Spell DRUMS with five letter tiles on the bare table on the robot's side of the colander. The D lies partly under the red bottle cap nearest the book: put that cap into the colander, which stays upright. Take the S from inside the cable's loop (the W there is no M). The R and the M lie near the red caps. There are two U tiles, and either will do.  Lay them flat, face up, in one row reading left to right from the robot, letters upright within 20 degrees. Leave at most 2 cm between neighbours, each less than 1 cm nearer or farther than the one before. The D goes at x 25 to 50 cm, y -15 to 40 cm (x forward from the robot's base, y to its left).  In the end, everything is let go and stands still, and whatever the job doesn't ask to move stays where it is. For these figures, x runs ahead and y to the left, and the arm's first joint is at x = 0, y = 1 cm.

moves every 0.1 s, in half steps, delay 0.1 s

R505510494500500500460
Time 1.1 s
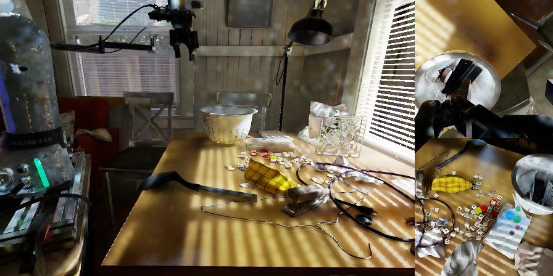C516 R474488489505596526434484573088e385403391

R509520486500500500460
R521542471497490500460
R533562457497478500460
R532554461497478500465
R534560461497474500475
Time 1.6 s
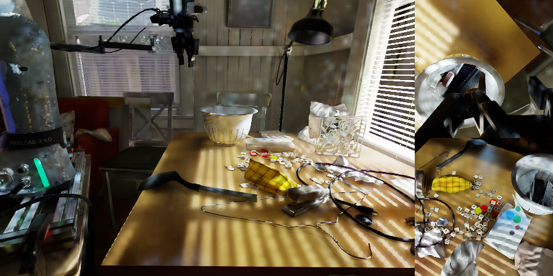C516 R477495484503597524430485569046e387403391

R534562461497470497485
R535568457497466497495
R539574452496462499500
R542576449496460499500
R542572452496462499500
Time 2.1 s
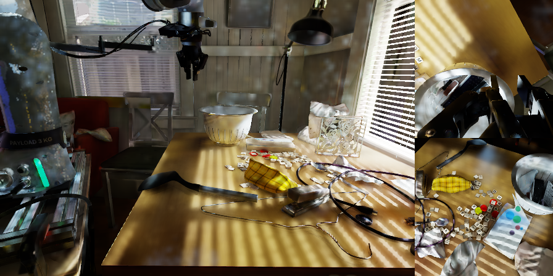C516 R482507475498598520417487554030e394403394

R542574452495460496500
R541574453495458496500
R537566455495460496500
R538568454494460495500
R541570450494458495500
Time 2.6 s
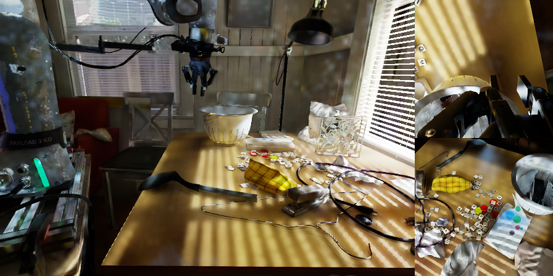C516 R488521467493598516407488534030e402405398

R540560455494462495500
R541564453492458494500
R543566450494454492500
R539554459494460492500
R541558456494458492500
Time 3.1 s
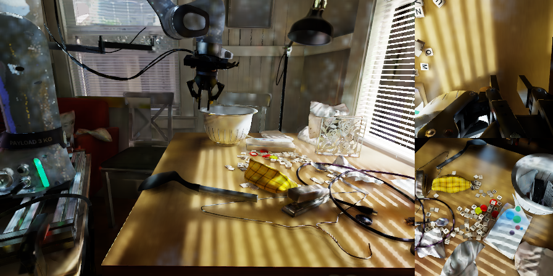C516 R493532460492599512401491513030e408407402

R544562453494454492500
R538546464495462493500
R540552460495458493500
R544556459494452492500
R548562454493446489500
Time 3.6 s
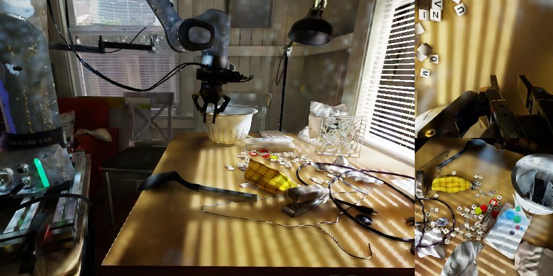C516 R498543452493600507401494489030e415409405

R549566452493444489500
R548566454493444489500
R547564456493444489500
R544560459496458492500
R542558462498470493500
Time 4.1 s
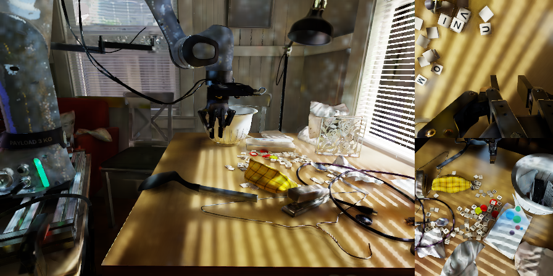C516 R504555444497600501409498458030e423413408

R539554465498482496500
R539550468500488497500
R537548474500492497500
R536546478500494497500
R532544483
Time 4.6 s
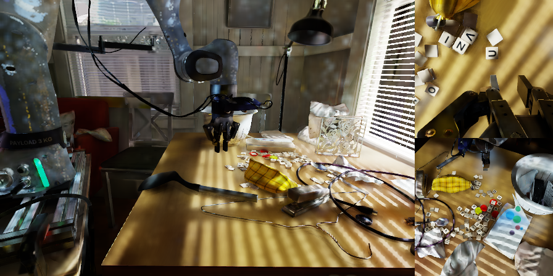C516 R508565438498600500413499451030e430418409

R530540486
R525528492
R524524493
R523520498
R521518499
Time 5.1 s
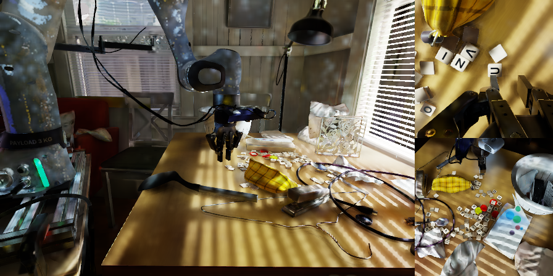C516 R510572435499600499413498450030e435421410

R518518500
R517518501
R516516503
R515516504
R513516506
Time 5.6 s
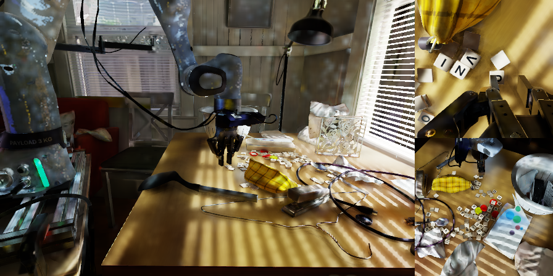C516 R511575434499600499413498450030e438424411

R513512506
R513508506
R513504506
R512504505
R510504503
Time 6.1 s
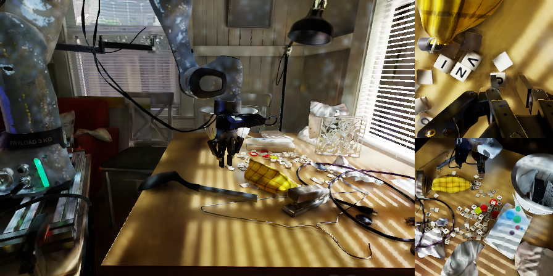C516 R512576434499600499414499450030e439424411

R507504504
R503504503
hold
hold
hold
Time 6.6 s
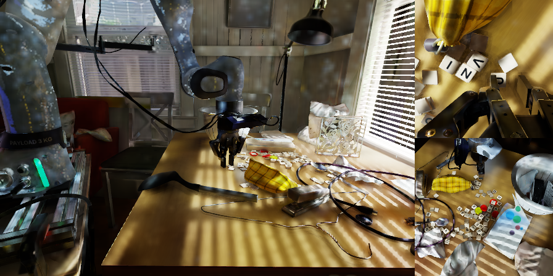C516 R513576434500600501414500449030e440425411

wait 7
R504502508
R510502513
R510502513
R507506511
R502510507
R499514504
R497518503
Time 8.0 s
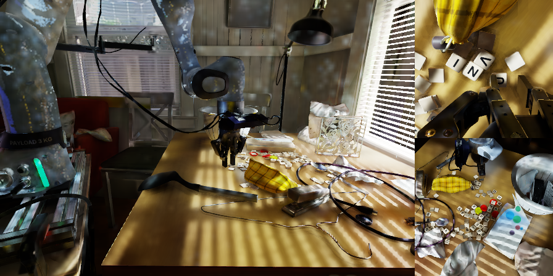C516 R514576436500600501414501448030e440426411

R497524503
R497530503
R497528503
R497528503
R497528503
R497528503
R497528503
R497528503
R497528503
R496528502
R496528502
R496528502
R496528502
R496528502
R496528502
R496528502
R499514502
R499498502
R497490500
R497484500
R497484503499494502500
R498482506499486502500
R500484510499476502500
R501486511497472503500
R503488505497476503500
R504490498496482502500
R502488491496488502500
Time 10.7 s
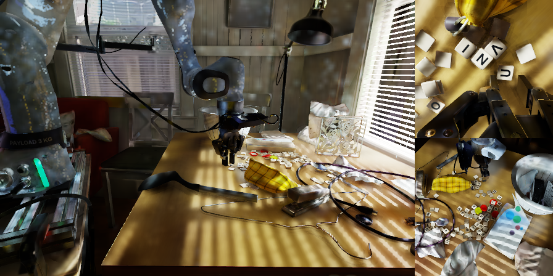C516 R514577439500600502422501438030e441426411

R502484488496492502500
R500482490496496502500
R500482490
R500482490
R499484492
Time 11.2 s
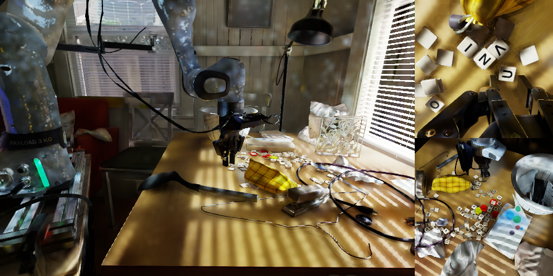C516 R515577439500600502424501435030e441426411

R498484493
R495486496
R496488499
R496490499
R494496501
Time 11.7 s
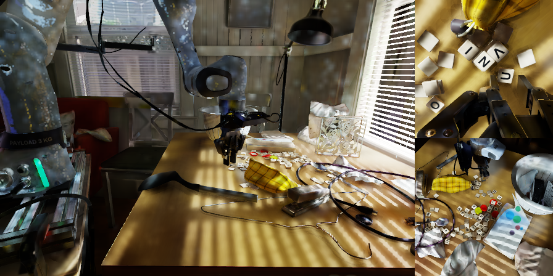C516 R515575438499600500424499435030e441426411

R493500499
R493502499
R493502499
R496502499
hold
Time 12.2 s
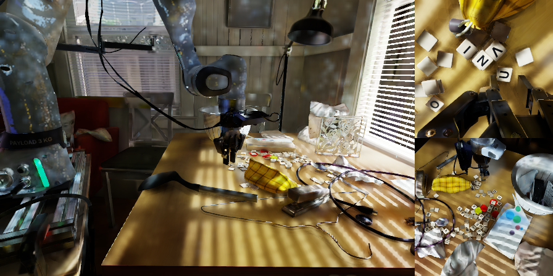C516 R515575438499600500424499435030e440426410

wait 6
R505502504
R505506507
R505508507
R503512505
R505518504
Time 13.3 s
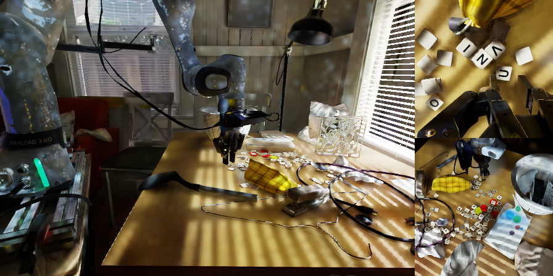C516 R515575438499600500424499435030e440425410

R503524503
R503524503
R503522503
R506520502
R507516504
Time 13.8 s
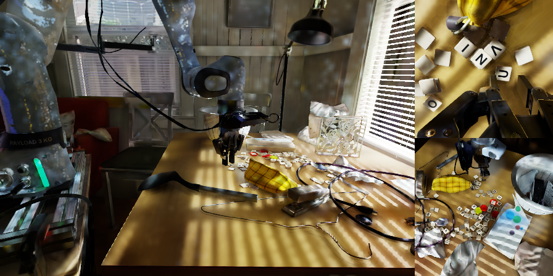C516 R514576438499600500424500435030e440426411

R507516504
R507514504
R507514504
R507512504
R507506504
R507506504
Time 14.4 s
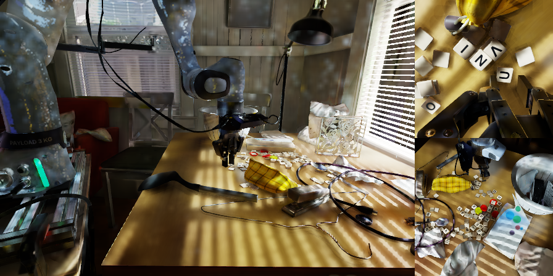C516 R514577438499600500424500435030e441427411

R504506501
R503506500
R498506499
R498506499
R498506499
R498506499
R498506499
R497506497
R497506497
R497506497
R497506497499500502470
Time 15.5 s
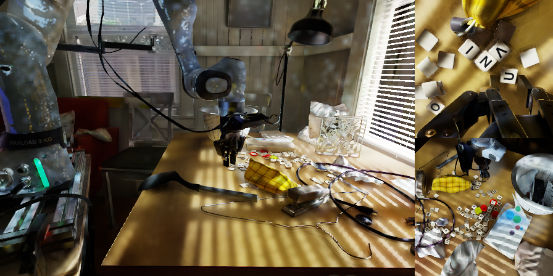C516 R515577439500600501424500435030e442427411

R497506497499500502470
R497504497499500502473
R500500500500500500482
R500500500500500500482
R500500500500500500482
hold
R500488500
R500476500
R500456500
R497438500
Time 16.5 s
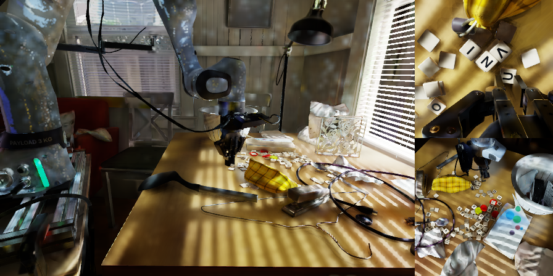C516 R516577439500600501424500435018e441427411

R476430507500502500490
R453426513
R428434519499506502490
R408444521500506503490
R400454519500508503490
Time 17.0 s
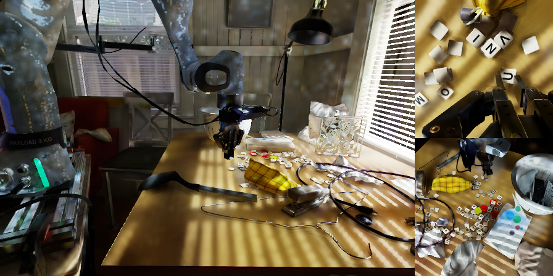C516 R514571443501600501422501437018e438424411

R402462515500508503490
R409466513500510500490
R416470511501512498490
R421474511501512498490
R428478509501512498490
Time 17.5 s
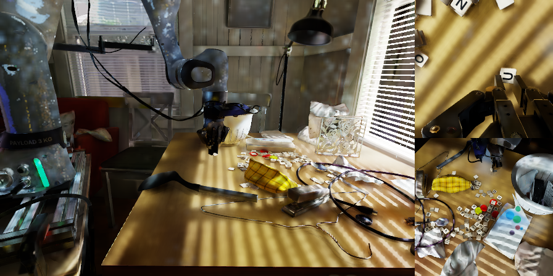C516 R499570449498600500418498442018e431419413

R435484506503510497490
R441488506503510497490
R448494504503510497490
R453496500503508497490
R466492498503506497490
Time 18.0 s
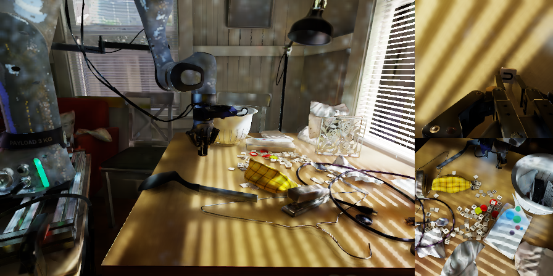C516 R490573452498600500415498447018e429418414

R474494497
R480498496
R483498496
R485502496501502498490
R485504496
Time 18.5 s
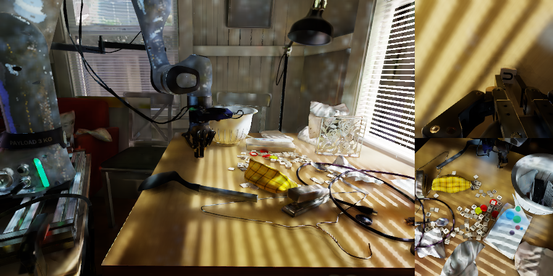C516 R488575452499600500414499448018e429419415

R488502495
R491502495
R493502496
R493498496
R493496496
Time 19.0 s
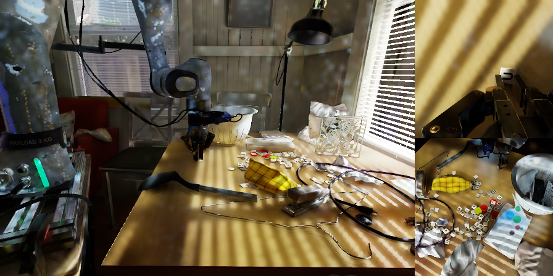C516 R487577452499600500414499449018e430420416

R493496496
R493496496
R493496496
R493496496
R491496495
R491496495
R491496495
R491496495
R491496495
R491496495
R491496495
R491496495500502500514
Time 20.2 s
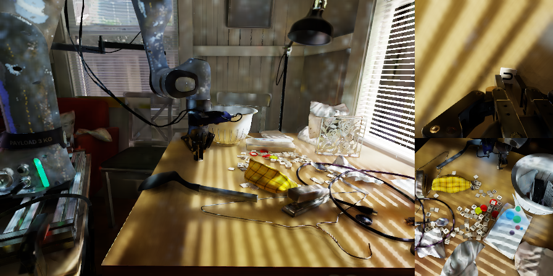C516 R487577452499600500414500449018e430420416

R491496495500502500507
R491496495500500500507
R493494496
R494494495
R494494495
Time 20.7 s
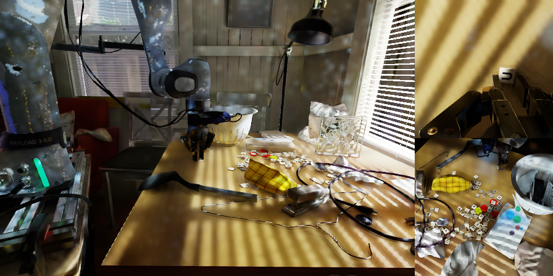C516 R487577452500600501414500449024e430420416

R494494495
R494494495
R495494496
R497494497
R500494500
R503482500
R504468501
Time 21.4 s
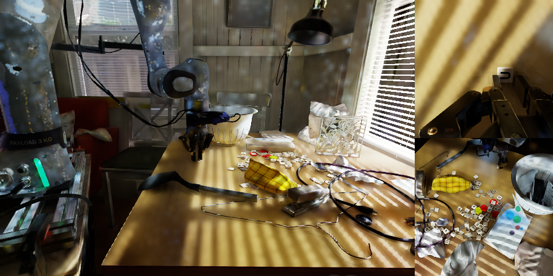C516 R486577451499600500414500449024e429419416

R526444503500504500500
R543424504500508500500
R570430506500514500516
R592442508500522500516
R592464508500522500513
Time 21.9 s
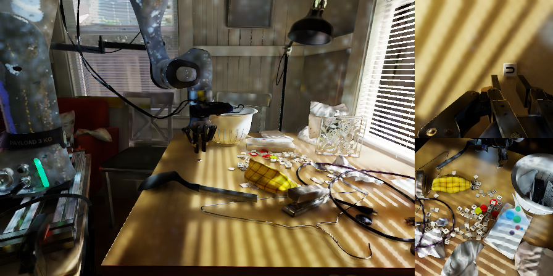C516 R490568452500600500412500452032e426416413

R598484510500528503500
R602500514500536503500
R593510516500532503500
R599518521500538503500
R603520525500544503500
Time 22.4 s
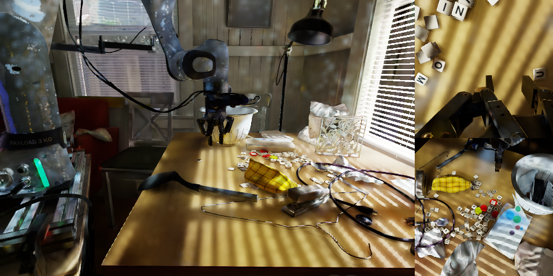C516 R505563452501600500405501467040e428418413

R589518524500538503500
R594518528500542503500
R598518531502546504500
R605516536502548504500
R608516542500546503500
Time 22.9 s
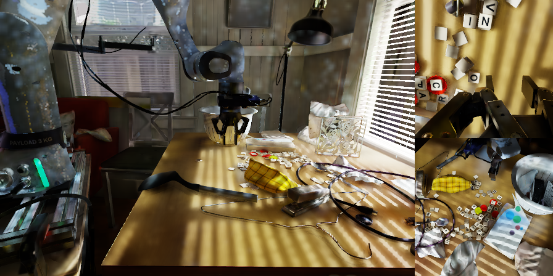C516 R519563455501600501400501492040e435423416

R605518545500538503500
R601520547500532503500
R596522547500522503500
R591522546500514503500
R587524545500508503500
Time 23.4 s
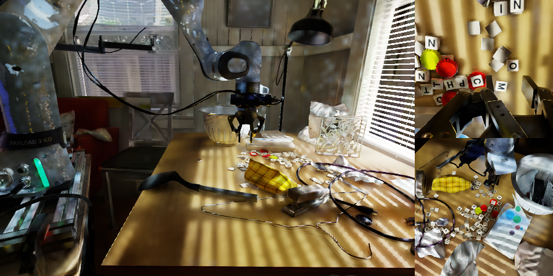C516 R534562460501600501401501512040e442432421

R584526543500506503500
R578528538
R575530535
R567534532
R562536528
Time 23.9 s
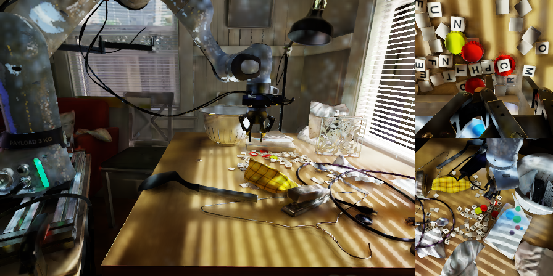C516 R545564466501600500401501514040e448441424

R549534522
R540536520
R534536518
R530534517
R526534516
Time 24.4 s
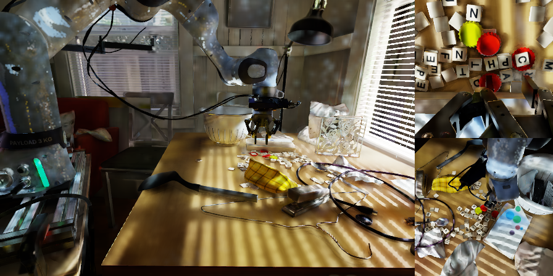C516 R551568468501600499401501514040e451448426

R521534512
R518532512
R515532510
R515532510
R512528510
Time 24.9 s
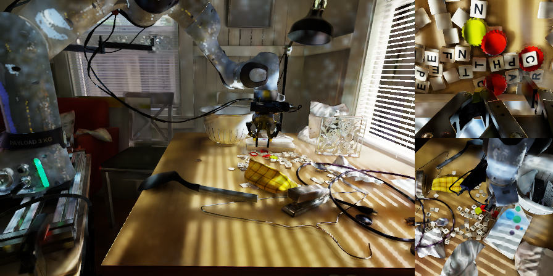C516 R552570469501600499401501514040e453451427

R512524510
R512520510
R512516510
R512516510
R511514509
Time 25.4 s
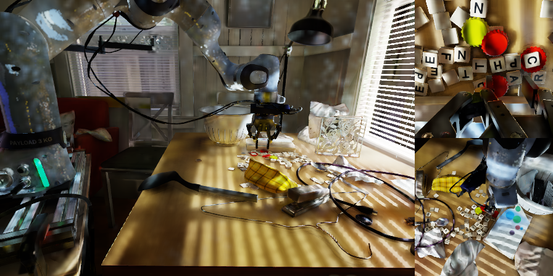C516 R552572469500600499401501515040e453453427

R509510508
R506504505
R503498505
R500496503
R497496500
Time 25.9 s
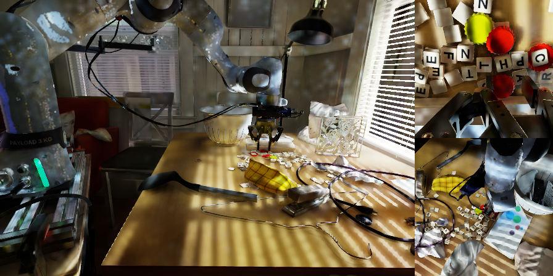C516 R554574470500600501401500516040e455456427

R496498499
R497498497
R497498497
R497498497
R497498497
R497498497
R497498497
R501502498
R507506498
R508510499
R507514501
R506518502
R506524502
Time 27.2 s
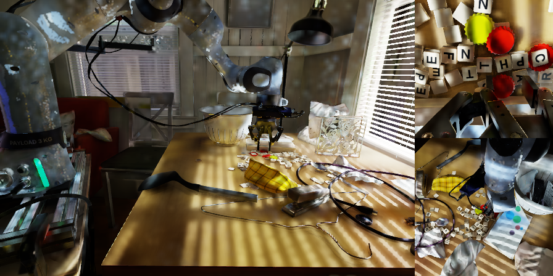C516 R554574470499600501401499516040e455456427

R506526502
R507526504
R509524505
R511520506
R511520506
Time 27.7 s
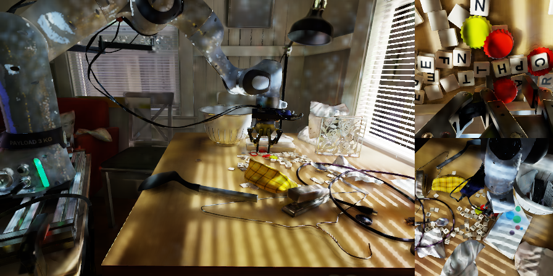C516 R553576469498600500401498516040e455457427

R511520506
R511520506
R509520505
R507520504
R504518501
R503518500
R503518500
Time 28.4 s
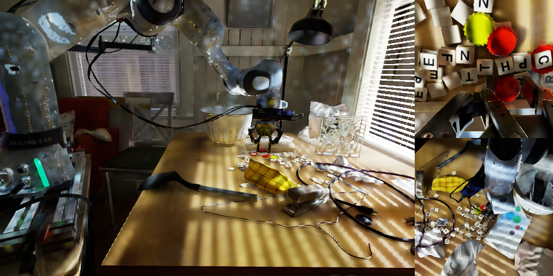C516 R554577470499600501401499516040e456458427

R503518500
R503518500
R501518498
R500518500
R500518500
R500518500
R500518500
R500518500500498500460
R500518500500498500460
R498520499500498500463
R497520497500498500467
R497520497500498500467
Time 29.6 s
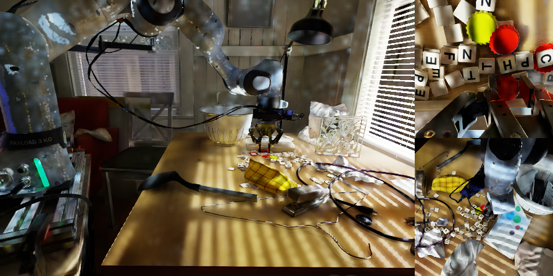C516 R555576470500600501401500516033e456457426

R497520497500498500467
R497520497
R497520497
R497520497
R497520497
R500498497
R504476495
R510446490
R514414486
R515380481
R512352476
R507340472
R503340471
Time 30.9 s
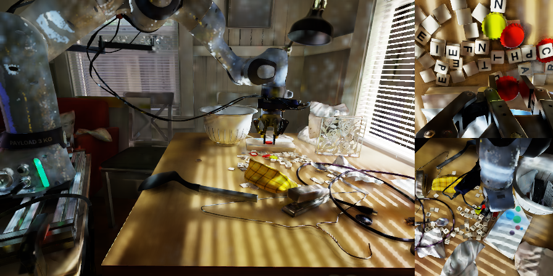C516 R559564469501600502401500516033e455454425

R495350475496498502490
R489360478493498502490
R468374495493496502490
R450384508493498502490
R430406525493498502490
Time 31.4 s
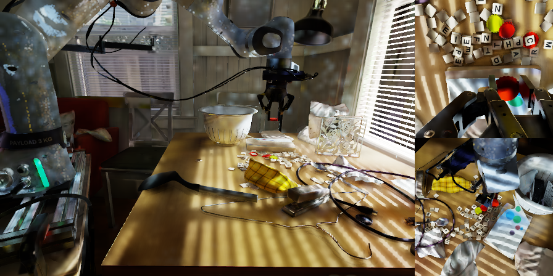C516 R560539469500600504401500516033e451444422

R411426536492500501490
R408444531492500501490
R401458530490502502490
R401464530492502501490
R412470519493504499490
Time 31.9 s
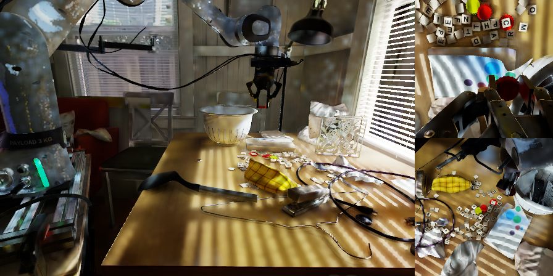C516 R548531480499600503401499514033e445437424

R413474522494504498490
R410476525494504498490
R422478516494504498490
R420480519494502498490
R416482524495502496490
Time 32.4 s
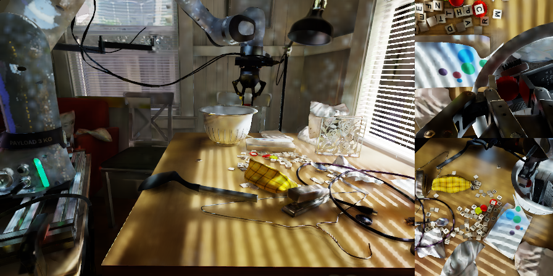C516 R536531489498600503401498514033e439432426

R431484511495502496490
R428488516495504496490
R424494518495504496490
R423502522495504496490
R419510524494502495490
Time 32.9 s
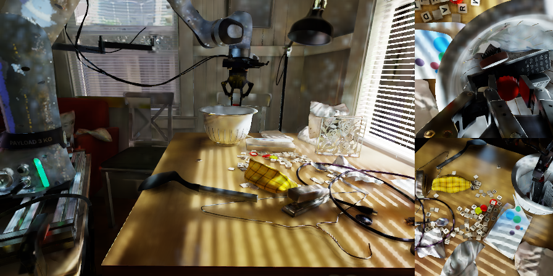C516 R526532497498600503401497514033e435429428

R428520519494502495490
R435526514494502495490
R449534502497504495490
R461540494497504495490
R475544487497504495490
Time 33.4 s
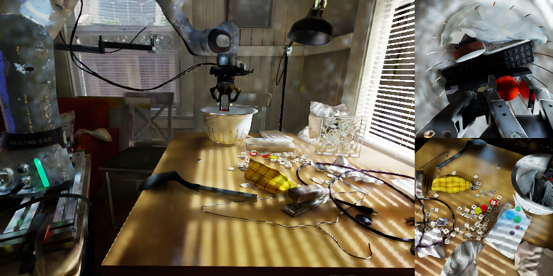C516 R515540504498600502401498514033e432429430

R484546485495502496490
R490546484495502496490
R493544486495502496490
R495540488497502495490
R495534488497502495490
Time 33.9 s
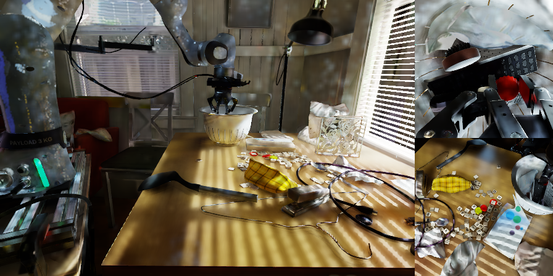C516 R513551504498600502401498514033e433431432

R495518488495502496490
R495512488
R496508489
R498504490497502495490
R498506490497502495490
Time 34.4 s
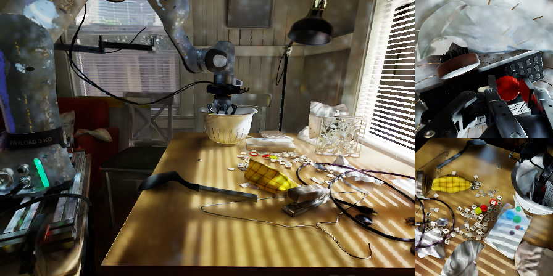C516 R513557504498600502401498514033e435434434

R498506490
R496506489
R496506489
R498506490
R498502490
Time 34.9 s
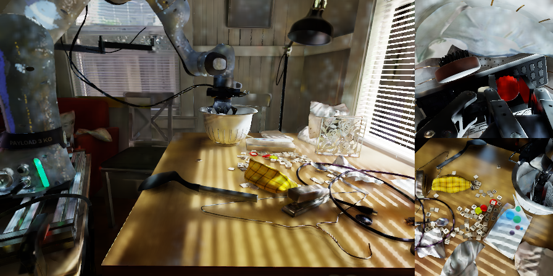C516 R513560504498600502401498514033e436435434

R498496490
R498494490
R498494490
R498494490
R495494491
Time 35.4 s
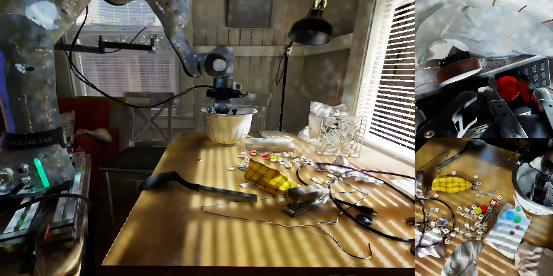C516 R513561504499600501401499515033e436436435

R495494491
R495492491
R495492491
R495492493
R498492496
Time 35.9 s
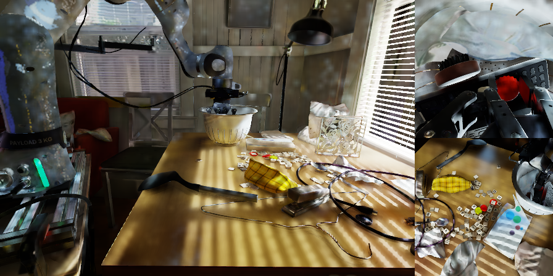C516 R512561503500600500401500515033e435435434

R501494498
R502496501
hold
hold
hold
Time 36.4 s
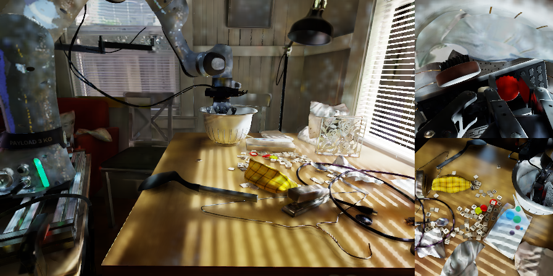C516 R512560502500600500401500515033e435434434

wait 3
R500502500502500501514
R500502500502500501511
R500502500502500501511
R500502500502500501505
hold
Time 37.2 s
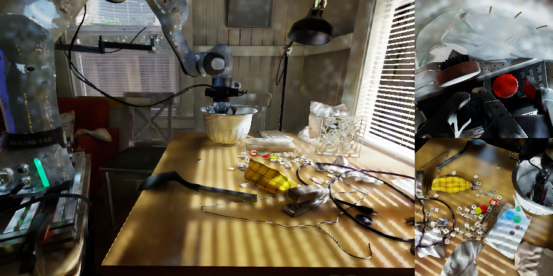C516 R512560502500600500401500515044e435434434

hold
hold
hold
hold
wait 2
R499488504
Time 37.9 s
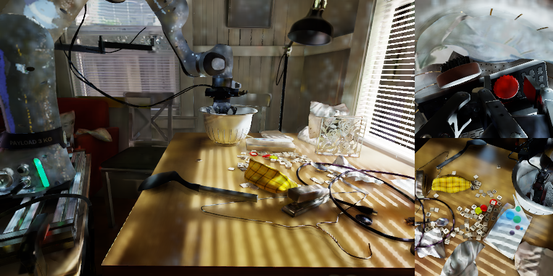C516 R512560502500600500401500516044e435434434

R499474504
R500444503
R499414502
R498388499
R501372496
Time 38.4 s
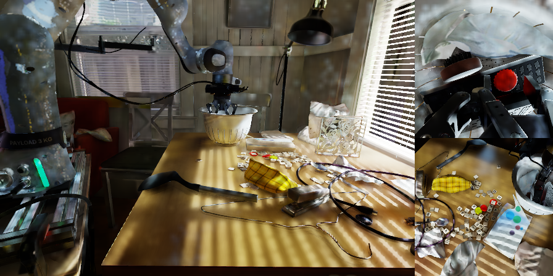C516 R513554503501600501401500516044e433432432

R518376481502496501500
R535386467
R554414453504494501500
R566436445507494501500
R566456448507494501500
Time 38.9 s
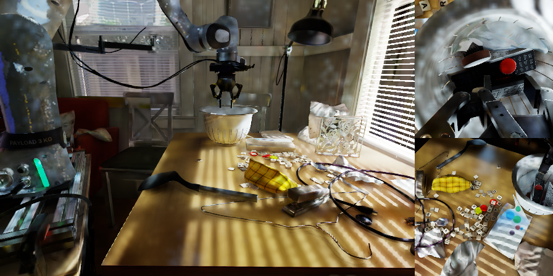C516 R520533497501600504401501515044e430425425

R567470446507492501500
R567476449509490502500
R564480457509490502500
R568484455512488502483
R572488456514488501483
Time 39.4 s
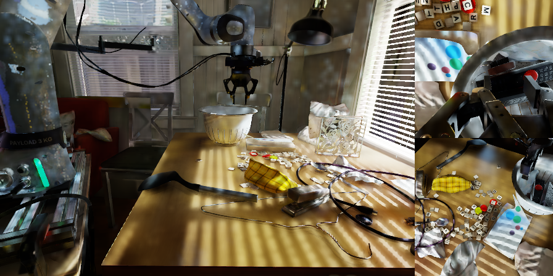C516 R532529485502599510401501511042e434424420

R568494465514488501485
R573502464516486500495
R576508464518484500500
R568510473517486501500
R574516470521486499500
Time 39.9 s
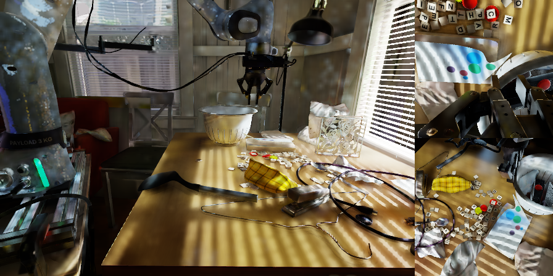C516 R542528476501598519400500505027e438426415

R578522468524482499500
R566520479521484499500
R569530476523484501500
R570538477524482502500
R554532487519486502500
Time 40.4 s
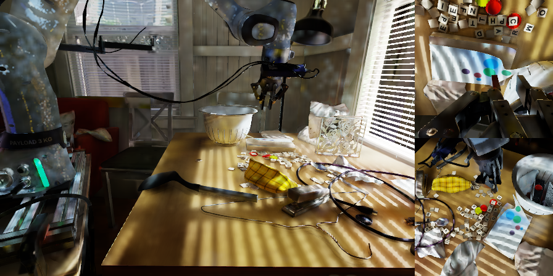C516 R553532467499595532400500497027e446431409

R551546488519486502500
R548556492520484501500
R538570500522484502500
R532580503522484502500
R524582509520486504500
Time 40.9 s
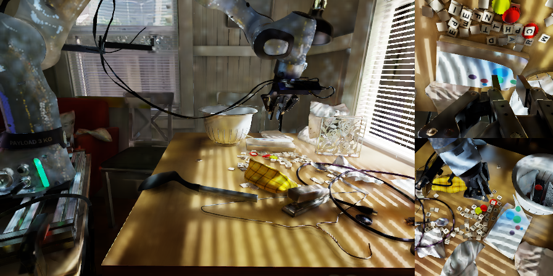C516 R560543463495590544401500488027e455440405

R518580512519486502500
R517574517516488503500
R516568518514490501500
R515564520510492500500
R515560520508494499500
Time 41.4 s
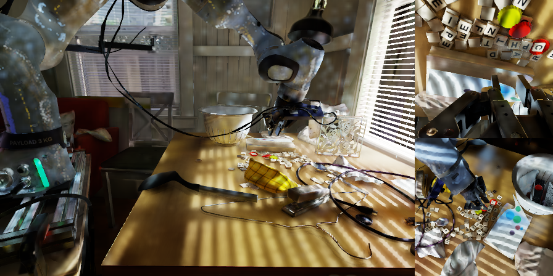C516 R560557463490586550402499482027e461450403

R515556520506496499500
R516554521
R518550522
R518546522
R518534520
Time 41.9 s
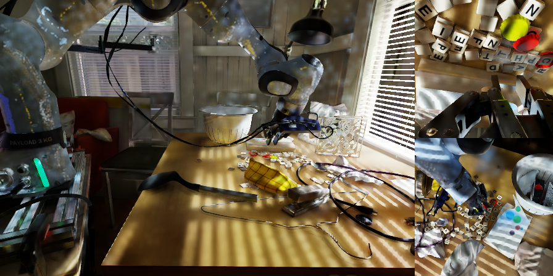C516 R559566465488585552402498481027e463456403

R518530520
R516526521
R515524520
R515524520
R513524519
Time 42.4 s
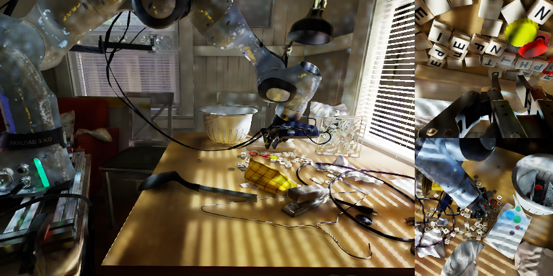C516 R559570467488584552402498481027e464460404

R513522519
R513522519
R513522519
R513518516
R514514514
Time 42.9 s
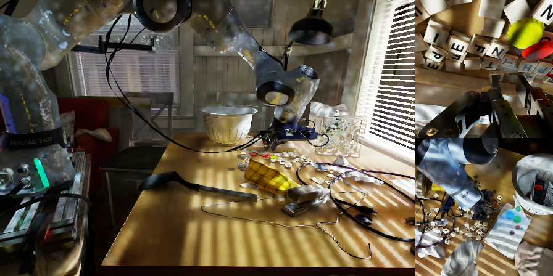C516 R559572469488584552402498481027e465461404

R514512511
R515510510
R514508509
R514508509
R512508507
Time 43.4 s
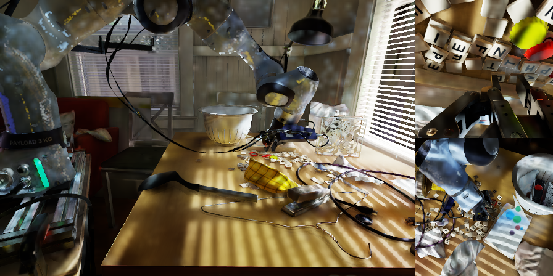C516 R559573469488584552402498481027e465462405

R508508506
R506506502
R503502500
hold
R499498494
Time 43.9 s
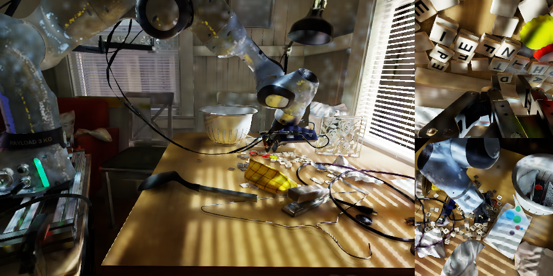C516 R561574471489584553402500481027e465465406

R498498496
R497500495
R497500495
R497500495
R495500496
R497500497
R496498499
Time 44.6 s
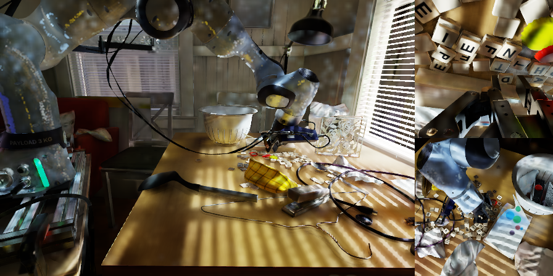C516 R561574470489584553402500481027e465465406

R496498499
R496504502
R495510503
R495514506
R495514506
R496514505
R500510503
R502508501
R503506500
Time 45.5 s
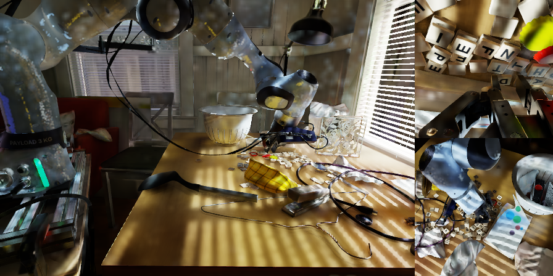C516 R560575471489584553402499480027e465465406

R503506500
R503506500
R504504501
R504504501
R503504503
R503504503
R503504503
R502504501
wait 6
R500502500500500500474
R500502500500500500474
R499502502500500500477
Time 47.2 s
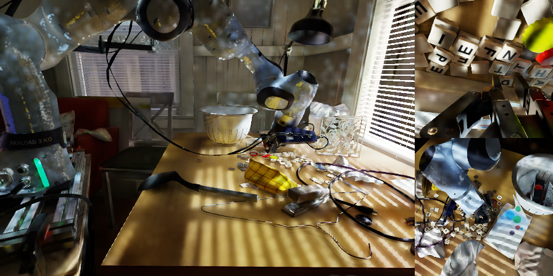C516 R561576471489585552402500480017e465465406

R499500502500500500483
R499500502500500500483
R499500502500500500483
R497500500
R497500500
R497500500
R497500500
R498488499
R498476496
R500460487
R502444478
R484434472
R464426465
R430432466499502502490
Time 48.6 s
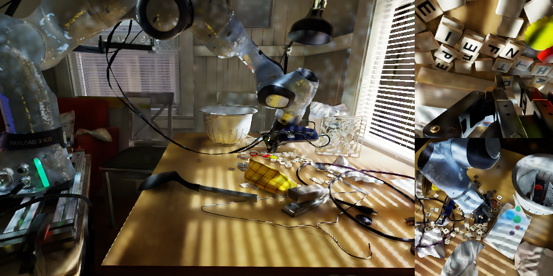C516 R562574470490585552402501480017e465464406

R402440469497504503490
R395448476
R383452479492510501490
R378456478487516500490
R386458479484518500490
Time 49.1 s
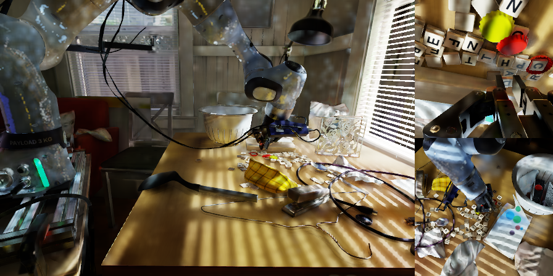C516 R550570467493587548401501484017e459449405

R378458478479526501490
R378458475473532501490
R393460472476530501490
R392462468475534503490
R391462465472538503490
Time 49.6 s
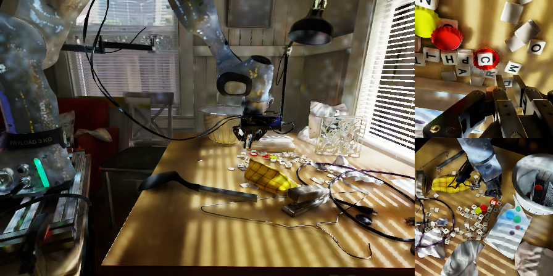C516 R534570468499593538400501497017e450436410

R410466462476532504490
R404466465476538504490
R400466467476544504490
R420468468482536503490
R415468472485540506490
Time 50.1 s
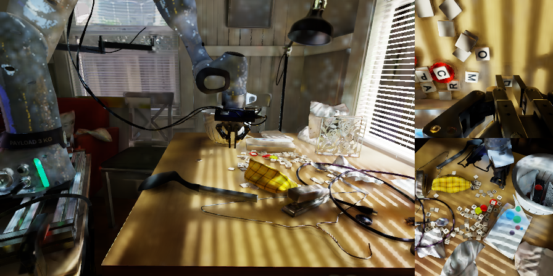C516 R520569467504597522402500517017e440428417

R413468470486546507490
R407468468488554505490
R400468470492558504490
R399468474499560502490
R401470473503562500490
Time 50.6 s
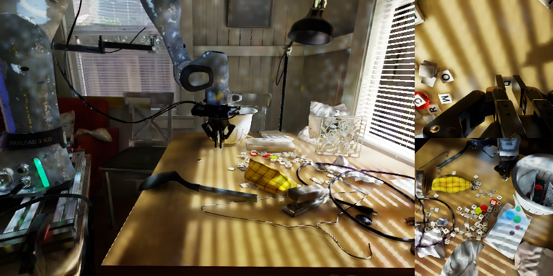C516 R505569466508599512412501547017e430422422

R408472471508562496490
R412474472512562495490
R416478473516562493490
R421480474517560488490
R425484478517558488490
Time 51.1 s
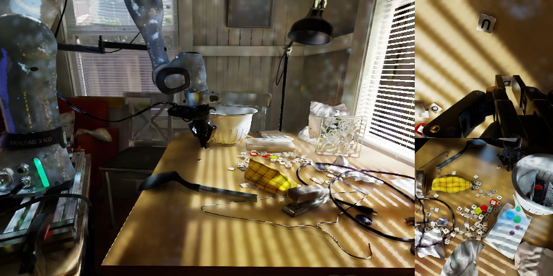C516 R492569464519597513433503574017e422419424

R428486480516556487490
R437492482513548490490
R444496483511540493490
R463496482507528498490
R477504481504520501490
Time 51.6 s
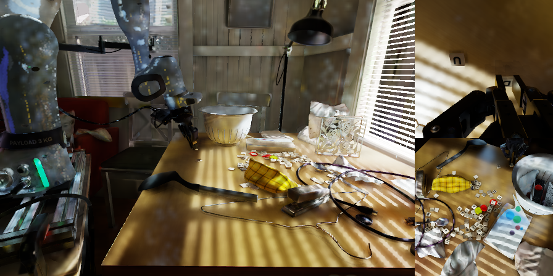C516 R483570464529595514452501588017e420418425

R487508481502514501490
R491510482502512501490
R493512484502510501490
R497514485503510503490
R500512484503508503490
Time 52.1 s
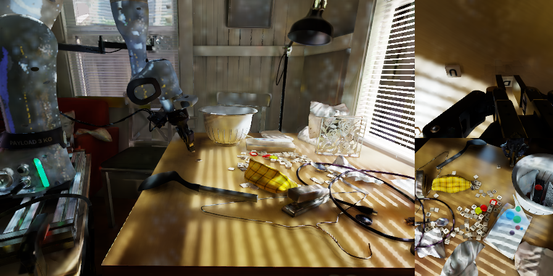C516 R481572464531594514455502589017e421420427

R503510487502508504490
R506510489502508504490
R505504494503506503490
R505500494503506503490
R505498494503506503490
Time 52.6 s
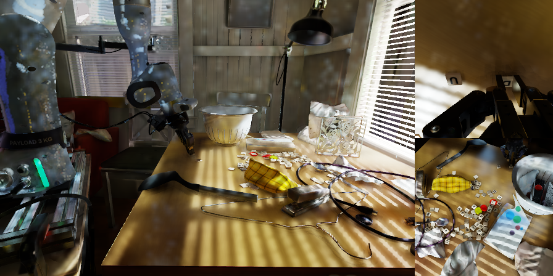C516 R480575463531594514456501590017e424422428

R504496493503506503490
R504494493503506503490
R504494493503506503490
R504494493502506501490
R502494494
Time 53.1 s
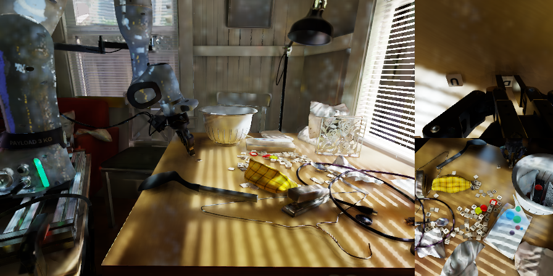C516 R481575463531594514458501591017e425422427

R498494499
R497494500
R497494500
R497494500
R497494500
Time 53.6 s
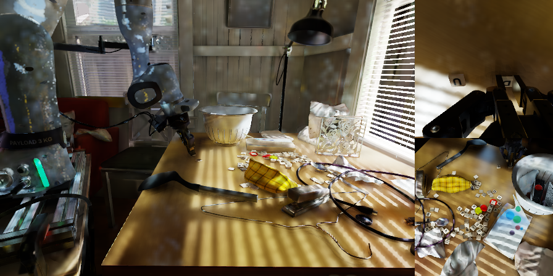C516 R481575462531594514459500591017e425422427

R496496499
R494498498
R494500498
R494500495
R495500496
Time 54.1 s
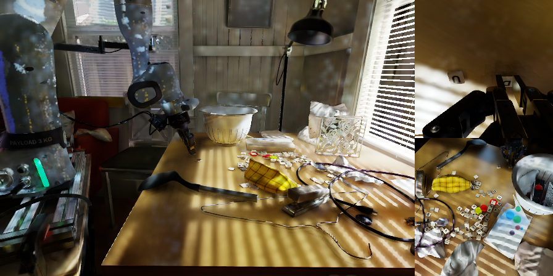C516 R481574463531594514459500591017e425421427

R497500495
R499500494
R501500496
hold
hold
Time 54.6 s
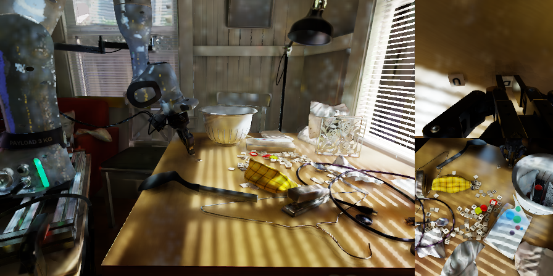C516 R481574462530594514459500591017e424421427

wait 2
R502504501
R506506502
R506506502500498500514
R506506502500498500508
R506506502500498500508
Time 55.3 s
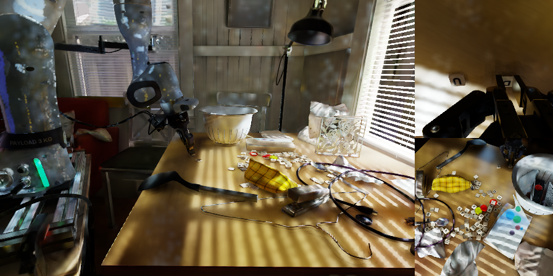C516 R481574462530594514459500591021e424421427

R506506502
R506506502
R506506502
R506506502
R506506502
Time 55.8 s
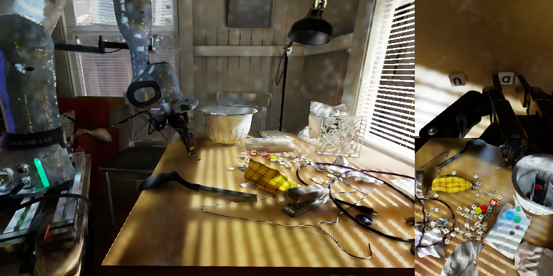C516 R481574462530594514459500591025e424421427

R503506503
R502506504
R501506506
R501504506
R496490502
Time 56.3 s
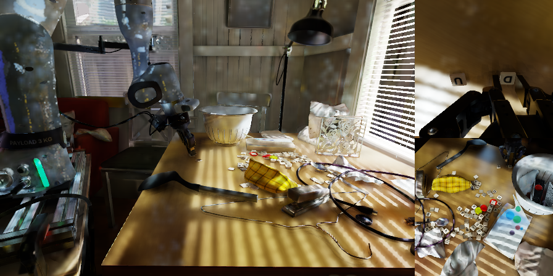C516 R481575462530594514458500591025e425421426

R493474499
R511454496500498500500
R529434496500496500500
R555432499501490498506
R573438503503486500506
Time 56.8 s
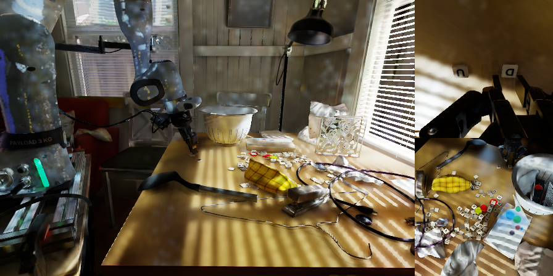C516 R486571462530594514456501590026e423420425

R564454504503488500500
R574472501500482500500
R580482501500476500500
R566490502500478500500
R571496504501470498500
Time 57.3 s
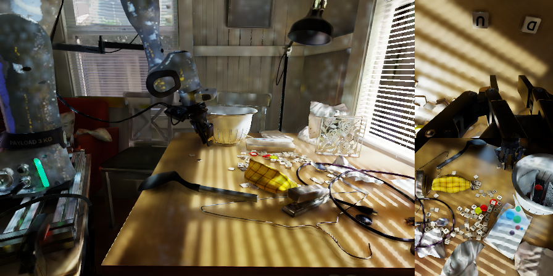C516 R498565463529594518446500584031e425418420

R576502511501462498500
R557504513503470500500
R565504512503466500500
R567506516503458500500
R574504520503450500500
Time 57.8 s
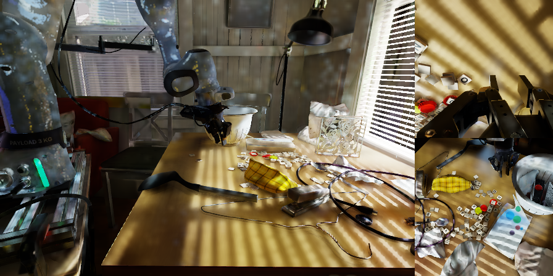C516 R511565463525594524429501571031e434421412

R580506519503448500500
R580508519503446500500
R578510522503446500500
R571514527504450501500
R567516529506454499500
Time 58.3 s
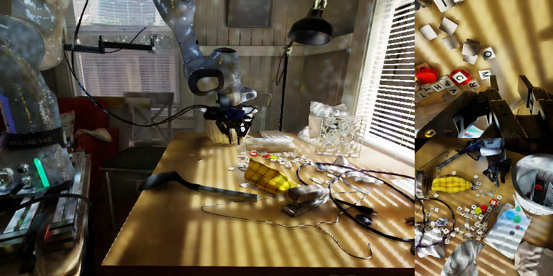C516 R527564464515593533409501540031e445428402

R560520531504462501500
R554522532504466501500
R547526531504474501500
R540526533503480500500
R527522527502488501500
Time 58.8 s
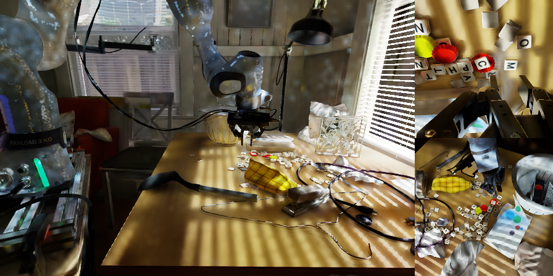C516 R536567466509593536403501522031e452435398

R518522528502492501500
R513522526
R508520525
R504520527
R500522526
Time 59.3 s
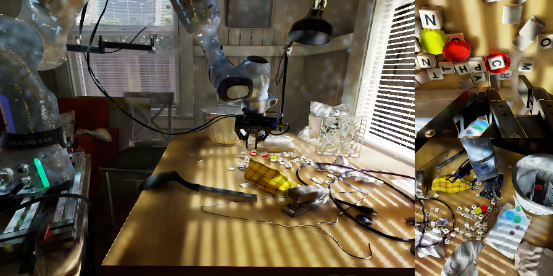C516 R541570468508592538402501519031e456440398

R497520526
R497520526
R497520523
R496516520
R496512517
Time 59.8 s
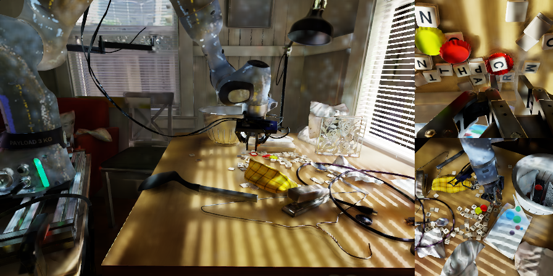C516 R541573469507592538402500518031e457443399

R497508516
R497506516
R497504513
R499504507
hold
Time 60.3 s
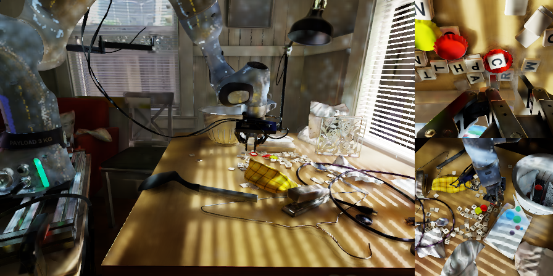C516 R540574472506592538401500516031e457443400

hold
hold
hold
hold
hold
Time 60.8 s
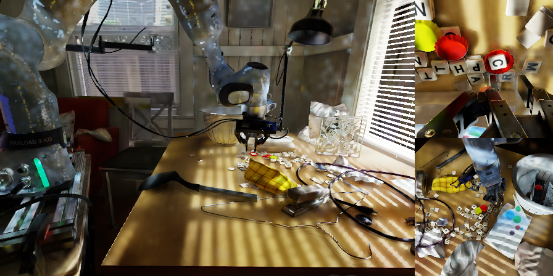C516 R541574471507593537402500517031e457444401

hold
R497504503
R498510506
R498516509
R501514508
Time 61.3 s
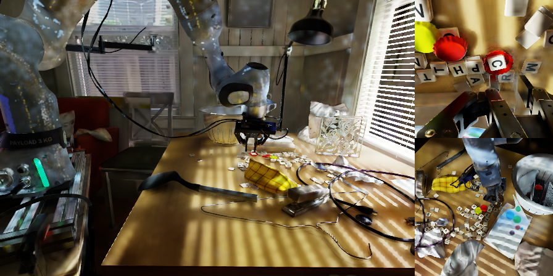C516 R541575471506593537402500518031e458444401

R502510507
R505504504
R504502501
R504500501
hold
hold
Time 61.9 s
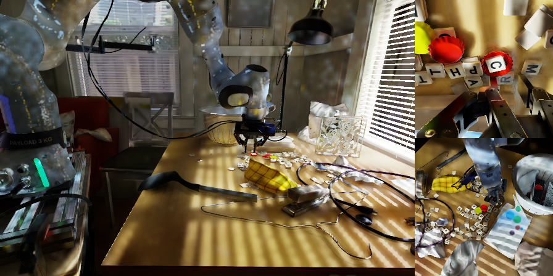C516 R540576472506592538402499518031e458445401

hold
hold
hold
hold
hold
R500500500500500500469
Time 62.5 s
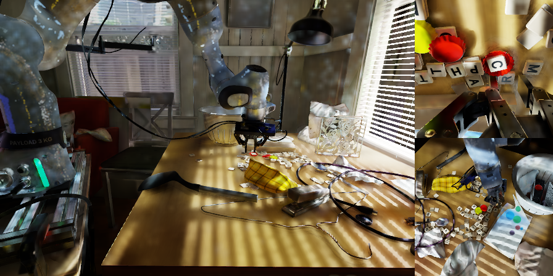C516 R541576472507592538402500518031e458445402

R500500500500500500469
R500500500500500500472
R498500499499500502482
R498500499499500502483
R498500499500500500483
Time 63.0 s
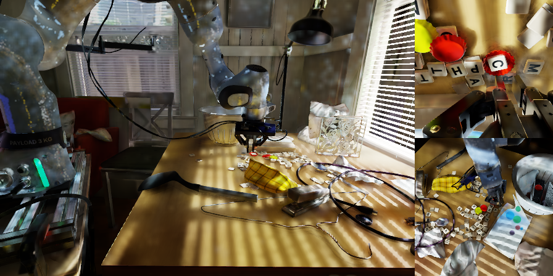C516 R541576472507592538402500518017e458445402

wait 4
R497488497
R497476495
R495458488500498500490
R494440482500496500490
R469434472500492503490
R438436465500486503490
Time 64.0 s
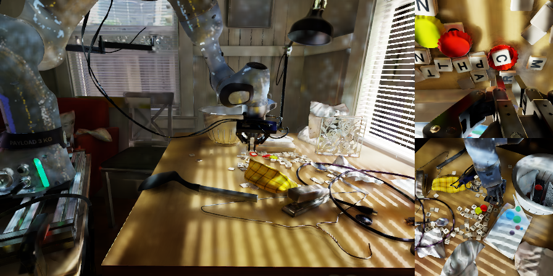C516 R542572472508592537402501518017e457443400

R408448461500480503490
R388460457500474503490
R400470465500478503490
R397474465499474502490
R394476465500470500490
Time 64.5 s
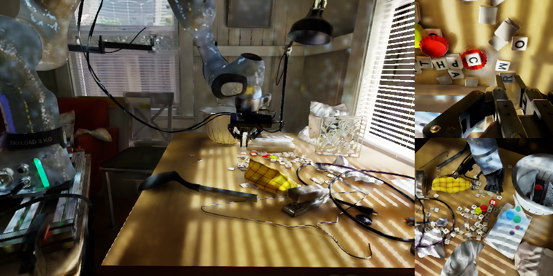C516 R531568467503593538400500508017e453435395

R413478473500474500490
R412478472500470500490
R409478469501464498490
R399480469501458498490
R394480465500456500490
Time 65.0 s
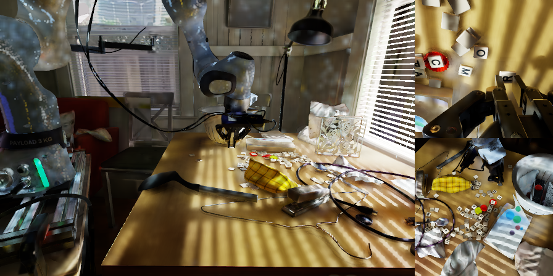C516 R518568464497593538400500491017e448430391

R397480465500458500490
R401482466500460500490
R406484467500464500490
R409486469498468499490
R415490472498474499490
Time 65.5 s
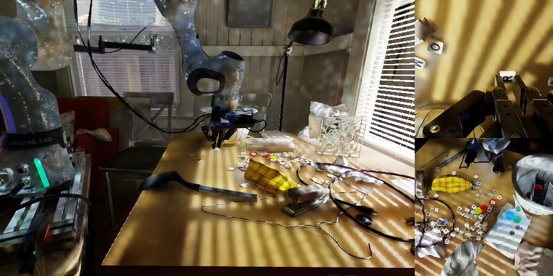C516 R503568460488592537405500470017e444426387

R419492473498478499490
R427496476498484499490
R434498480500488497490
R444504483501492496490
R450506488501494496490
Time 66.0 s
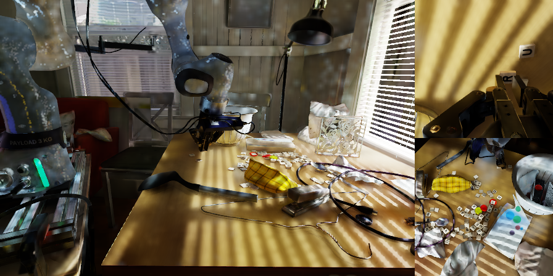C516 R491570457483592535408498461017e442424386

R465502489
R472504493
R480504496
R483504499
R485508503
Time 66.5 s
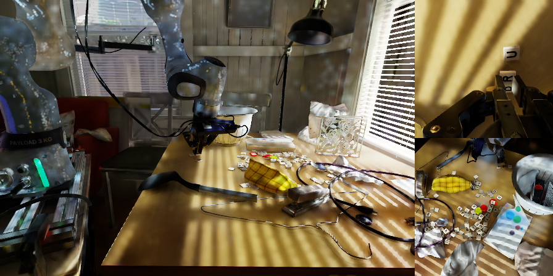C516 R486572456483592534408498460017e442424385

R486510504
R489512507
R491514505
R492516504
R494512501
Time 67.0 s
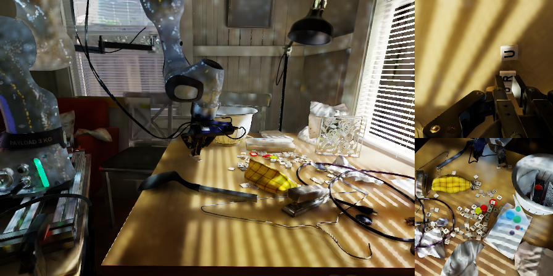C516 R484574457483592535408498460017e443424386

R497508500
hold
hold
hold
hold
hold
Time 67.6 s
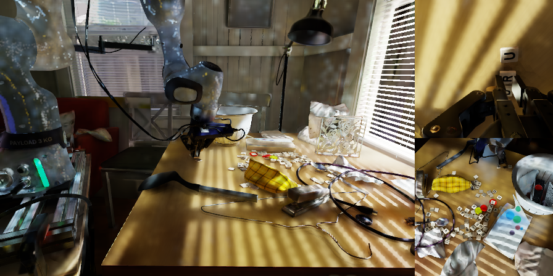C516 R484575458483592535409499460017e444425386

hold
R496500499
R496500499
R496500499
hold
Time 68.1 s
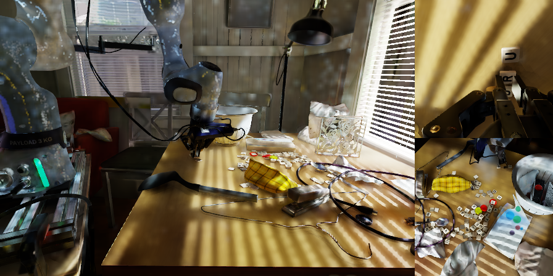C516 R484575458484592535409500458017e444425386

hold
hold
hold
R500500500
R500502500
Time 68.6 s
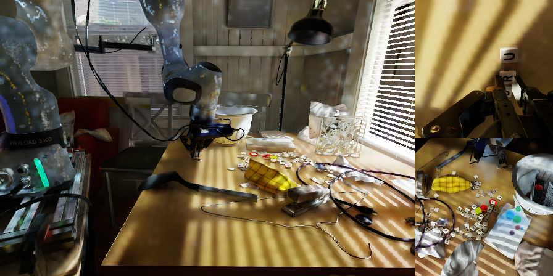C516 R484576458484592535409500458017e444425386

R500502500500500500514
R500502500500500500508
R501502498500500500508
hold
hold
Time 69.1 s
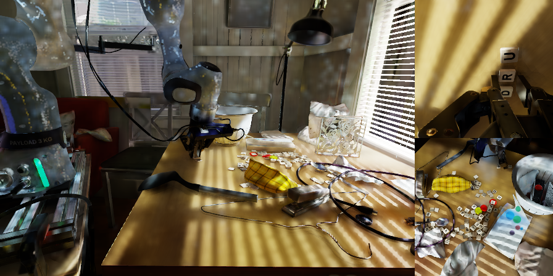C516 R484576458484592535409500458026e443425386

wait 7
R503488497
R504476493
R524456489500498500500
R545434486500496500500
R570432490499490502506
R587438498499486502506
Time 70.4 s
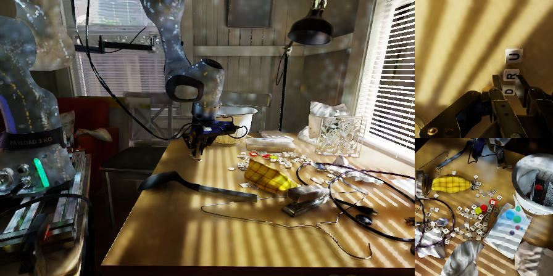C516 R487572457485592535409501458025e442424386

R570454503499486502500
R572472507497480503500
R575486510497474503500
R585494516497464503500
R593500522499458504500
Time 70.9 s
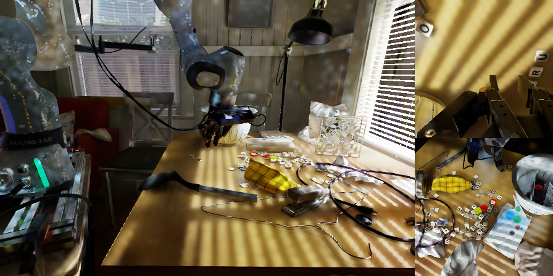C516 R501565458482593533414502448031e443425386

R593506522499452504500
R594510520499450504500
R591514518499450504500
R587516517499450504500
R584516514499454504500
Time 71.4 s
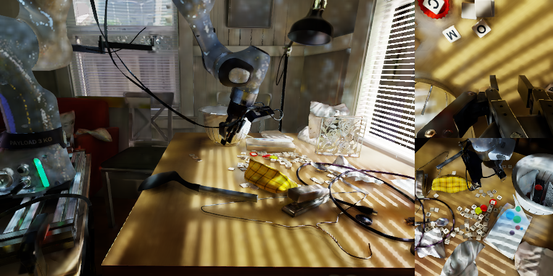C516 R515564462473593526434502425031e452434389

R581516512496460505500
R575518510496466505500
R572520507497472503500
R565524506497478503500
R557526503496484502500
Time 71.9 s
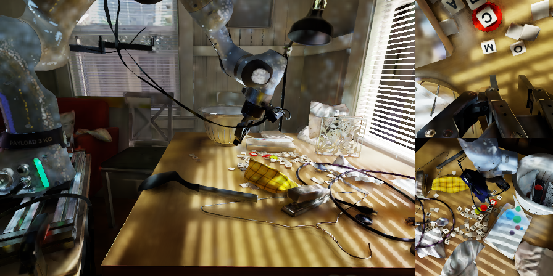C516 R526566466467592519453502412031e460446394

R544522497496490502500
R535524495495494503500
R528524492495496503500
R524520489495498503500
R517520488
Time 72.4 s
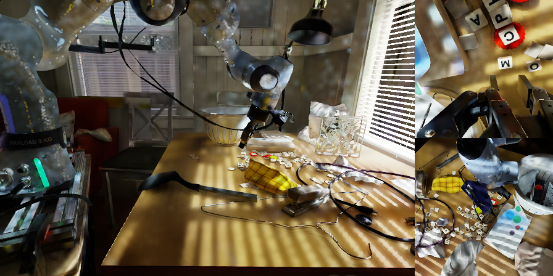C516 R531570469466592518458502409031e463455398

R511520486
R508518484
R507516482
R508516484
R510512485
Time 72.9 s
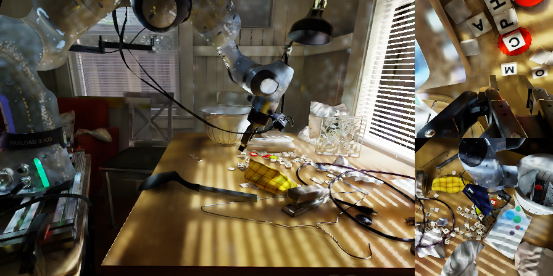C516 R531573470465592518458502409031e464457399

R511508483
R514506483
R514504483
R514504483
R514504483
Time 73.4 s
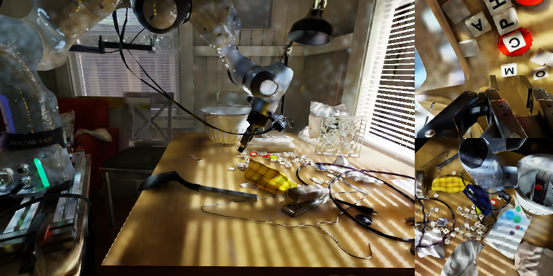C516 R531574470464592518458501409031e464458399

R511502486
R506502489
R501500496
hold
hold
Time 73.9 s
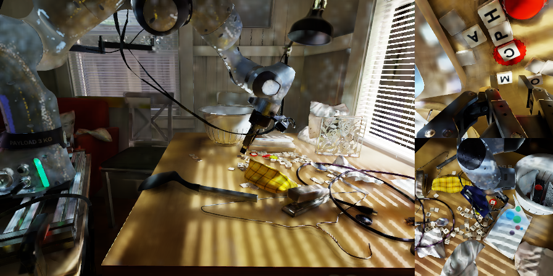C516 R532575467465592516459500409031e465459399

hold
hold
hold
hold
hold
hold
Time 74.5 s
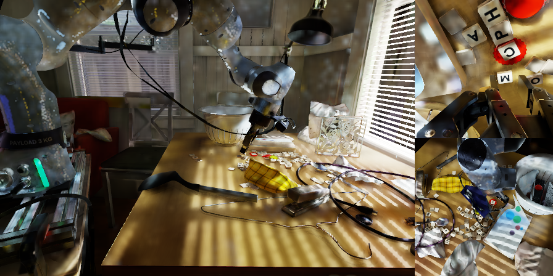C516 R532574468465592516459500409031e465459399

R499504502
R499510502
R497514503
R497514503
R500510503
R503508503
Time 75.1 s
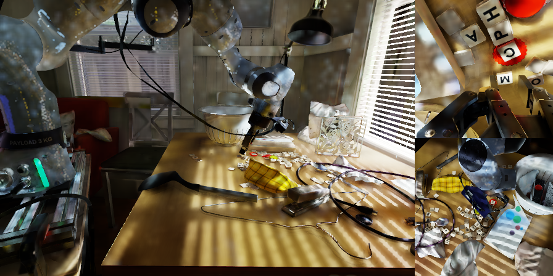C516 R532576468464592515458499409031e465460399

R504504501
R506504502
R506504502
R504504501
R503504503
R503504503
R503502503
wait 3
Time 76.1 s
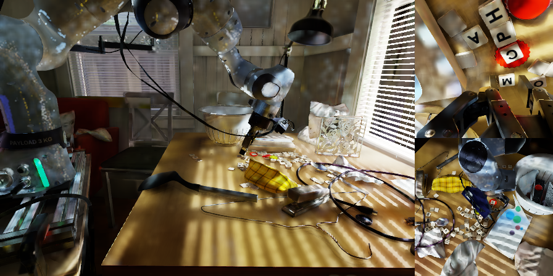C516 R532576468464592516458499409031e465460399

hold
hold
R500500497500500500469
R500500497500500500469
R498500499500500500472
R497500497500500500482
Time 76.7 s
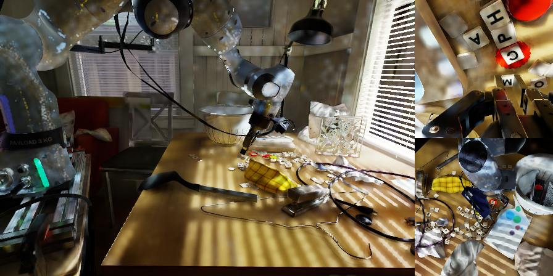C516 R532576468465592516458500409019e465460399

R497500497500500500482
R497500497500500500482
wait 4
R497490497
R497478497
R501464496500512500490
R505450494498524499490
R502442488500538500490
R491440485500548500490
R472448477502554501490
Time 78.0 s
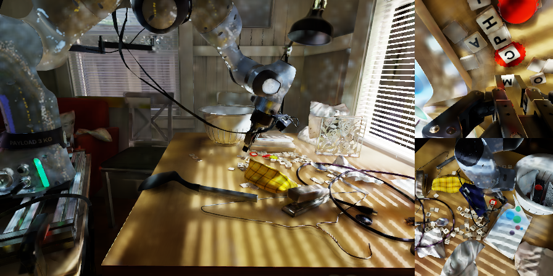C516 R535572468469593519448500415019e464457398

R455456473500556503490
R442466470500558503490
R436470471499558502490
R433472471499558502490
R430472471497558503490
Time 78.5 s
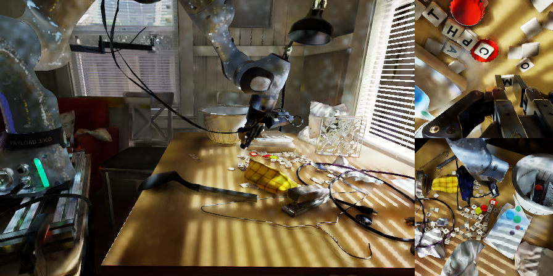C516 R532569464478593530421501438019e459445392

R430472471497558503490
R433474471496558502490
R436474471497558500490
R438476472497558500490
R439476471497558500490
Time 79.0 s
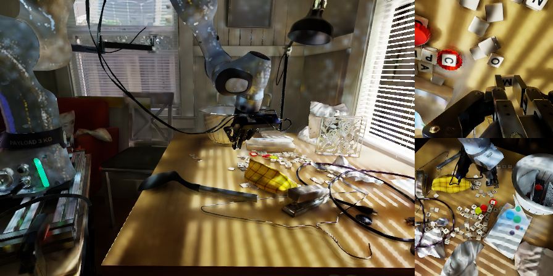C516 R523568460490593535404501471019e452434389

R440478472496558502490
R440478472496558502490
R442478473496558502490
R442478476497556500490
R444478480499556502490
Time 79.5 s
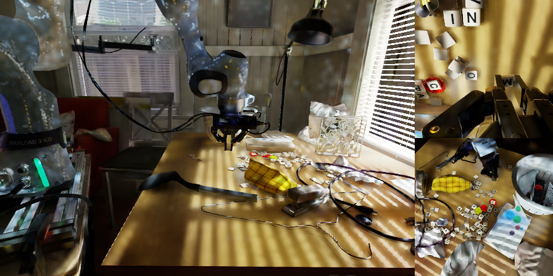C516 R514568454504593535401500511019e444425390

R444478483499556502490
R445480486499556502490
R443480487499556502490
R445482488499556502490
R445482488499556502490
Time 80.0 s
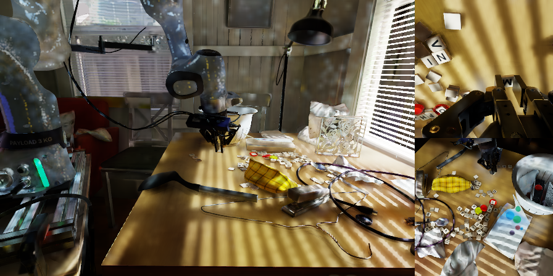C516 R507568449515594532410500543019e438421393

R446484487499556502490
R449488484499558502490
R450490485499558502490
R452494486499556502490
R453496488500556503490
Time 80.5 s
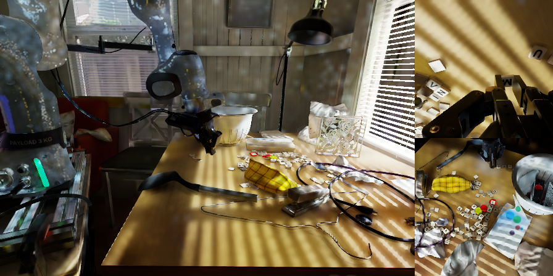C516 R498568444526594522434501575018e434418400

R458502491502552501490
R462508492502550501490
R473506498502534501490
R481514505503520503490
R490520510503510503490
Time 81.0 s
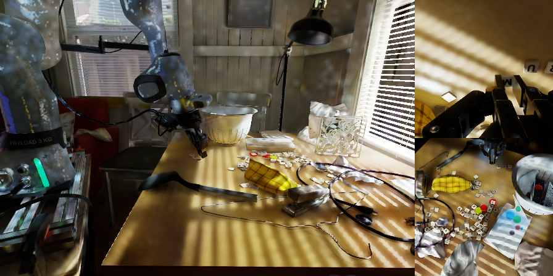C516 R492569440531594514455502589018e432418406

R492522509503506503490
R496526515503504503490
R499526517
R501524521
R505522525506500502490
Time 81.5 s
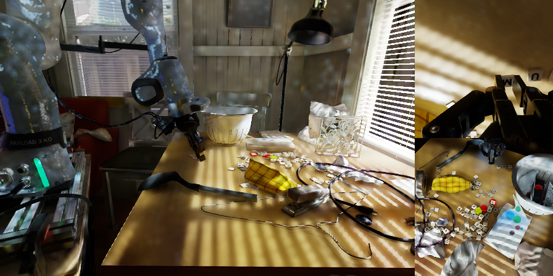C516 R491572438531594511459503591018e434420407

R508522528506500502490
R510518529506500502490
R510514529506500502490
R508510528506500502490
R507508526506500502490
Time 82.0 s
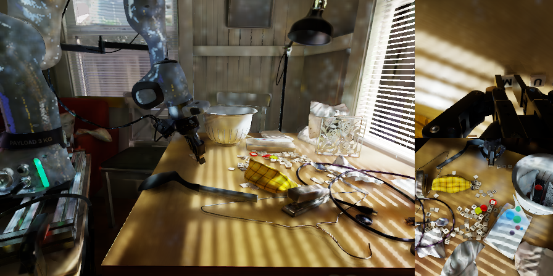C516 R491574438531594511459503591018e437421407

R507506526506500502490
R505506525506500502490
R504506524506498502490
R500506518
R500504510
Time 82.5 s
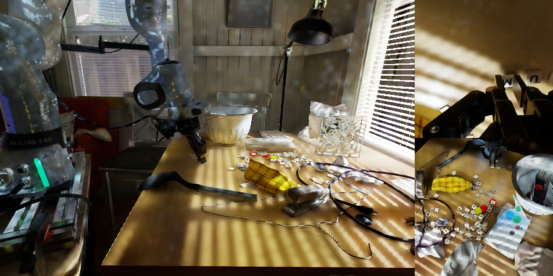C516 R492575441531594513459501591018e438422407

hold
hold
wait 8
R498500496
R498500493
R498500493500500500514
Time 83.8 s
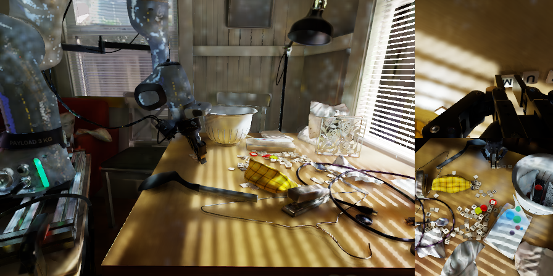C516 R492576442530594514458500591018e439423406

R498502493500500500507
R495502496500500500507
R494502498
R493502496
R493502496
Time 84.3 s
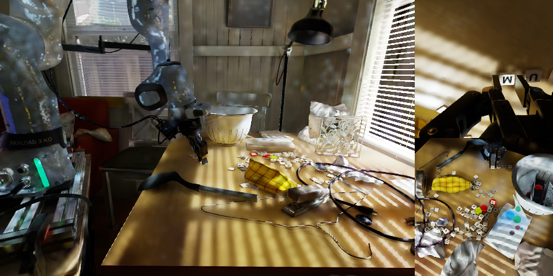C516 R493575442530594514458500591025e439423406

R494502498
R497502497
hold
hold
R497486497
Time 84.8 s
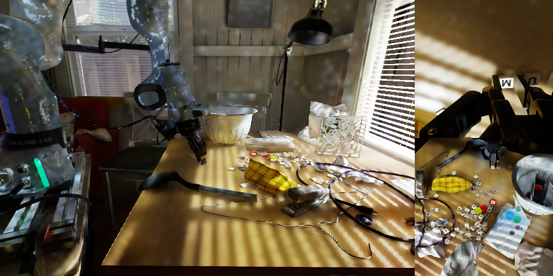C516 R492576441530594514458499591025e438422405

R494472495
R492442488
R490414481
R507396469
R524386458498498499500
R547400456
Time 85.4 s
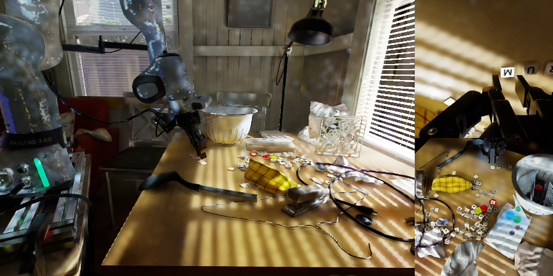C516 R492568439530594514459500591025e431417405

R561416460501494498500
R566436466501492498500
R578458468501490498500
R589472470501490498500
R595482472503490500500
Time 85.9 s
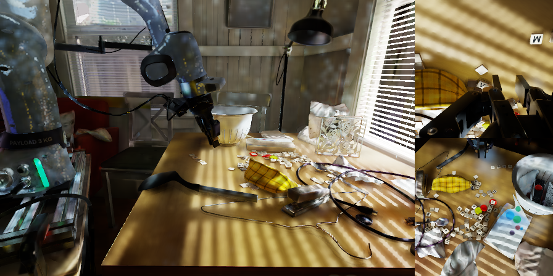C516 R503555430531594514458500591025e419410403

R602490473503488500500
R609498471500488500500
R607504471500488500500
R608508472500486500500
R610508473501484498500
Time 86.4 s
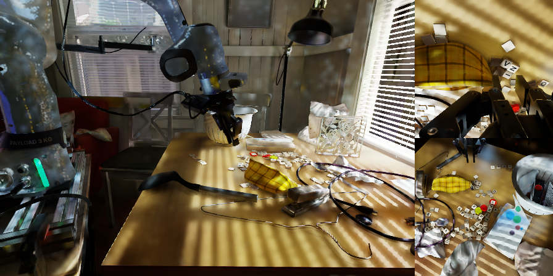C516 R520553423531594516454500589025e424412400

R601508477500486497500
R604506477500486497500
R606506478501484498500
R595506482501486498500
R599506477501486498500
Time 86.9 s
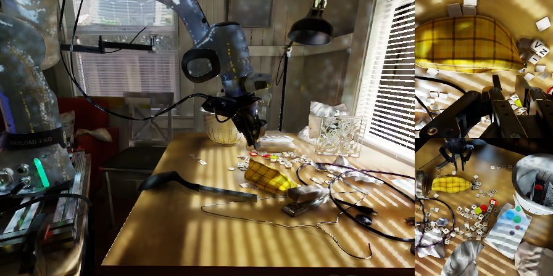C516 R535553417531593518449500586025e432417398

R603506476501486498500
R588506481501486498500
R593506481500486497477
R599508477500486497477
R581508486500488497480
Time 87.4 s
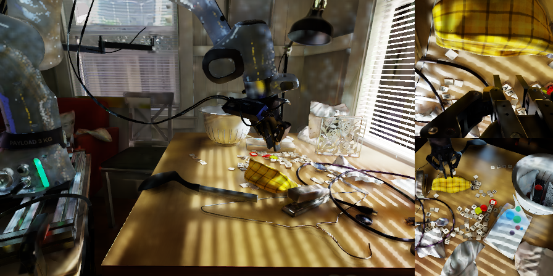C516 R548553412531593520446500584012e440422396

R585510484501490498490
R589512483501490498500
R598514482501488498500
R602516480500488497500
R600522481500490497498
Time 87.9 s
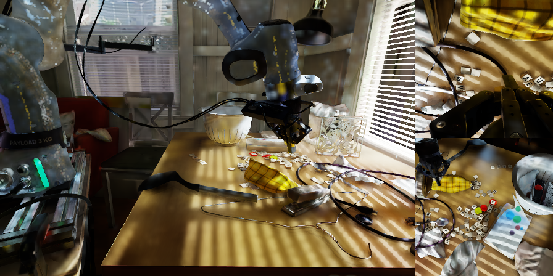C516 R560554408531593522444499583002e446428394

R597526486498492499498
R592530492498492499498
R589532495498492499498
R582534500501494498498
R577536501
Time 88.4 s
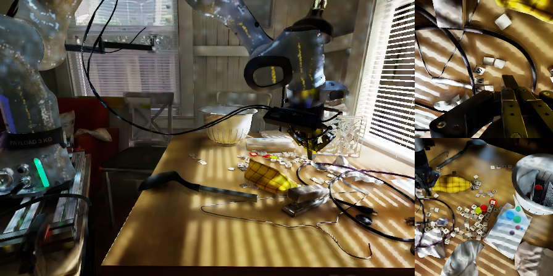C516 R572558404530593522442500582002e454437393

R567538503
R559538507
R546528510
R540524515
R534522515
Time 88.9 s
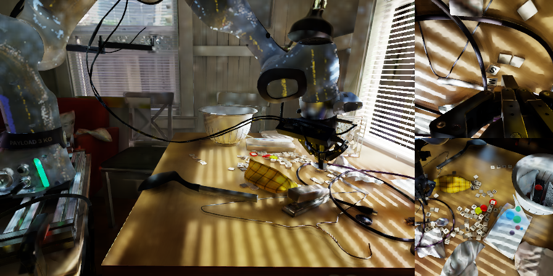C516 R580565403531592523442499582002e460446393

R531518515
R529518516
R526518516
R524518517
R522518518
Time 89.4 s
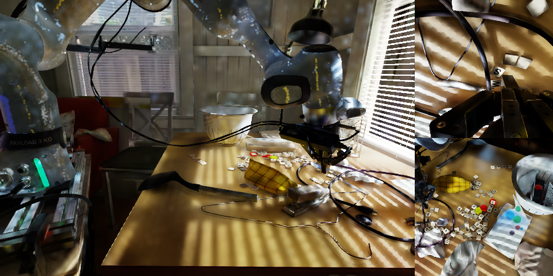C516 R582568403531592523442499581002e461450393

R522518521
R520512519
R519506518
R518502520
R516500518
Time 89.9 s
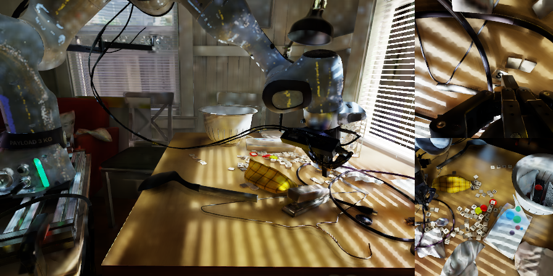C516 R583570403530593523442499581002e462452393

R515500520
R515500520
R513502516
R510502510
R506504502
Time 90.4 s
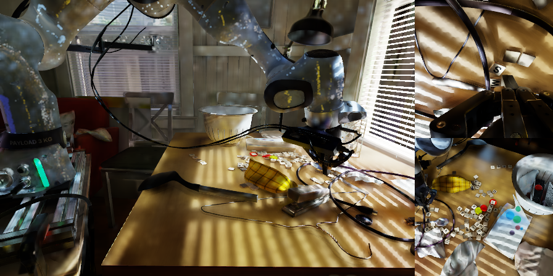C516 R585570406531592524441499581002e463453393

R501502496
R499500494
R498498496
R497498497
hold
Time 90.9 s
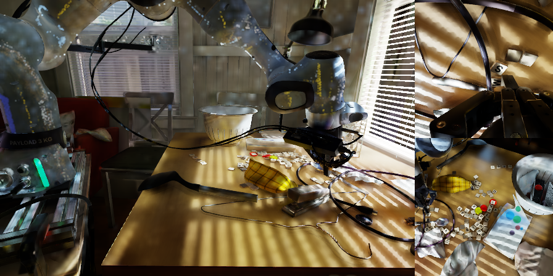C516 R585570405531592523441499581002e463454394

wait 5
R498504499
R501508498
R504516501
R506522502
R510526503
R515526507
R515528504
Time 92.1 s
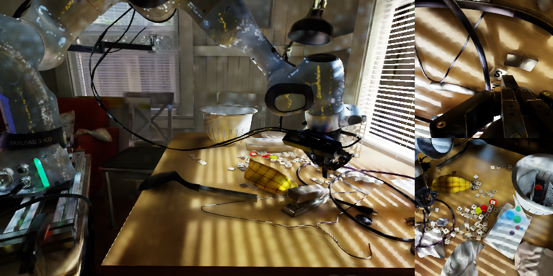C516 R585573405530593523441499580002e464455394

R513530503
R512522502
R513514500
R511508509
R506510518
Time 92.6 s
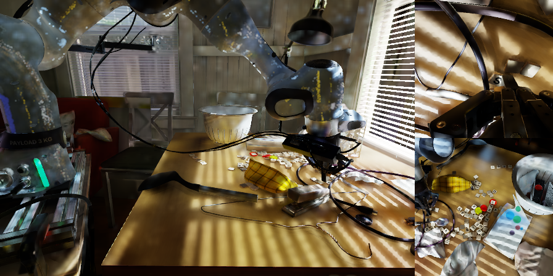C516 R585575406529593523441499580002e465458394

R504510527
R500510531
R499510533
R496510530
R494508529
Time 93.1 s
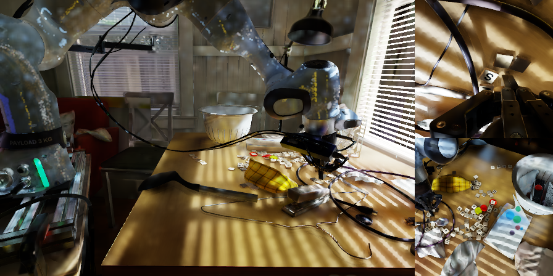C516 R585576410529593524440498580002e465458396

R494506526
R495504516
R496504507
R502488494
R507474485
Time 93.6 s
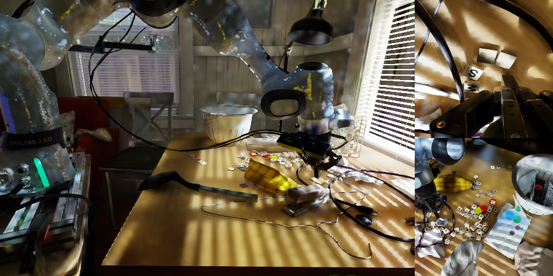C516 R584576415529593524440498580002e464458398

R507470485498510496498
R504466485498518496498
R501472486498532499498
R497480487498544499498
R492490488498550499498
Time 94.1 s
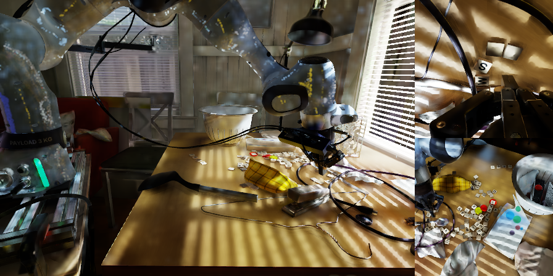C516 R586573412531593520449499586002e464456399

R489498488500554497498
R487502487500552497528
R487504484500550497528
R490504484500540497525
R493506486501530496516
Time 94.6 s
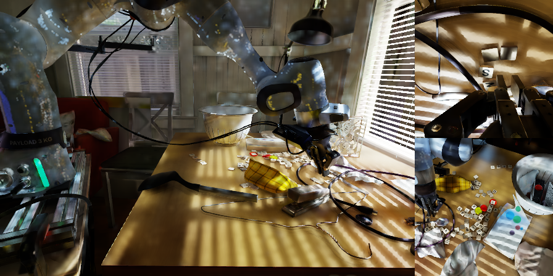C516 R586573410535593508478500597019e462456407

R495506491501520496506
R496508492501512496500
R496508492501506496500
R497508495
R497508495
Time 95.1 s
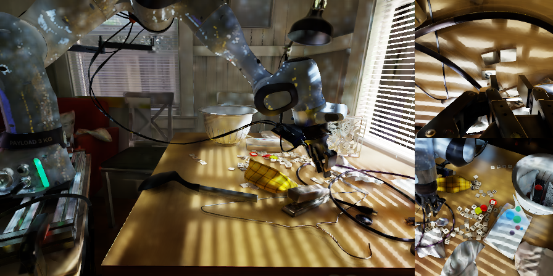C516 R585573409537593504488500599030e461456410

R497506497
R499504502
R499502504
R499500504
hold
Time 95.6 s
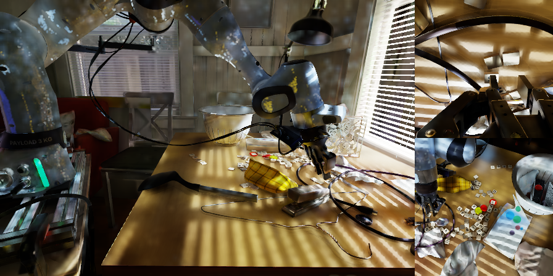C516 R585574408538592504489500599030e461456410

hold
hold
hold
hold
R503496497502488501472
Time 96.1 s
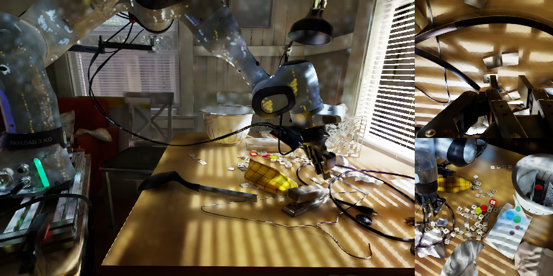C516 R585574409538592504488500599030e461456410

R504494493502476501472
R507494485502464501475
R513488477502458501485
R515488479502460501495
R514490483503462503500
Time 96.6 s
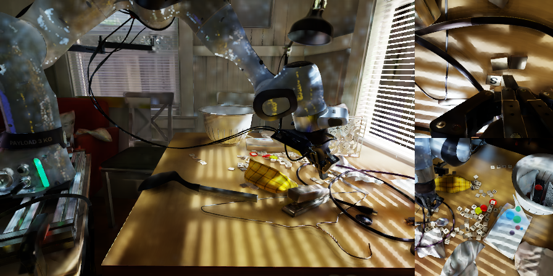C516 R585575406537592511469501595002e463456404

R511494493502474504500
R510500500500484503500
R507506504499492504498
R505514507499494504498
R505520504
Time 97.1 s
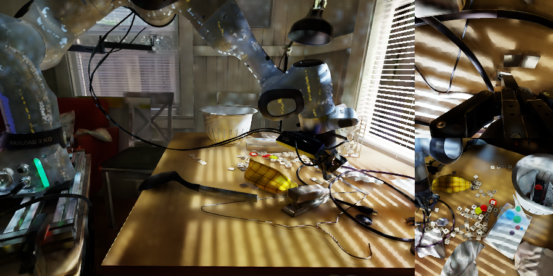C516 R586574406536592516460500592002e464456399

R506524499
R507520495
R509514495
R509514495
R509514495
R509514495
R509514495
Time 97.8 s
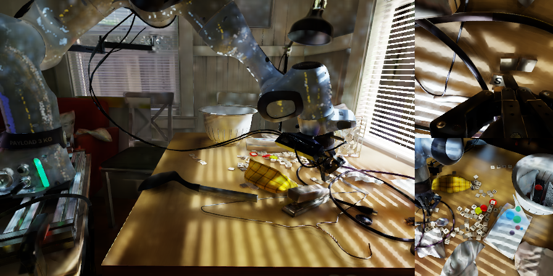C516 R586575406536592516459500591002e464457399

R507514495
R504514495
R501514496
R498512496
R497512497
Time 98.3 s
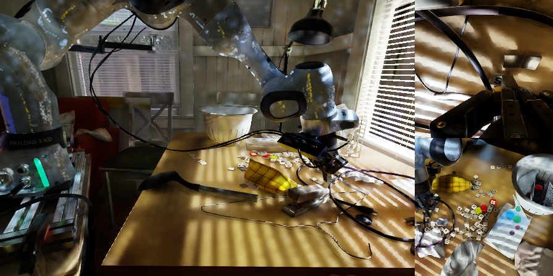C516 R587575406535592516458500591002e464458399

R497512497
R497512497
R494512498
R494512498
R494512498
R496504499
R496496499
R496492499
R496486499
R497486500499492502498
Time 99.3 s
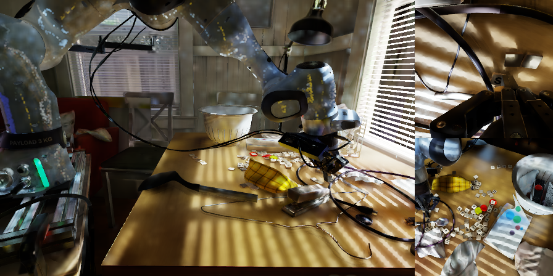C516 R587575406535592516457500590002e465458398

R498484499499480502498
R501486498500470500498
R504486498501466498498
R508488499501470498498
R510488500501476498498
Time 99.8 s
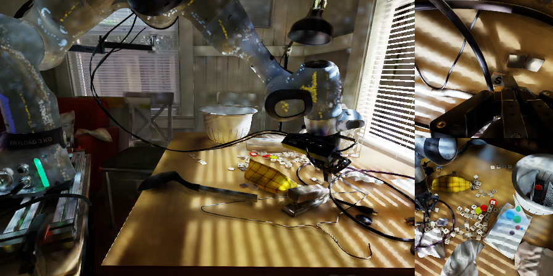C516 R587575406531593520446500584002e465459395

R509490505501484498498
R506488508500490497498
R505488509500494497498
R504488508
R502488510
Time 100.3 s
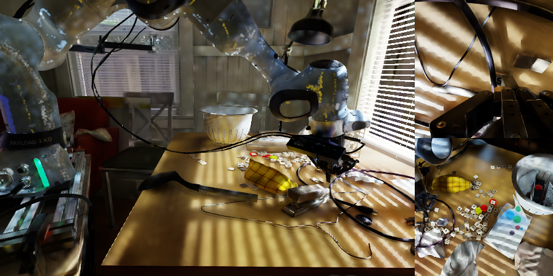C516 R588575405530593523441499580002e465460393

R502490507
R501490506
R502490501
R500492500
R500492500
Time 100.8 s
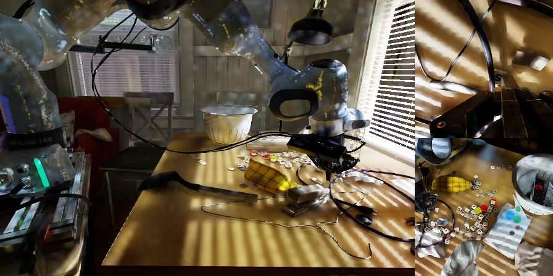C516 R588575406530592523439500580002e465460393

R497494500
R497494500
R497496500
R497496500
R496496499
R496498499
R496498499
R493500499
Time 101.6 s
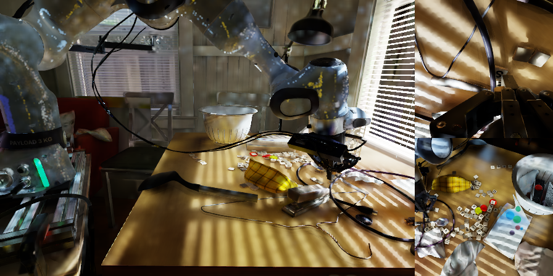C516 R589574406531592523439500579002e465460393

R493502499
R493502499
R496500499
hold
hold
hold
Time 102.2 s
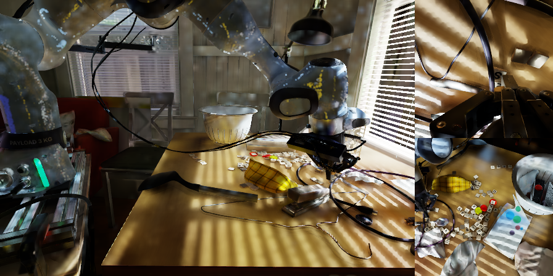C516 R588574406530592523439500580002e465459393

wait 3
R506502502
R512502505
R515500504
R515500504
R516500503
R514502501
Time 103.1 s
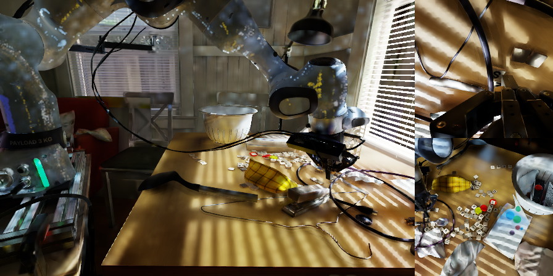C516 R588574406530592523439500579002e465459394

R514502501
R514502501
R514502501
R514504501
R512506502
R508510499
R506510499
R504508498
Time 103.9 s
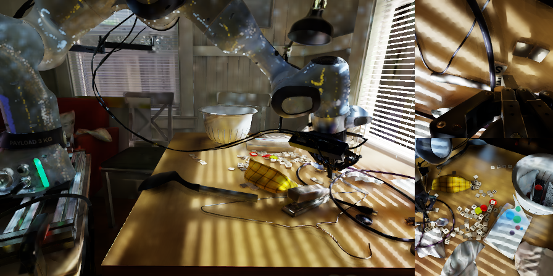C516 R590574407530592524440500580002e466460394

hold
hold
R498496499
R498496499
R497498497
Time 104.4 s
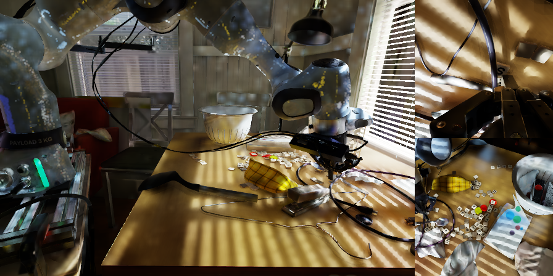C516 R590574407531592523440500580002e466462394

R496498499
R496498499
R496498499
R496498499
R497498500
R496502499
R494506498
R491512498
R491518498
R491520498
R494516498
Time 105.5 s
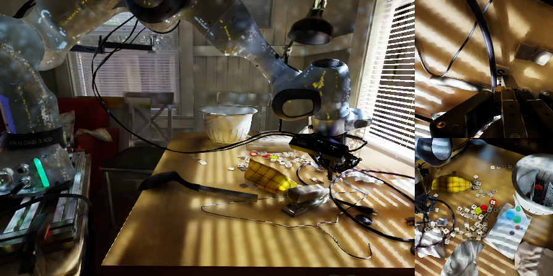C516 R590575407530593523440500580002e466462394

R496512499
R496510499
R497510497
R497510497
R496510499
R496510499
R496510499
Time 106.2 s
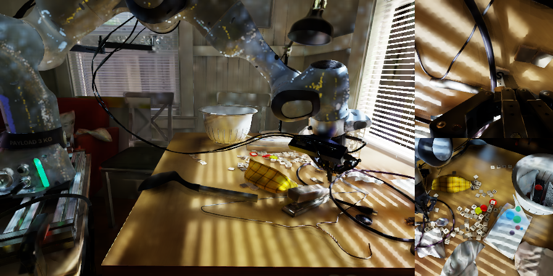C516 R590576406531592523440500580002e466462394

R496510499
R496510499
R496510499
R496510499
R496510499
R493510502
R491510505
R487510510
R483510514
R478510521
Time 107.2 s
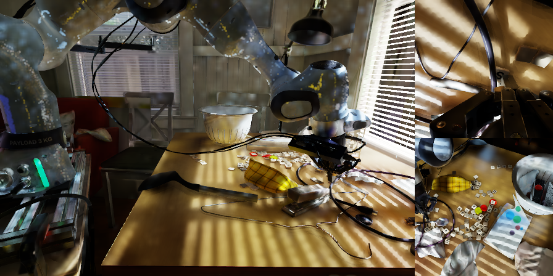C516 R590576406531592523440501580002e466462394

R476510527
R472510531
R468510536501496506498
R466510535501496506498
R466510535502498507498
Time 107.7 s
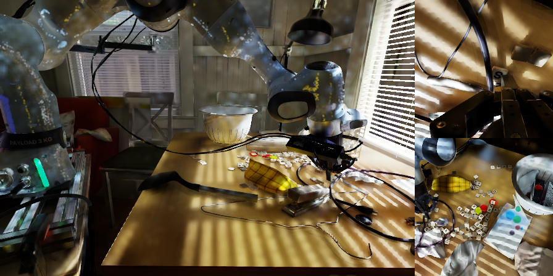C516 R589575408533592522440502580002e466461394

R466510532502498507498
R466510529502498507498
R466510529502500507498
R468510526503500505498
R471510523503500505498
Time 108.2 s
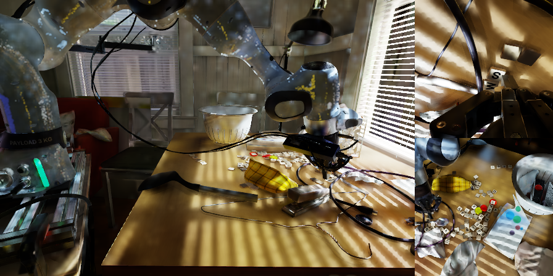C516 R588575410532592522439502579002e465460395

R474510520503500505498
R475510518502500507498
R476510517502500507498
R477508515502500507498
R500500500500500500498
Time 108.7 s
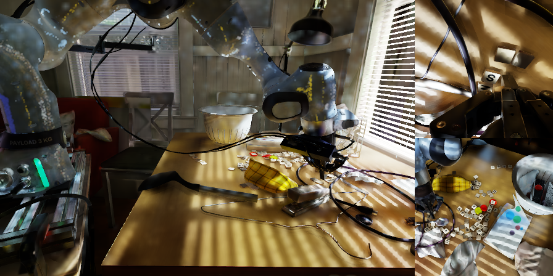C516 R587576411532592522439502579002e465459396

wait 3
R497494500500500503498
R495488503502500504498
R495480503
R493472502
R497470500
R500470497
R508474491
R513476485
R514478483
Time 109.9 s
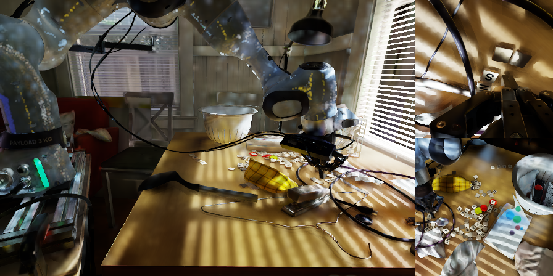C516 R586576411531592523439501579002e465459396

R520480482
R525482482
R530484483
R529484487
R530488488
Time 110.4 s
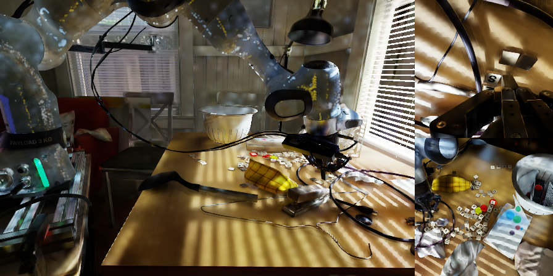C516 R586575409530593523440500580002e465459394

R530490488
R529492490
R526492493
R524490493
R522490495
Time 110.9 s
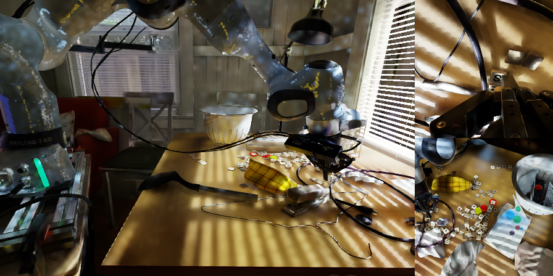C516 R587575408530592523440500580002e465460394

R522490495
R522490495
R522490495
R518490497
R514492499
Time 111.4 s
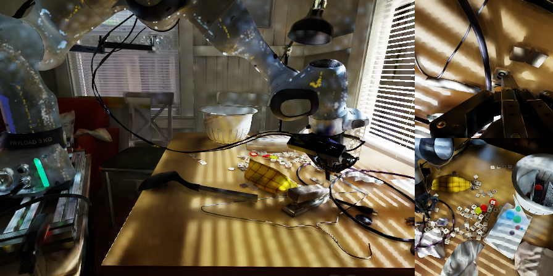C516 R589575407530593523439500579002e466461394

R507496501
hold
hold
hold
hold
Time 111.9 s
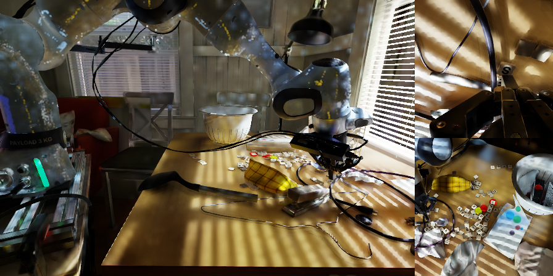C516 R591574407530592523439500579002e466462394

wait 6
R494502501
R493508499
R490514500
R488520498
R490518500
R493516499
R490516502
R488518505
R483518514
R478518521
R478518521
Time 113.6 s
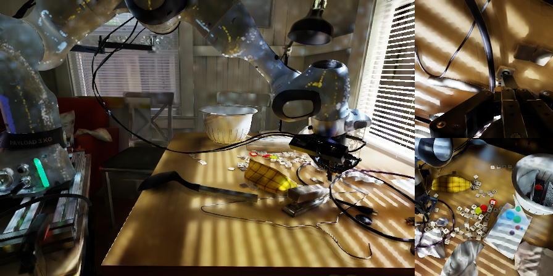C516 R590575407530593523439500580002e466462394

R474518525
R470518527
R469518529
R465518531
R463518532
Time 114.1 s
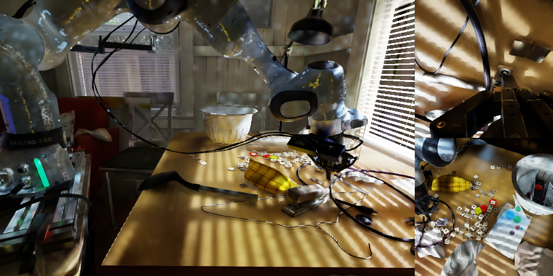C516 R590575409532592522439502579002e466462395

R463518529
R465518523
R468518517
R469518513
R470518512
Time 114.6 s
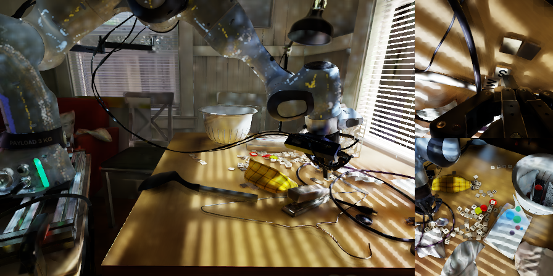C516 R589575412532592522439502579002e466461396

R471516510
R472516508
R478516505
R483516502
R486516501
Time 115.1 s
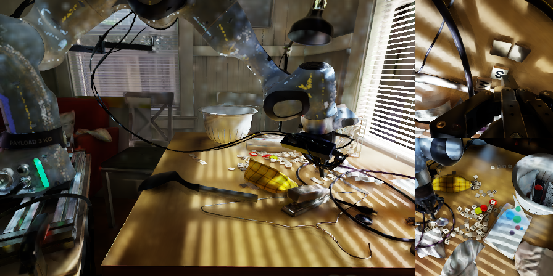C516 R587575413532592522439502579002e465459396

R487516500
R487516500
R488516498
R488516498
R488516498
R488516498
R488516498
R490516500
R490516500
R490516500
R490506500
R490494500
R490486500
R493478499
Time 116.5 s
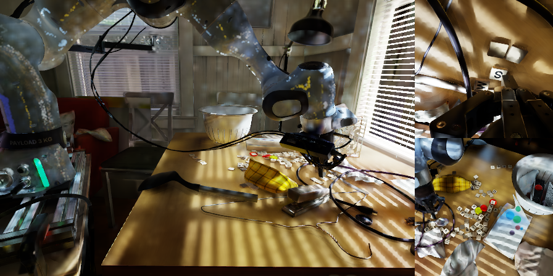C516 R586575413531592523439501579002e465458396

R496476499
R500472497
R505472491502508501498
R509472486502516501498
R511474480500524500526
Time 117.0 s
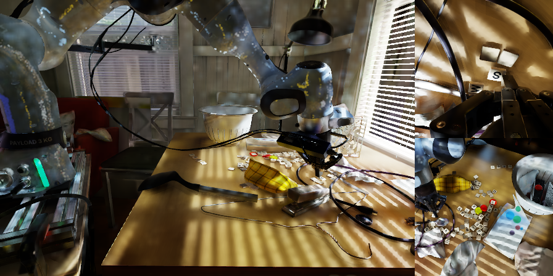C516 R584575414530593523441500580002e464457397

R513476475498532499526
R515478476498526496524
R516480474498526496514
R517484473498526496505
R518486471497522495500
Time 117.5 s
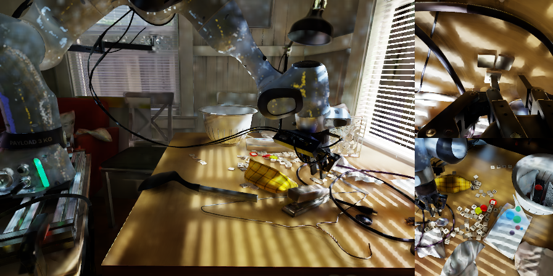C516 R583575412532593518455498589029e464456399

R519488474497518495500
R518488478497512495500
R516488480498508496500
R515488481498504496500
R515488481
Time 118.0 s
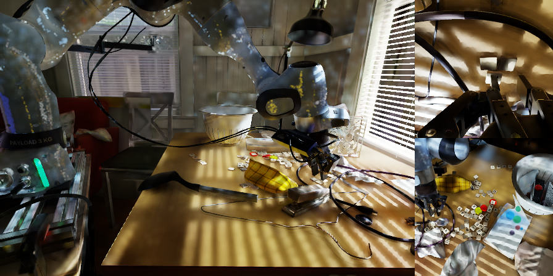C516 R584575412533593516461498592029e463456401

R515488481
R514488486
R514488493
R513488503
R511490509
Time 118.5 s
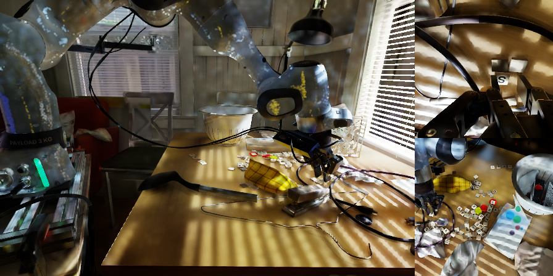C516 R584575408534593514463500593029e463456401

R510490510
R508492506
R507494501
R504496498
hold
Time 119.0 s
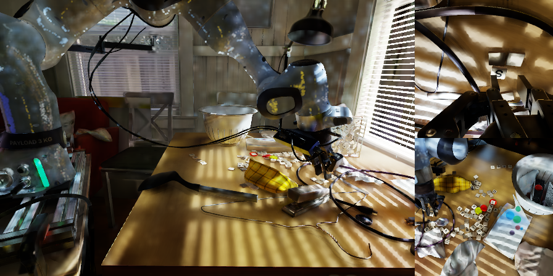C516 R585574409535593514462500593029e463456401

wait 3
R497500495500506500500
R496498489500514500500
R493500486500518500500
R492502488500522500500
R491504492500518500500
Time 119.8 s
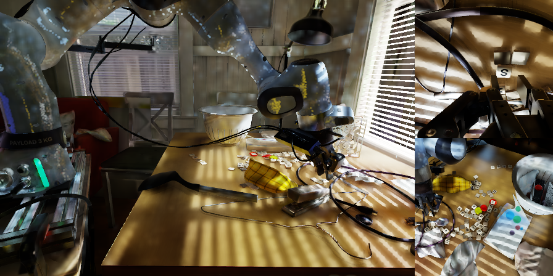C516 R586574408536592513466500594029e463456401

R490504497500512500500
R488504498500508500500
R490504497497508500500
R491504498497506500500
R491504498497506500500
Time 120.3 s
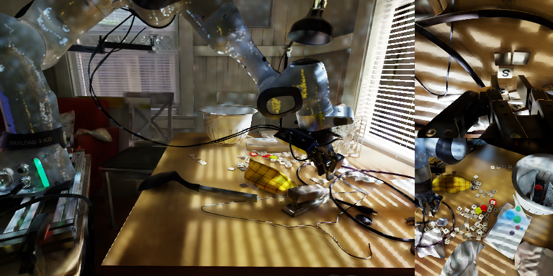C516 R586574407536593512471499596029e463456402

R492504501
R493502499
R496500499
R497496497
R500496497
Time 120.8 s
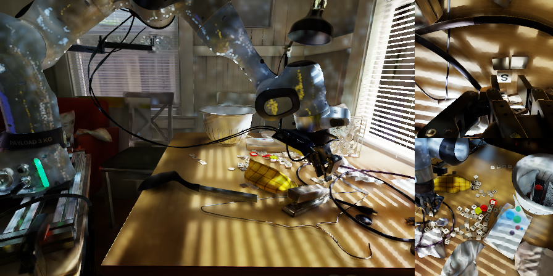C516 R585575407536593510473500596029e463456403

R498496499
hold
hold
hold
hold
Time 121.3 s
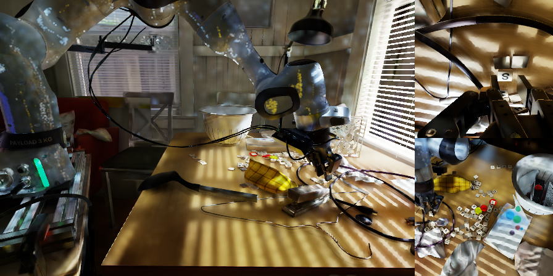C516 R585574407536593510472501596029e463455403

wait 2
R502506501
R504510501
R504514501
R503520503
R504518501
R506518502
R506516502
R509514502
R509514502
R509514502
R509512502
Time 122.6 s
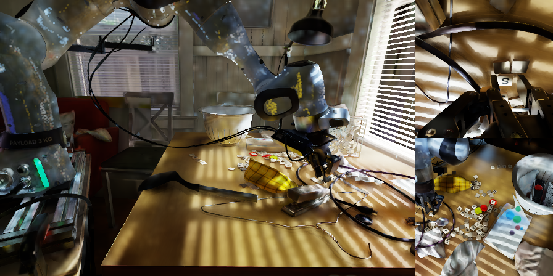C516 R584575407536593510472501596029e463455403

R512508502
R512506502
R510506500
R507504501
R506502499
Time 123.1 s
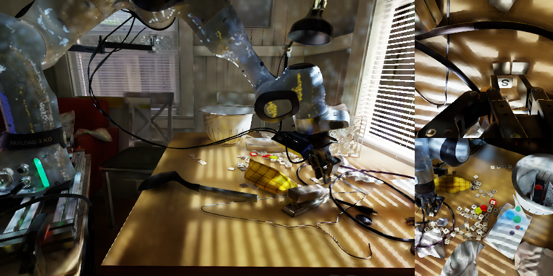C516 R584576407536593510472500596029e463456403

hold
hold
hold
hold
hold
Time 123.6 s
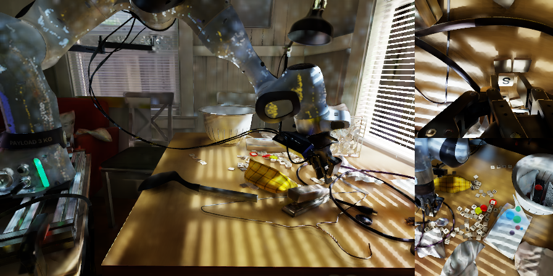C516 R585576407536593510472500596029e463457403

R498500499500500500472
R498502499500500500472
R498502499500500500475
R497502497500500500483
R497502497500500500483
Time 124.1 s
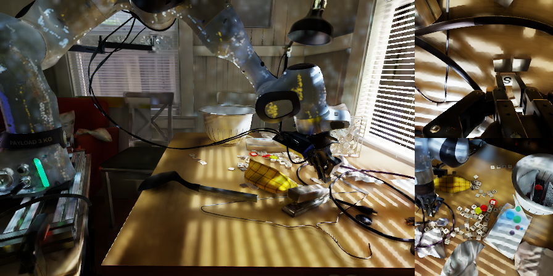C516 R585576407537592510473500596017e463456403

R497502497500500500483
R497502497
R497502497
R497502497
R497502497
R494488498
R491474498
R481446495
R469416493
R450392495
R430376497
R405388505
R385408514
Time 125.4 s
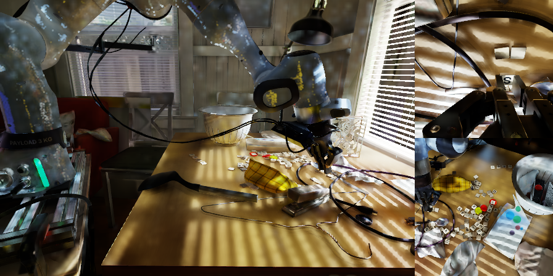C516 R583567406538592511474500596017e460449402

R374428521
R368444526
R366454528
R370458526
R370460526
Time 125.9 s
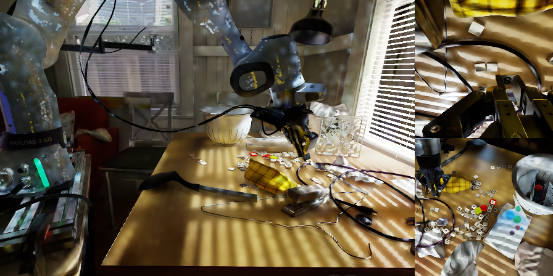C516 R566559410537592510472501596017e450434403

R372462527502498501490
R382462527
R382464527
R385466527
R394468525
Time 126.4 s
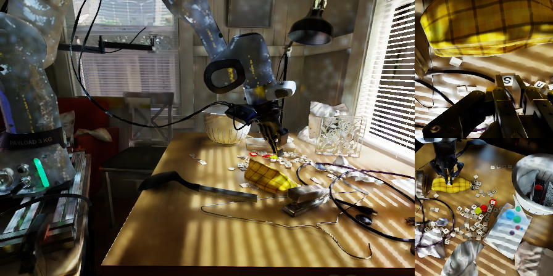C516 R549558415536593510471501596017e441425404

R392468525503498500490
R392468525
R404468520
R401470520502498501490
R397470522
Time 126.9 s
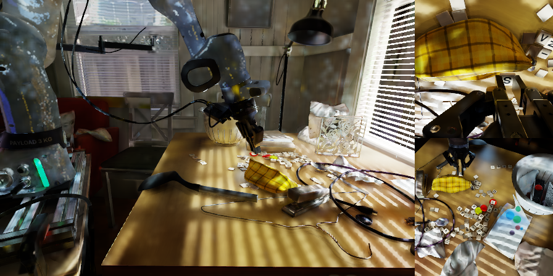C516 R533558419535593510469501595017e434419404

R415470518503498500490
R410472522503498500490
R405474521503498500490
R398478520502496501490
R395482520502494501490
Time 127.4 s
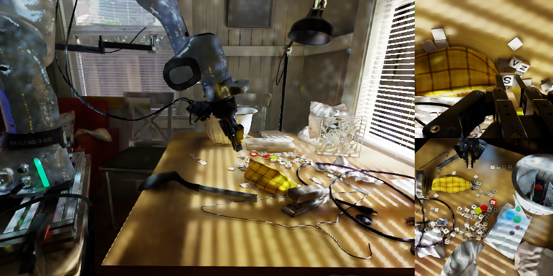C516 R517558425533594511466500594017e427414404

R400486521500494500490
R405490518500494500490
R415498516500494500490
R424504510
R438512506500496500490
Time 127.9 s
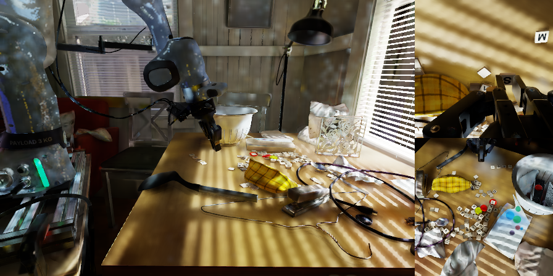C516 R501560432531594513462499593017e424413404

R446520503498496499490
R462530500497496500490
R472538500
R484542500
R494542501497496500490
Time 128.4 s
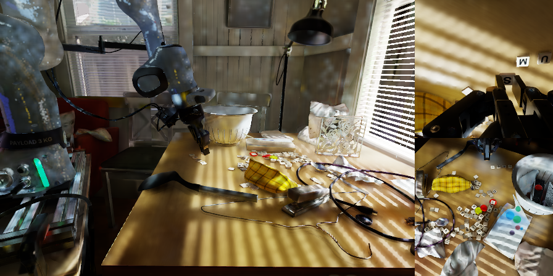C516 R494565434530594514460499592017e427414402

R501530498
R508526499
R516520500
R516516500
R514516499
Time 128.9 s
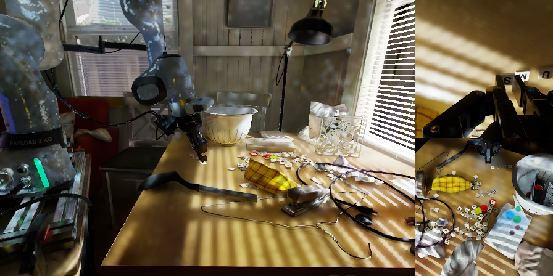C516 R493571435530595513459500591017e433418403

R515516497
R514514496
R515514494
R515514494
R515508494
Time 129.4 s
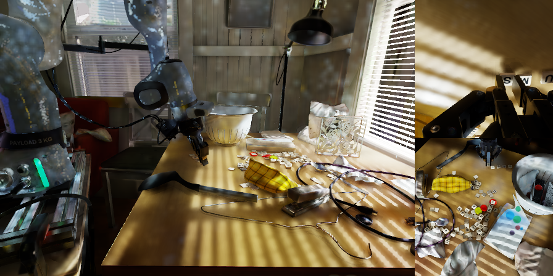C516 R494575436529595514459499591017e437421403

R514504493
R512500492
R510498490
R509496489
R509496489
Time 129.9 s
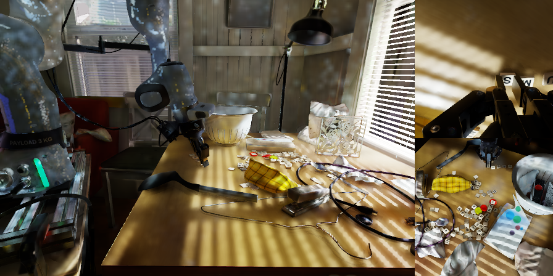C516 R494576436530595514459499591017e439422403

R508496491
R506498492
R504498495
hold
hold
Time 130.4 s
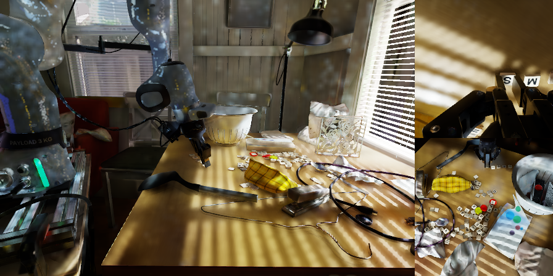C516 R496576435530594513459500591017e439422403

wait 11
R498500499
R498502499
R497502500502500501514
R497502500502500501508
R498502499502500501508
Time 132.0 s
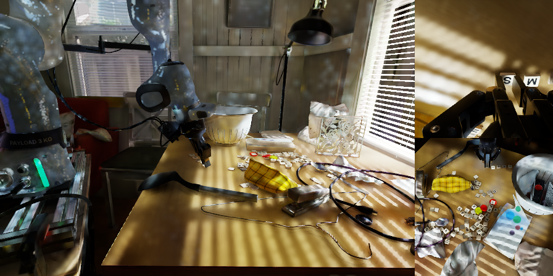C516 R496576435530594513458500591021e439422403

hold
hold
hold
hold
R496502502
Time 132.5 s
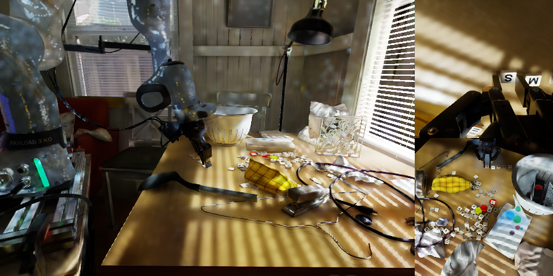C516 R496576434530594514458500591025e439422402

R493502505
R493502505
R495502503
R496502502
R496492499
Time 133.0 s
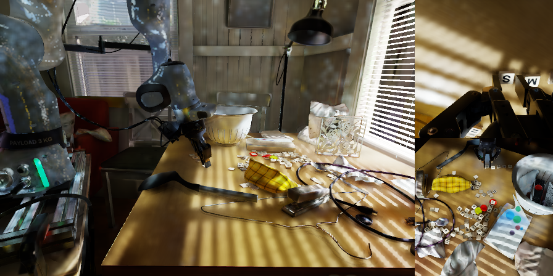C516 R495576435530594514458500591025e439422402

R494480498
R487458494
R482434490
R473404496496500505540
R464380499494500508540
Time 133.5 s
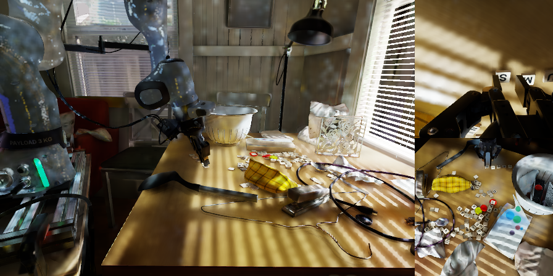C516 R494573435529595514458499591026e435420402

R462368518490502515540e302408514
R456358541489502522540e320418464
R450364555490502528540e348432433
R447372549486504533533e375446413
R453388532486506527523e403458413
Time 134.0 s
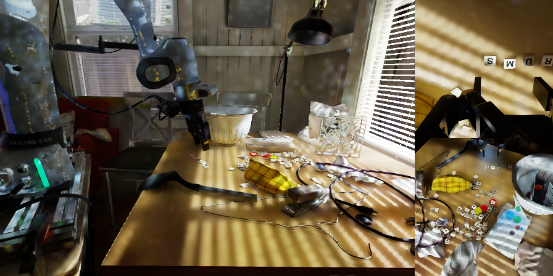C516 R490560439519598511456499590070e416410405

R474404520489508517513e433474427
R490438518496506507500
R497470516
R503488513
R508494509
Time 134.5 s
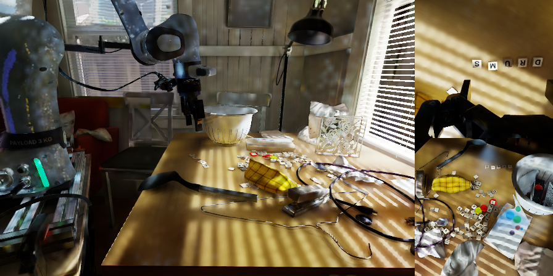C516 R484547441510599505459500591088e404405395

R511492509
R512492510
R512492510
R509494508
R506496505
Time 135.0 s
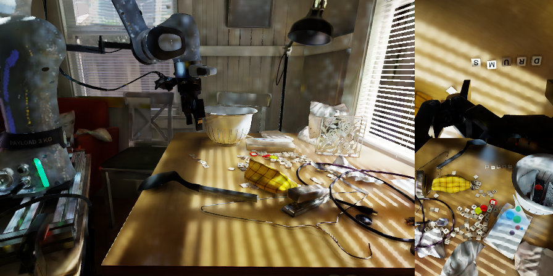C516 R485546442510599505459500591088e404405395

hold
hold
hold
hold
hold
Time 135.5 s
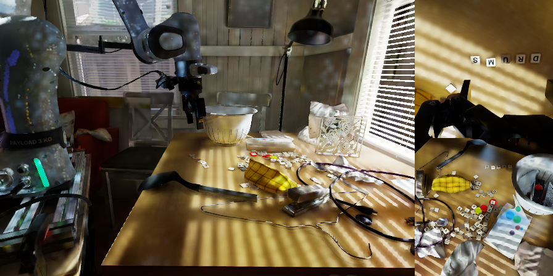C516 R486546442510599505459500591088e404405395

hold
hold
hold
hold
hold
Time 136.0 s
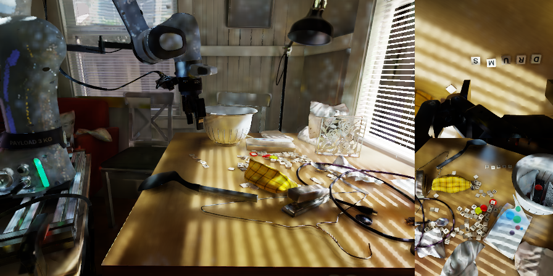C516 R486546442510599504459500591088e404405395

hold
hold
hold
hold
hold
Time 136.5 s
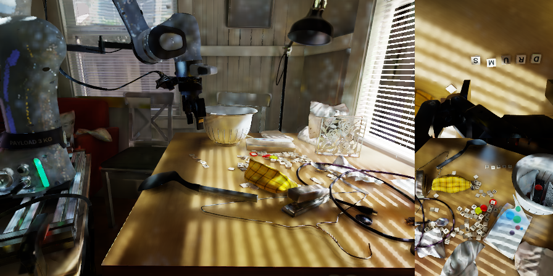C516 R486546442510599504459500591088e404405395

done
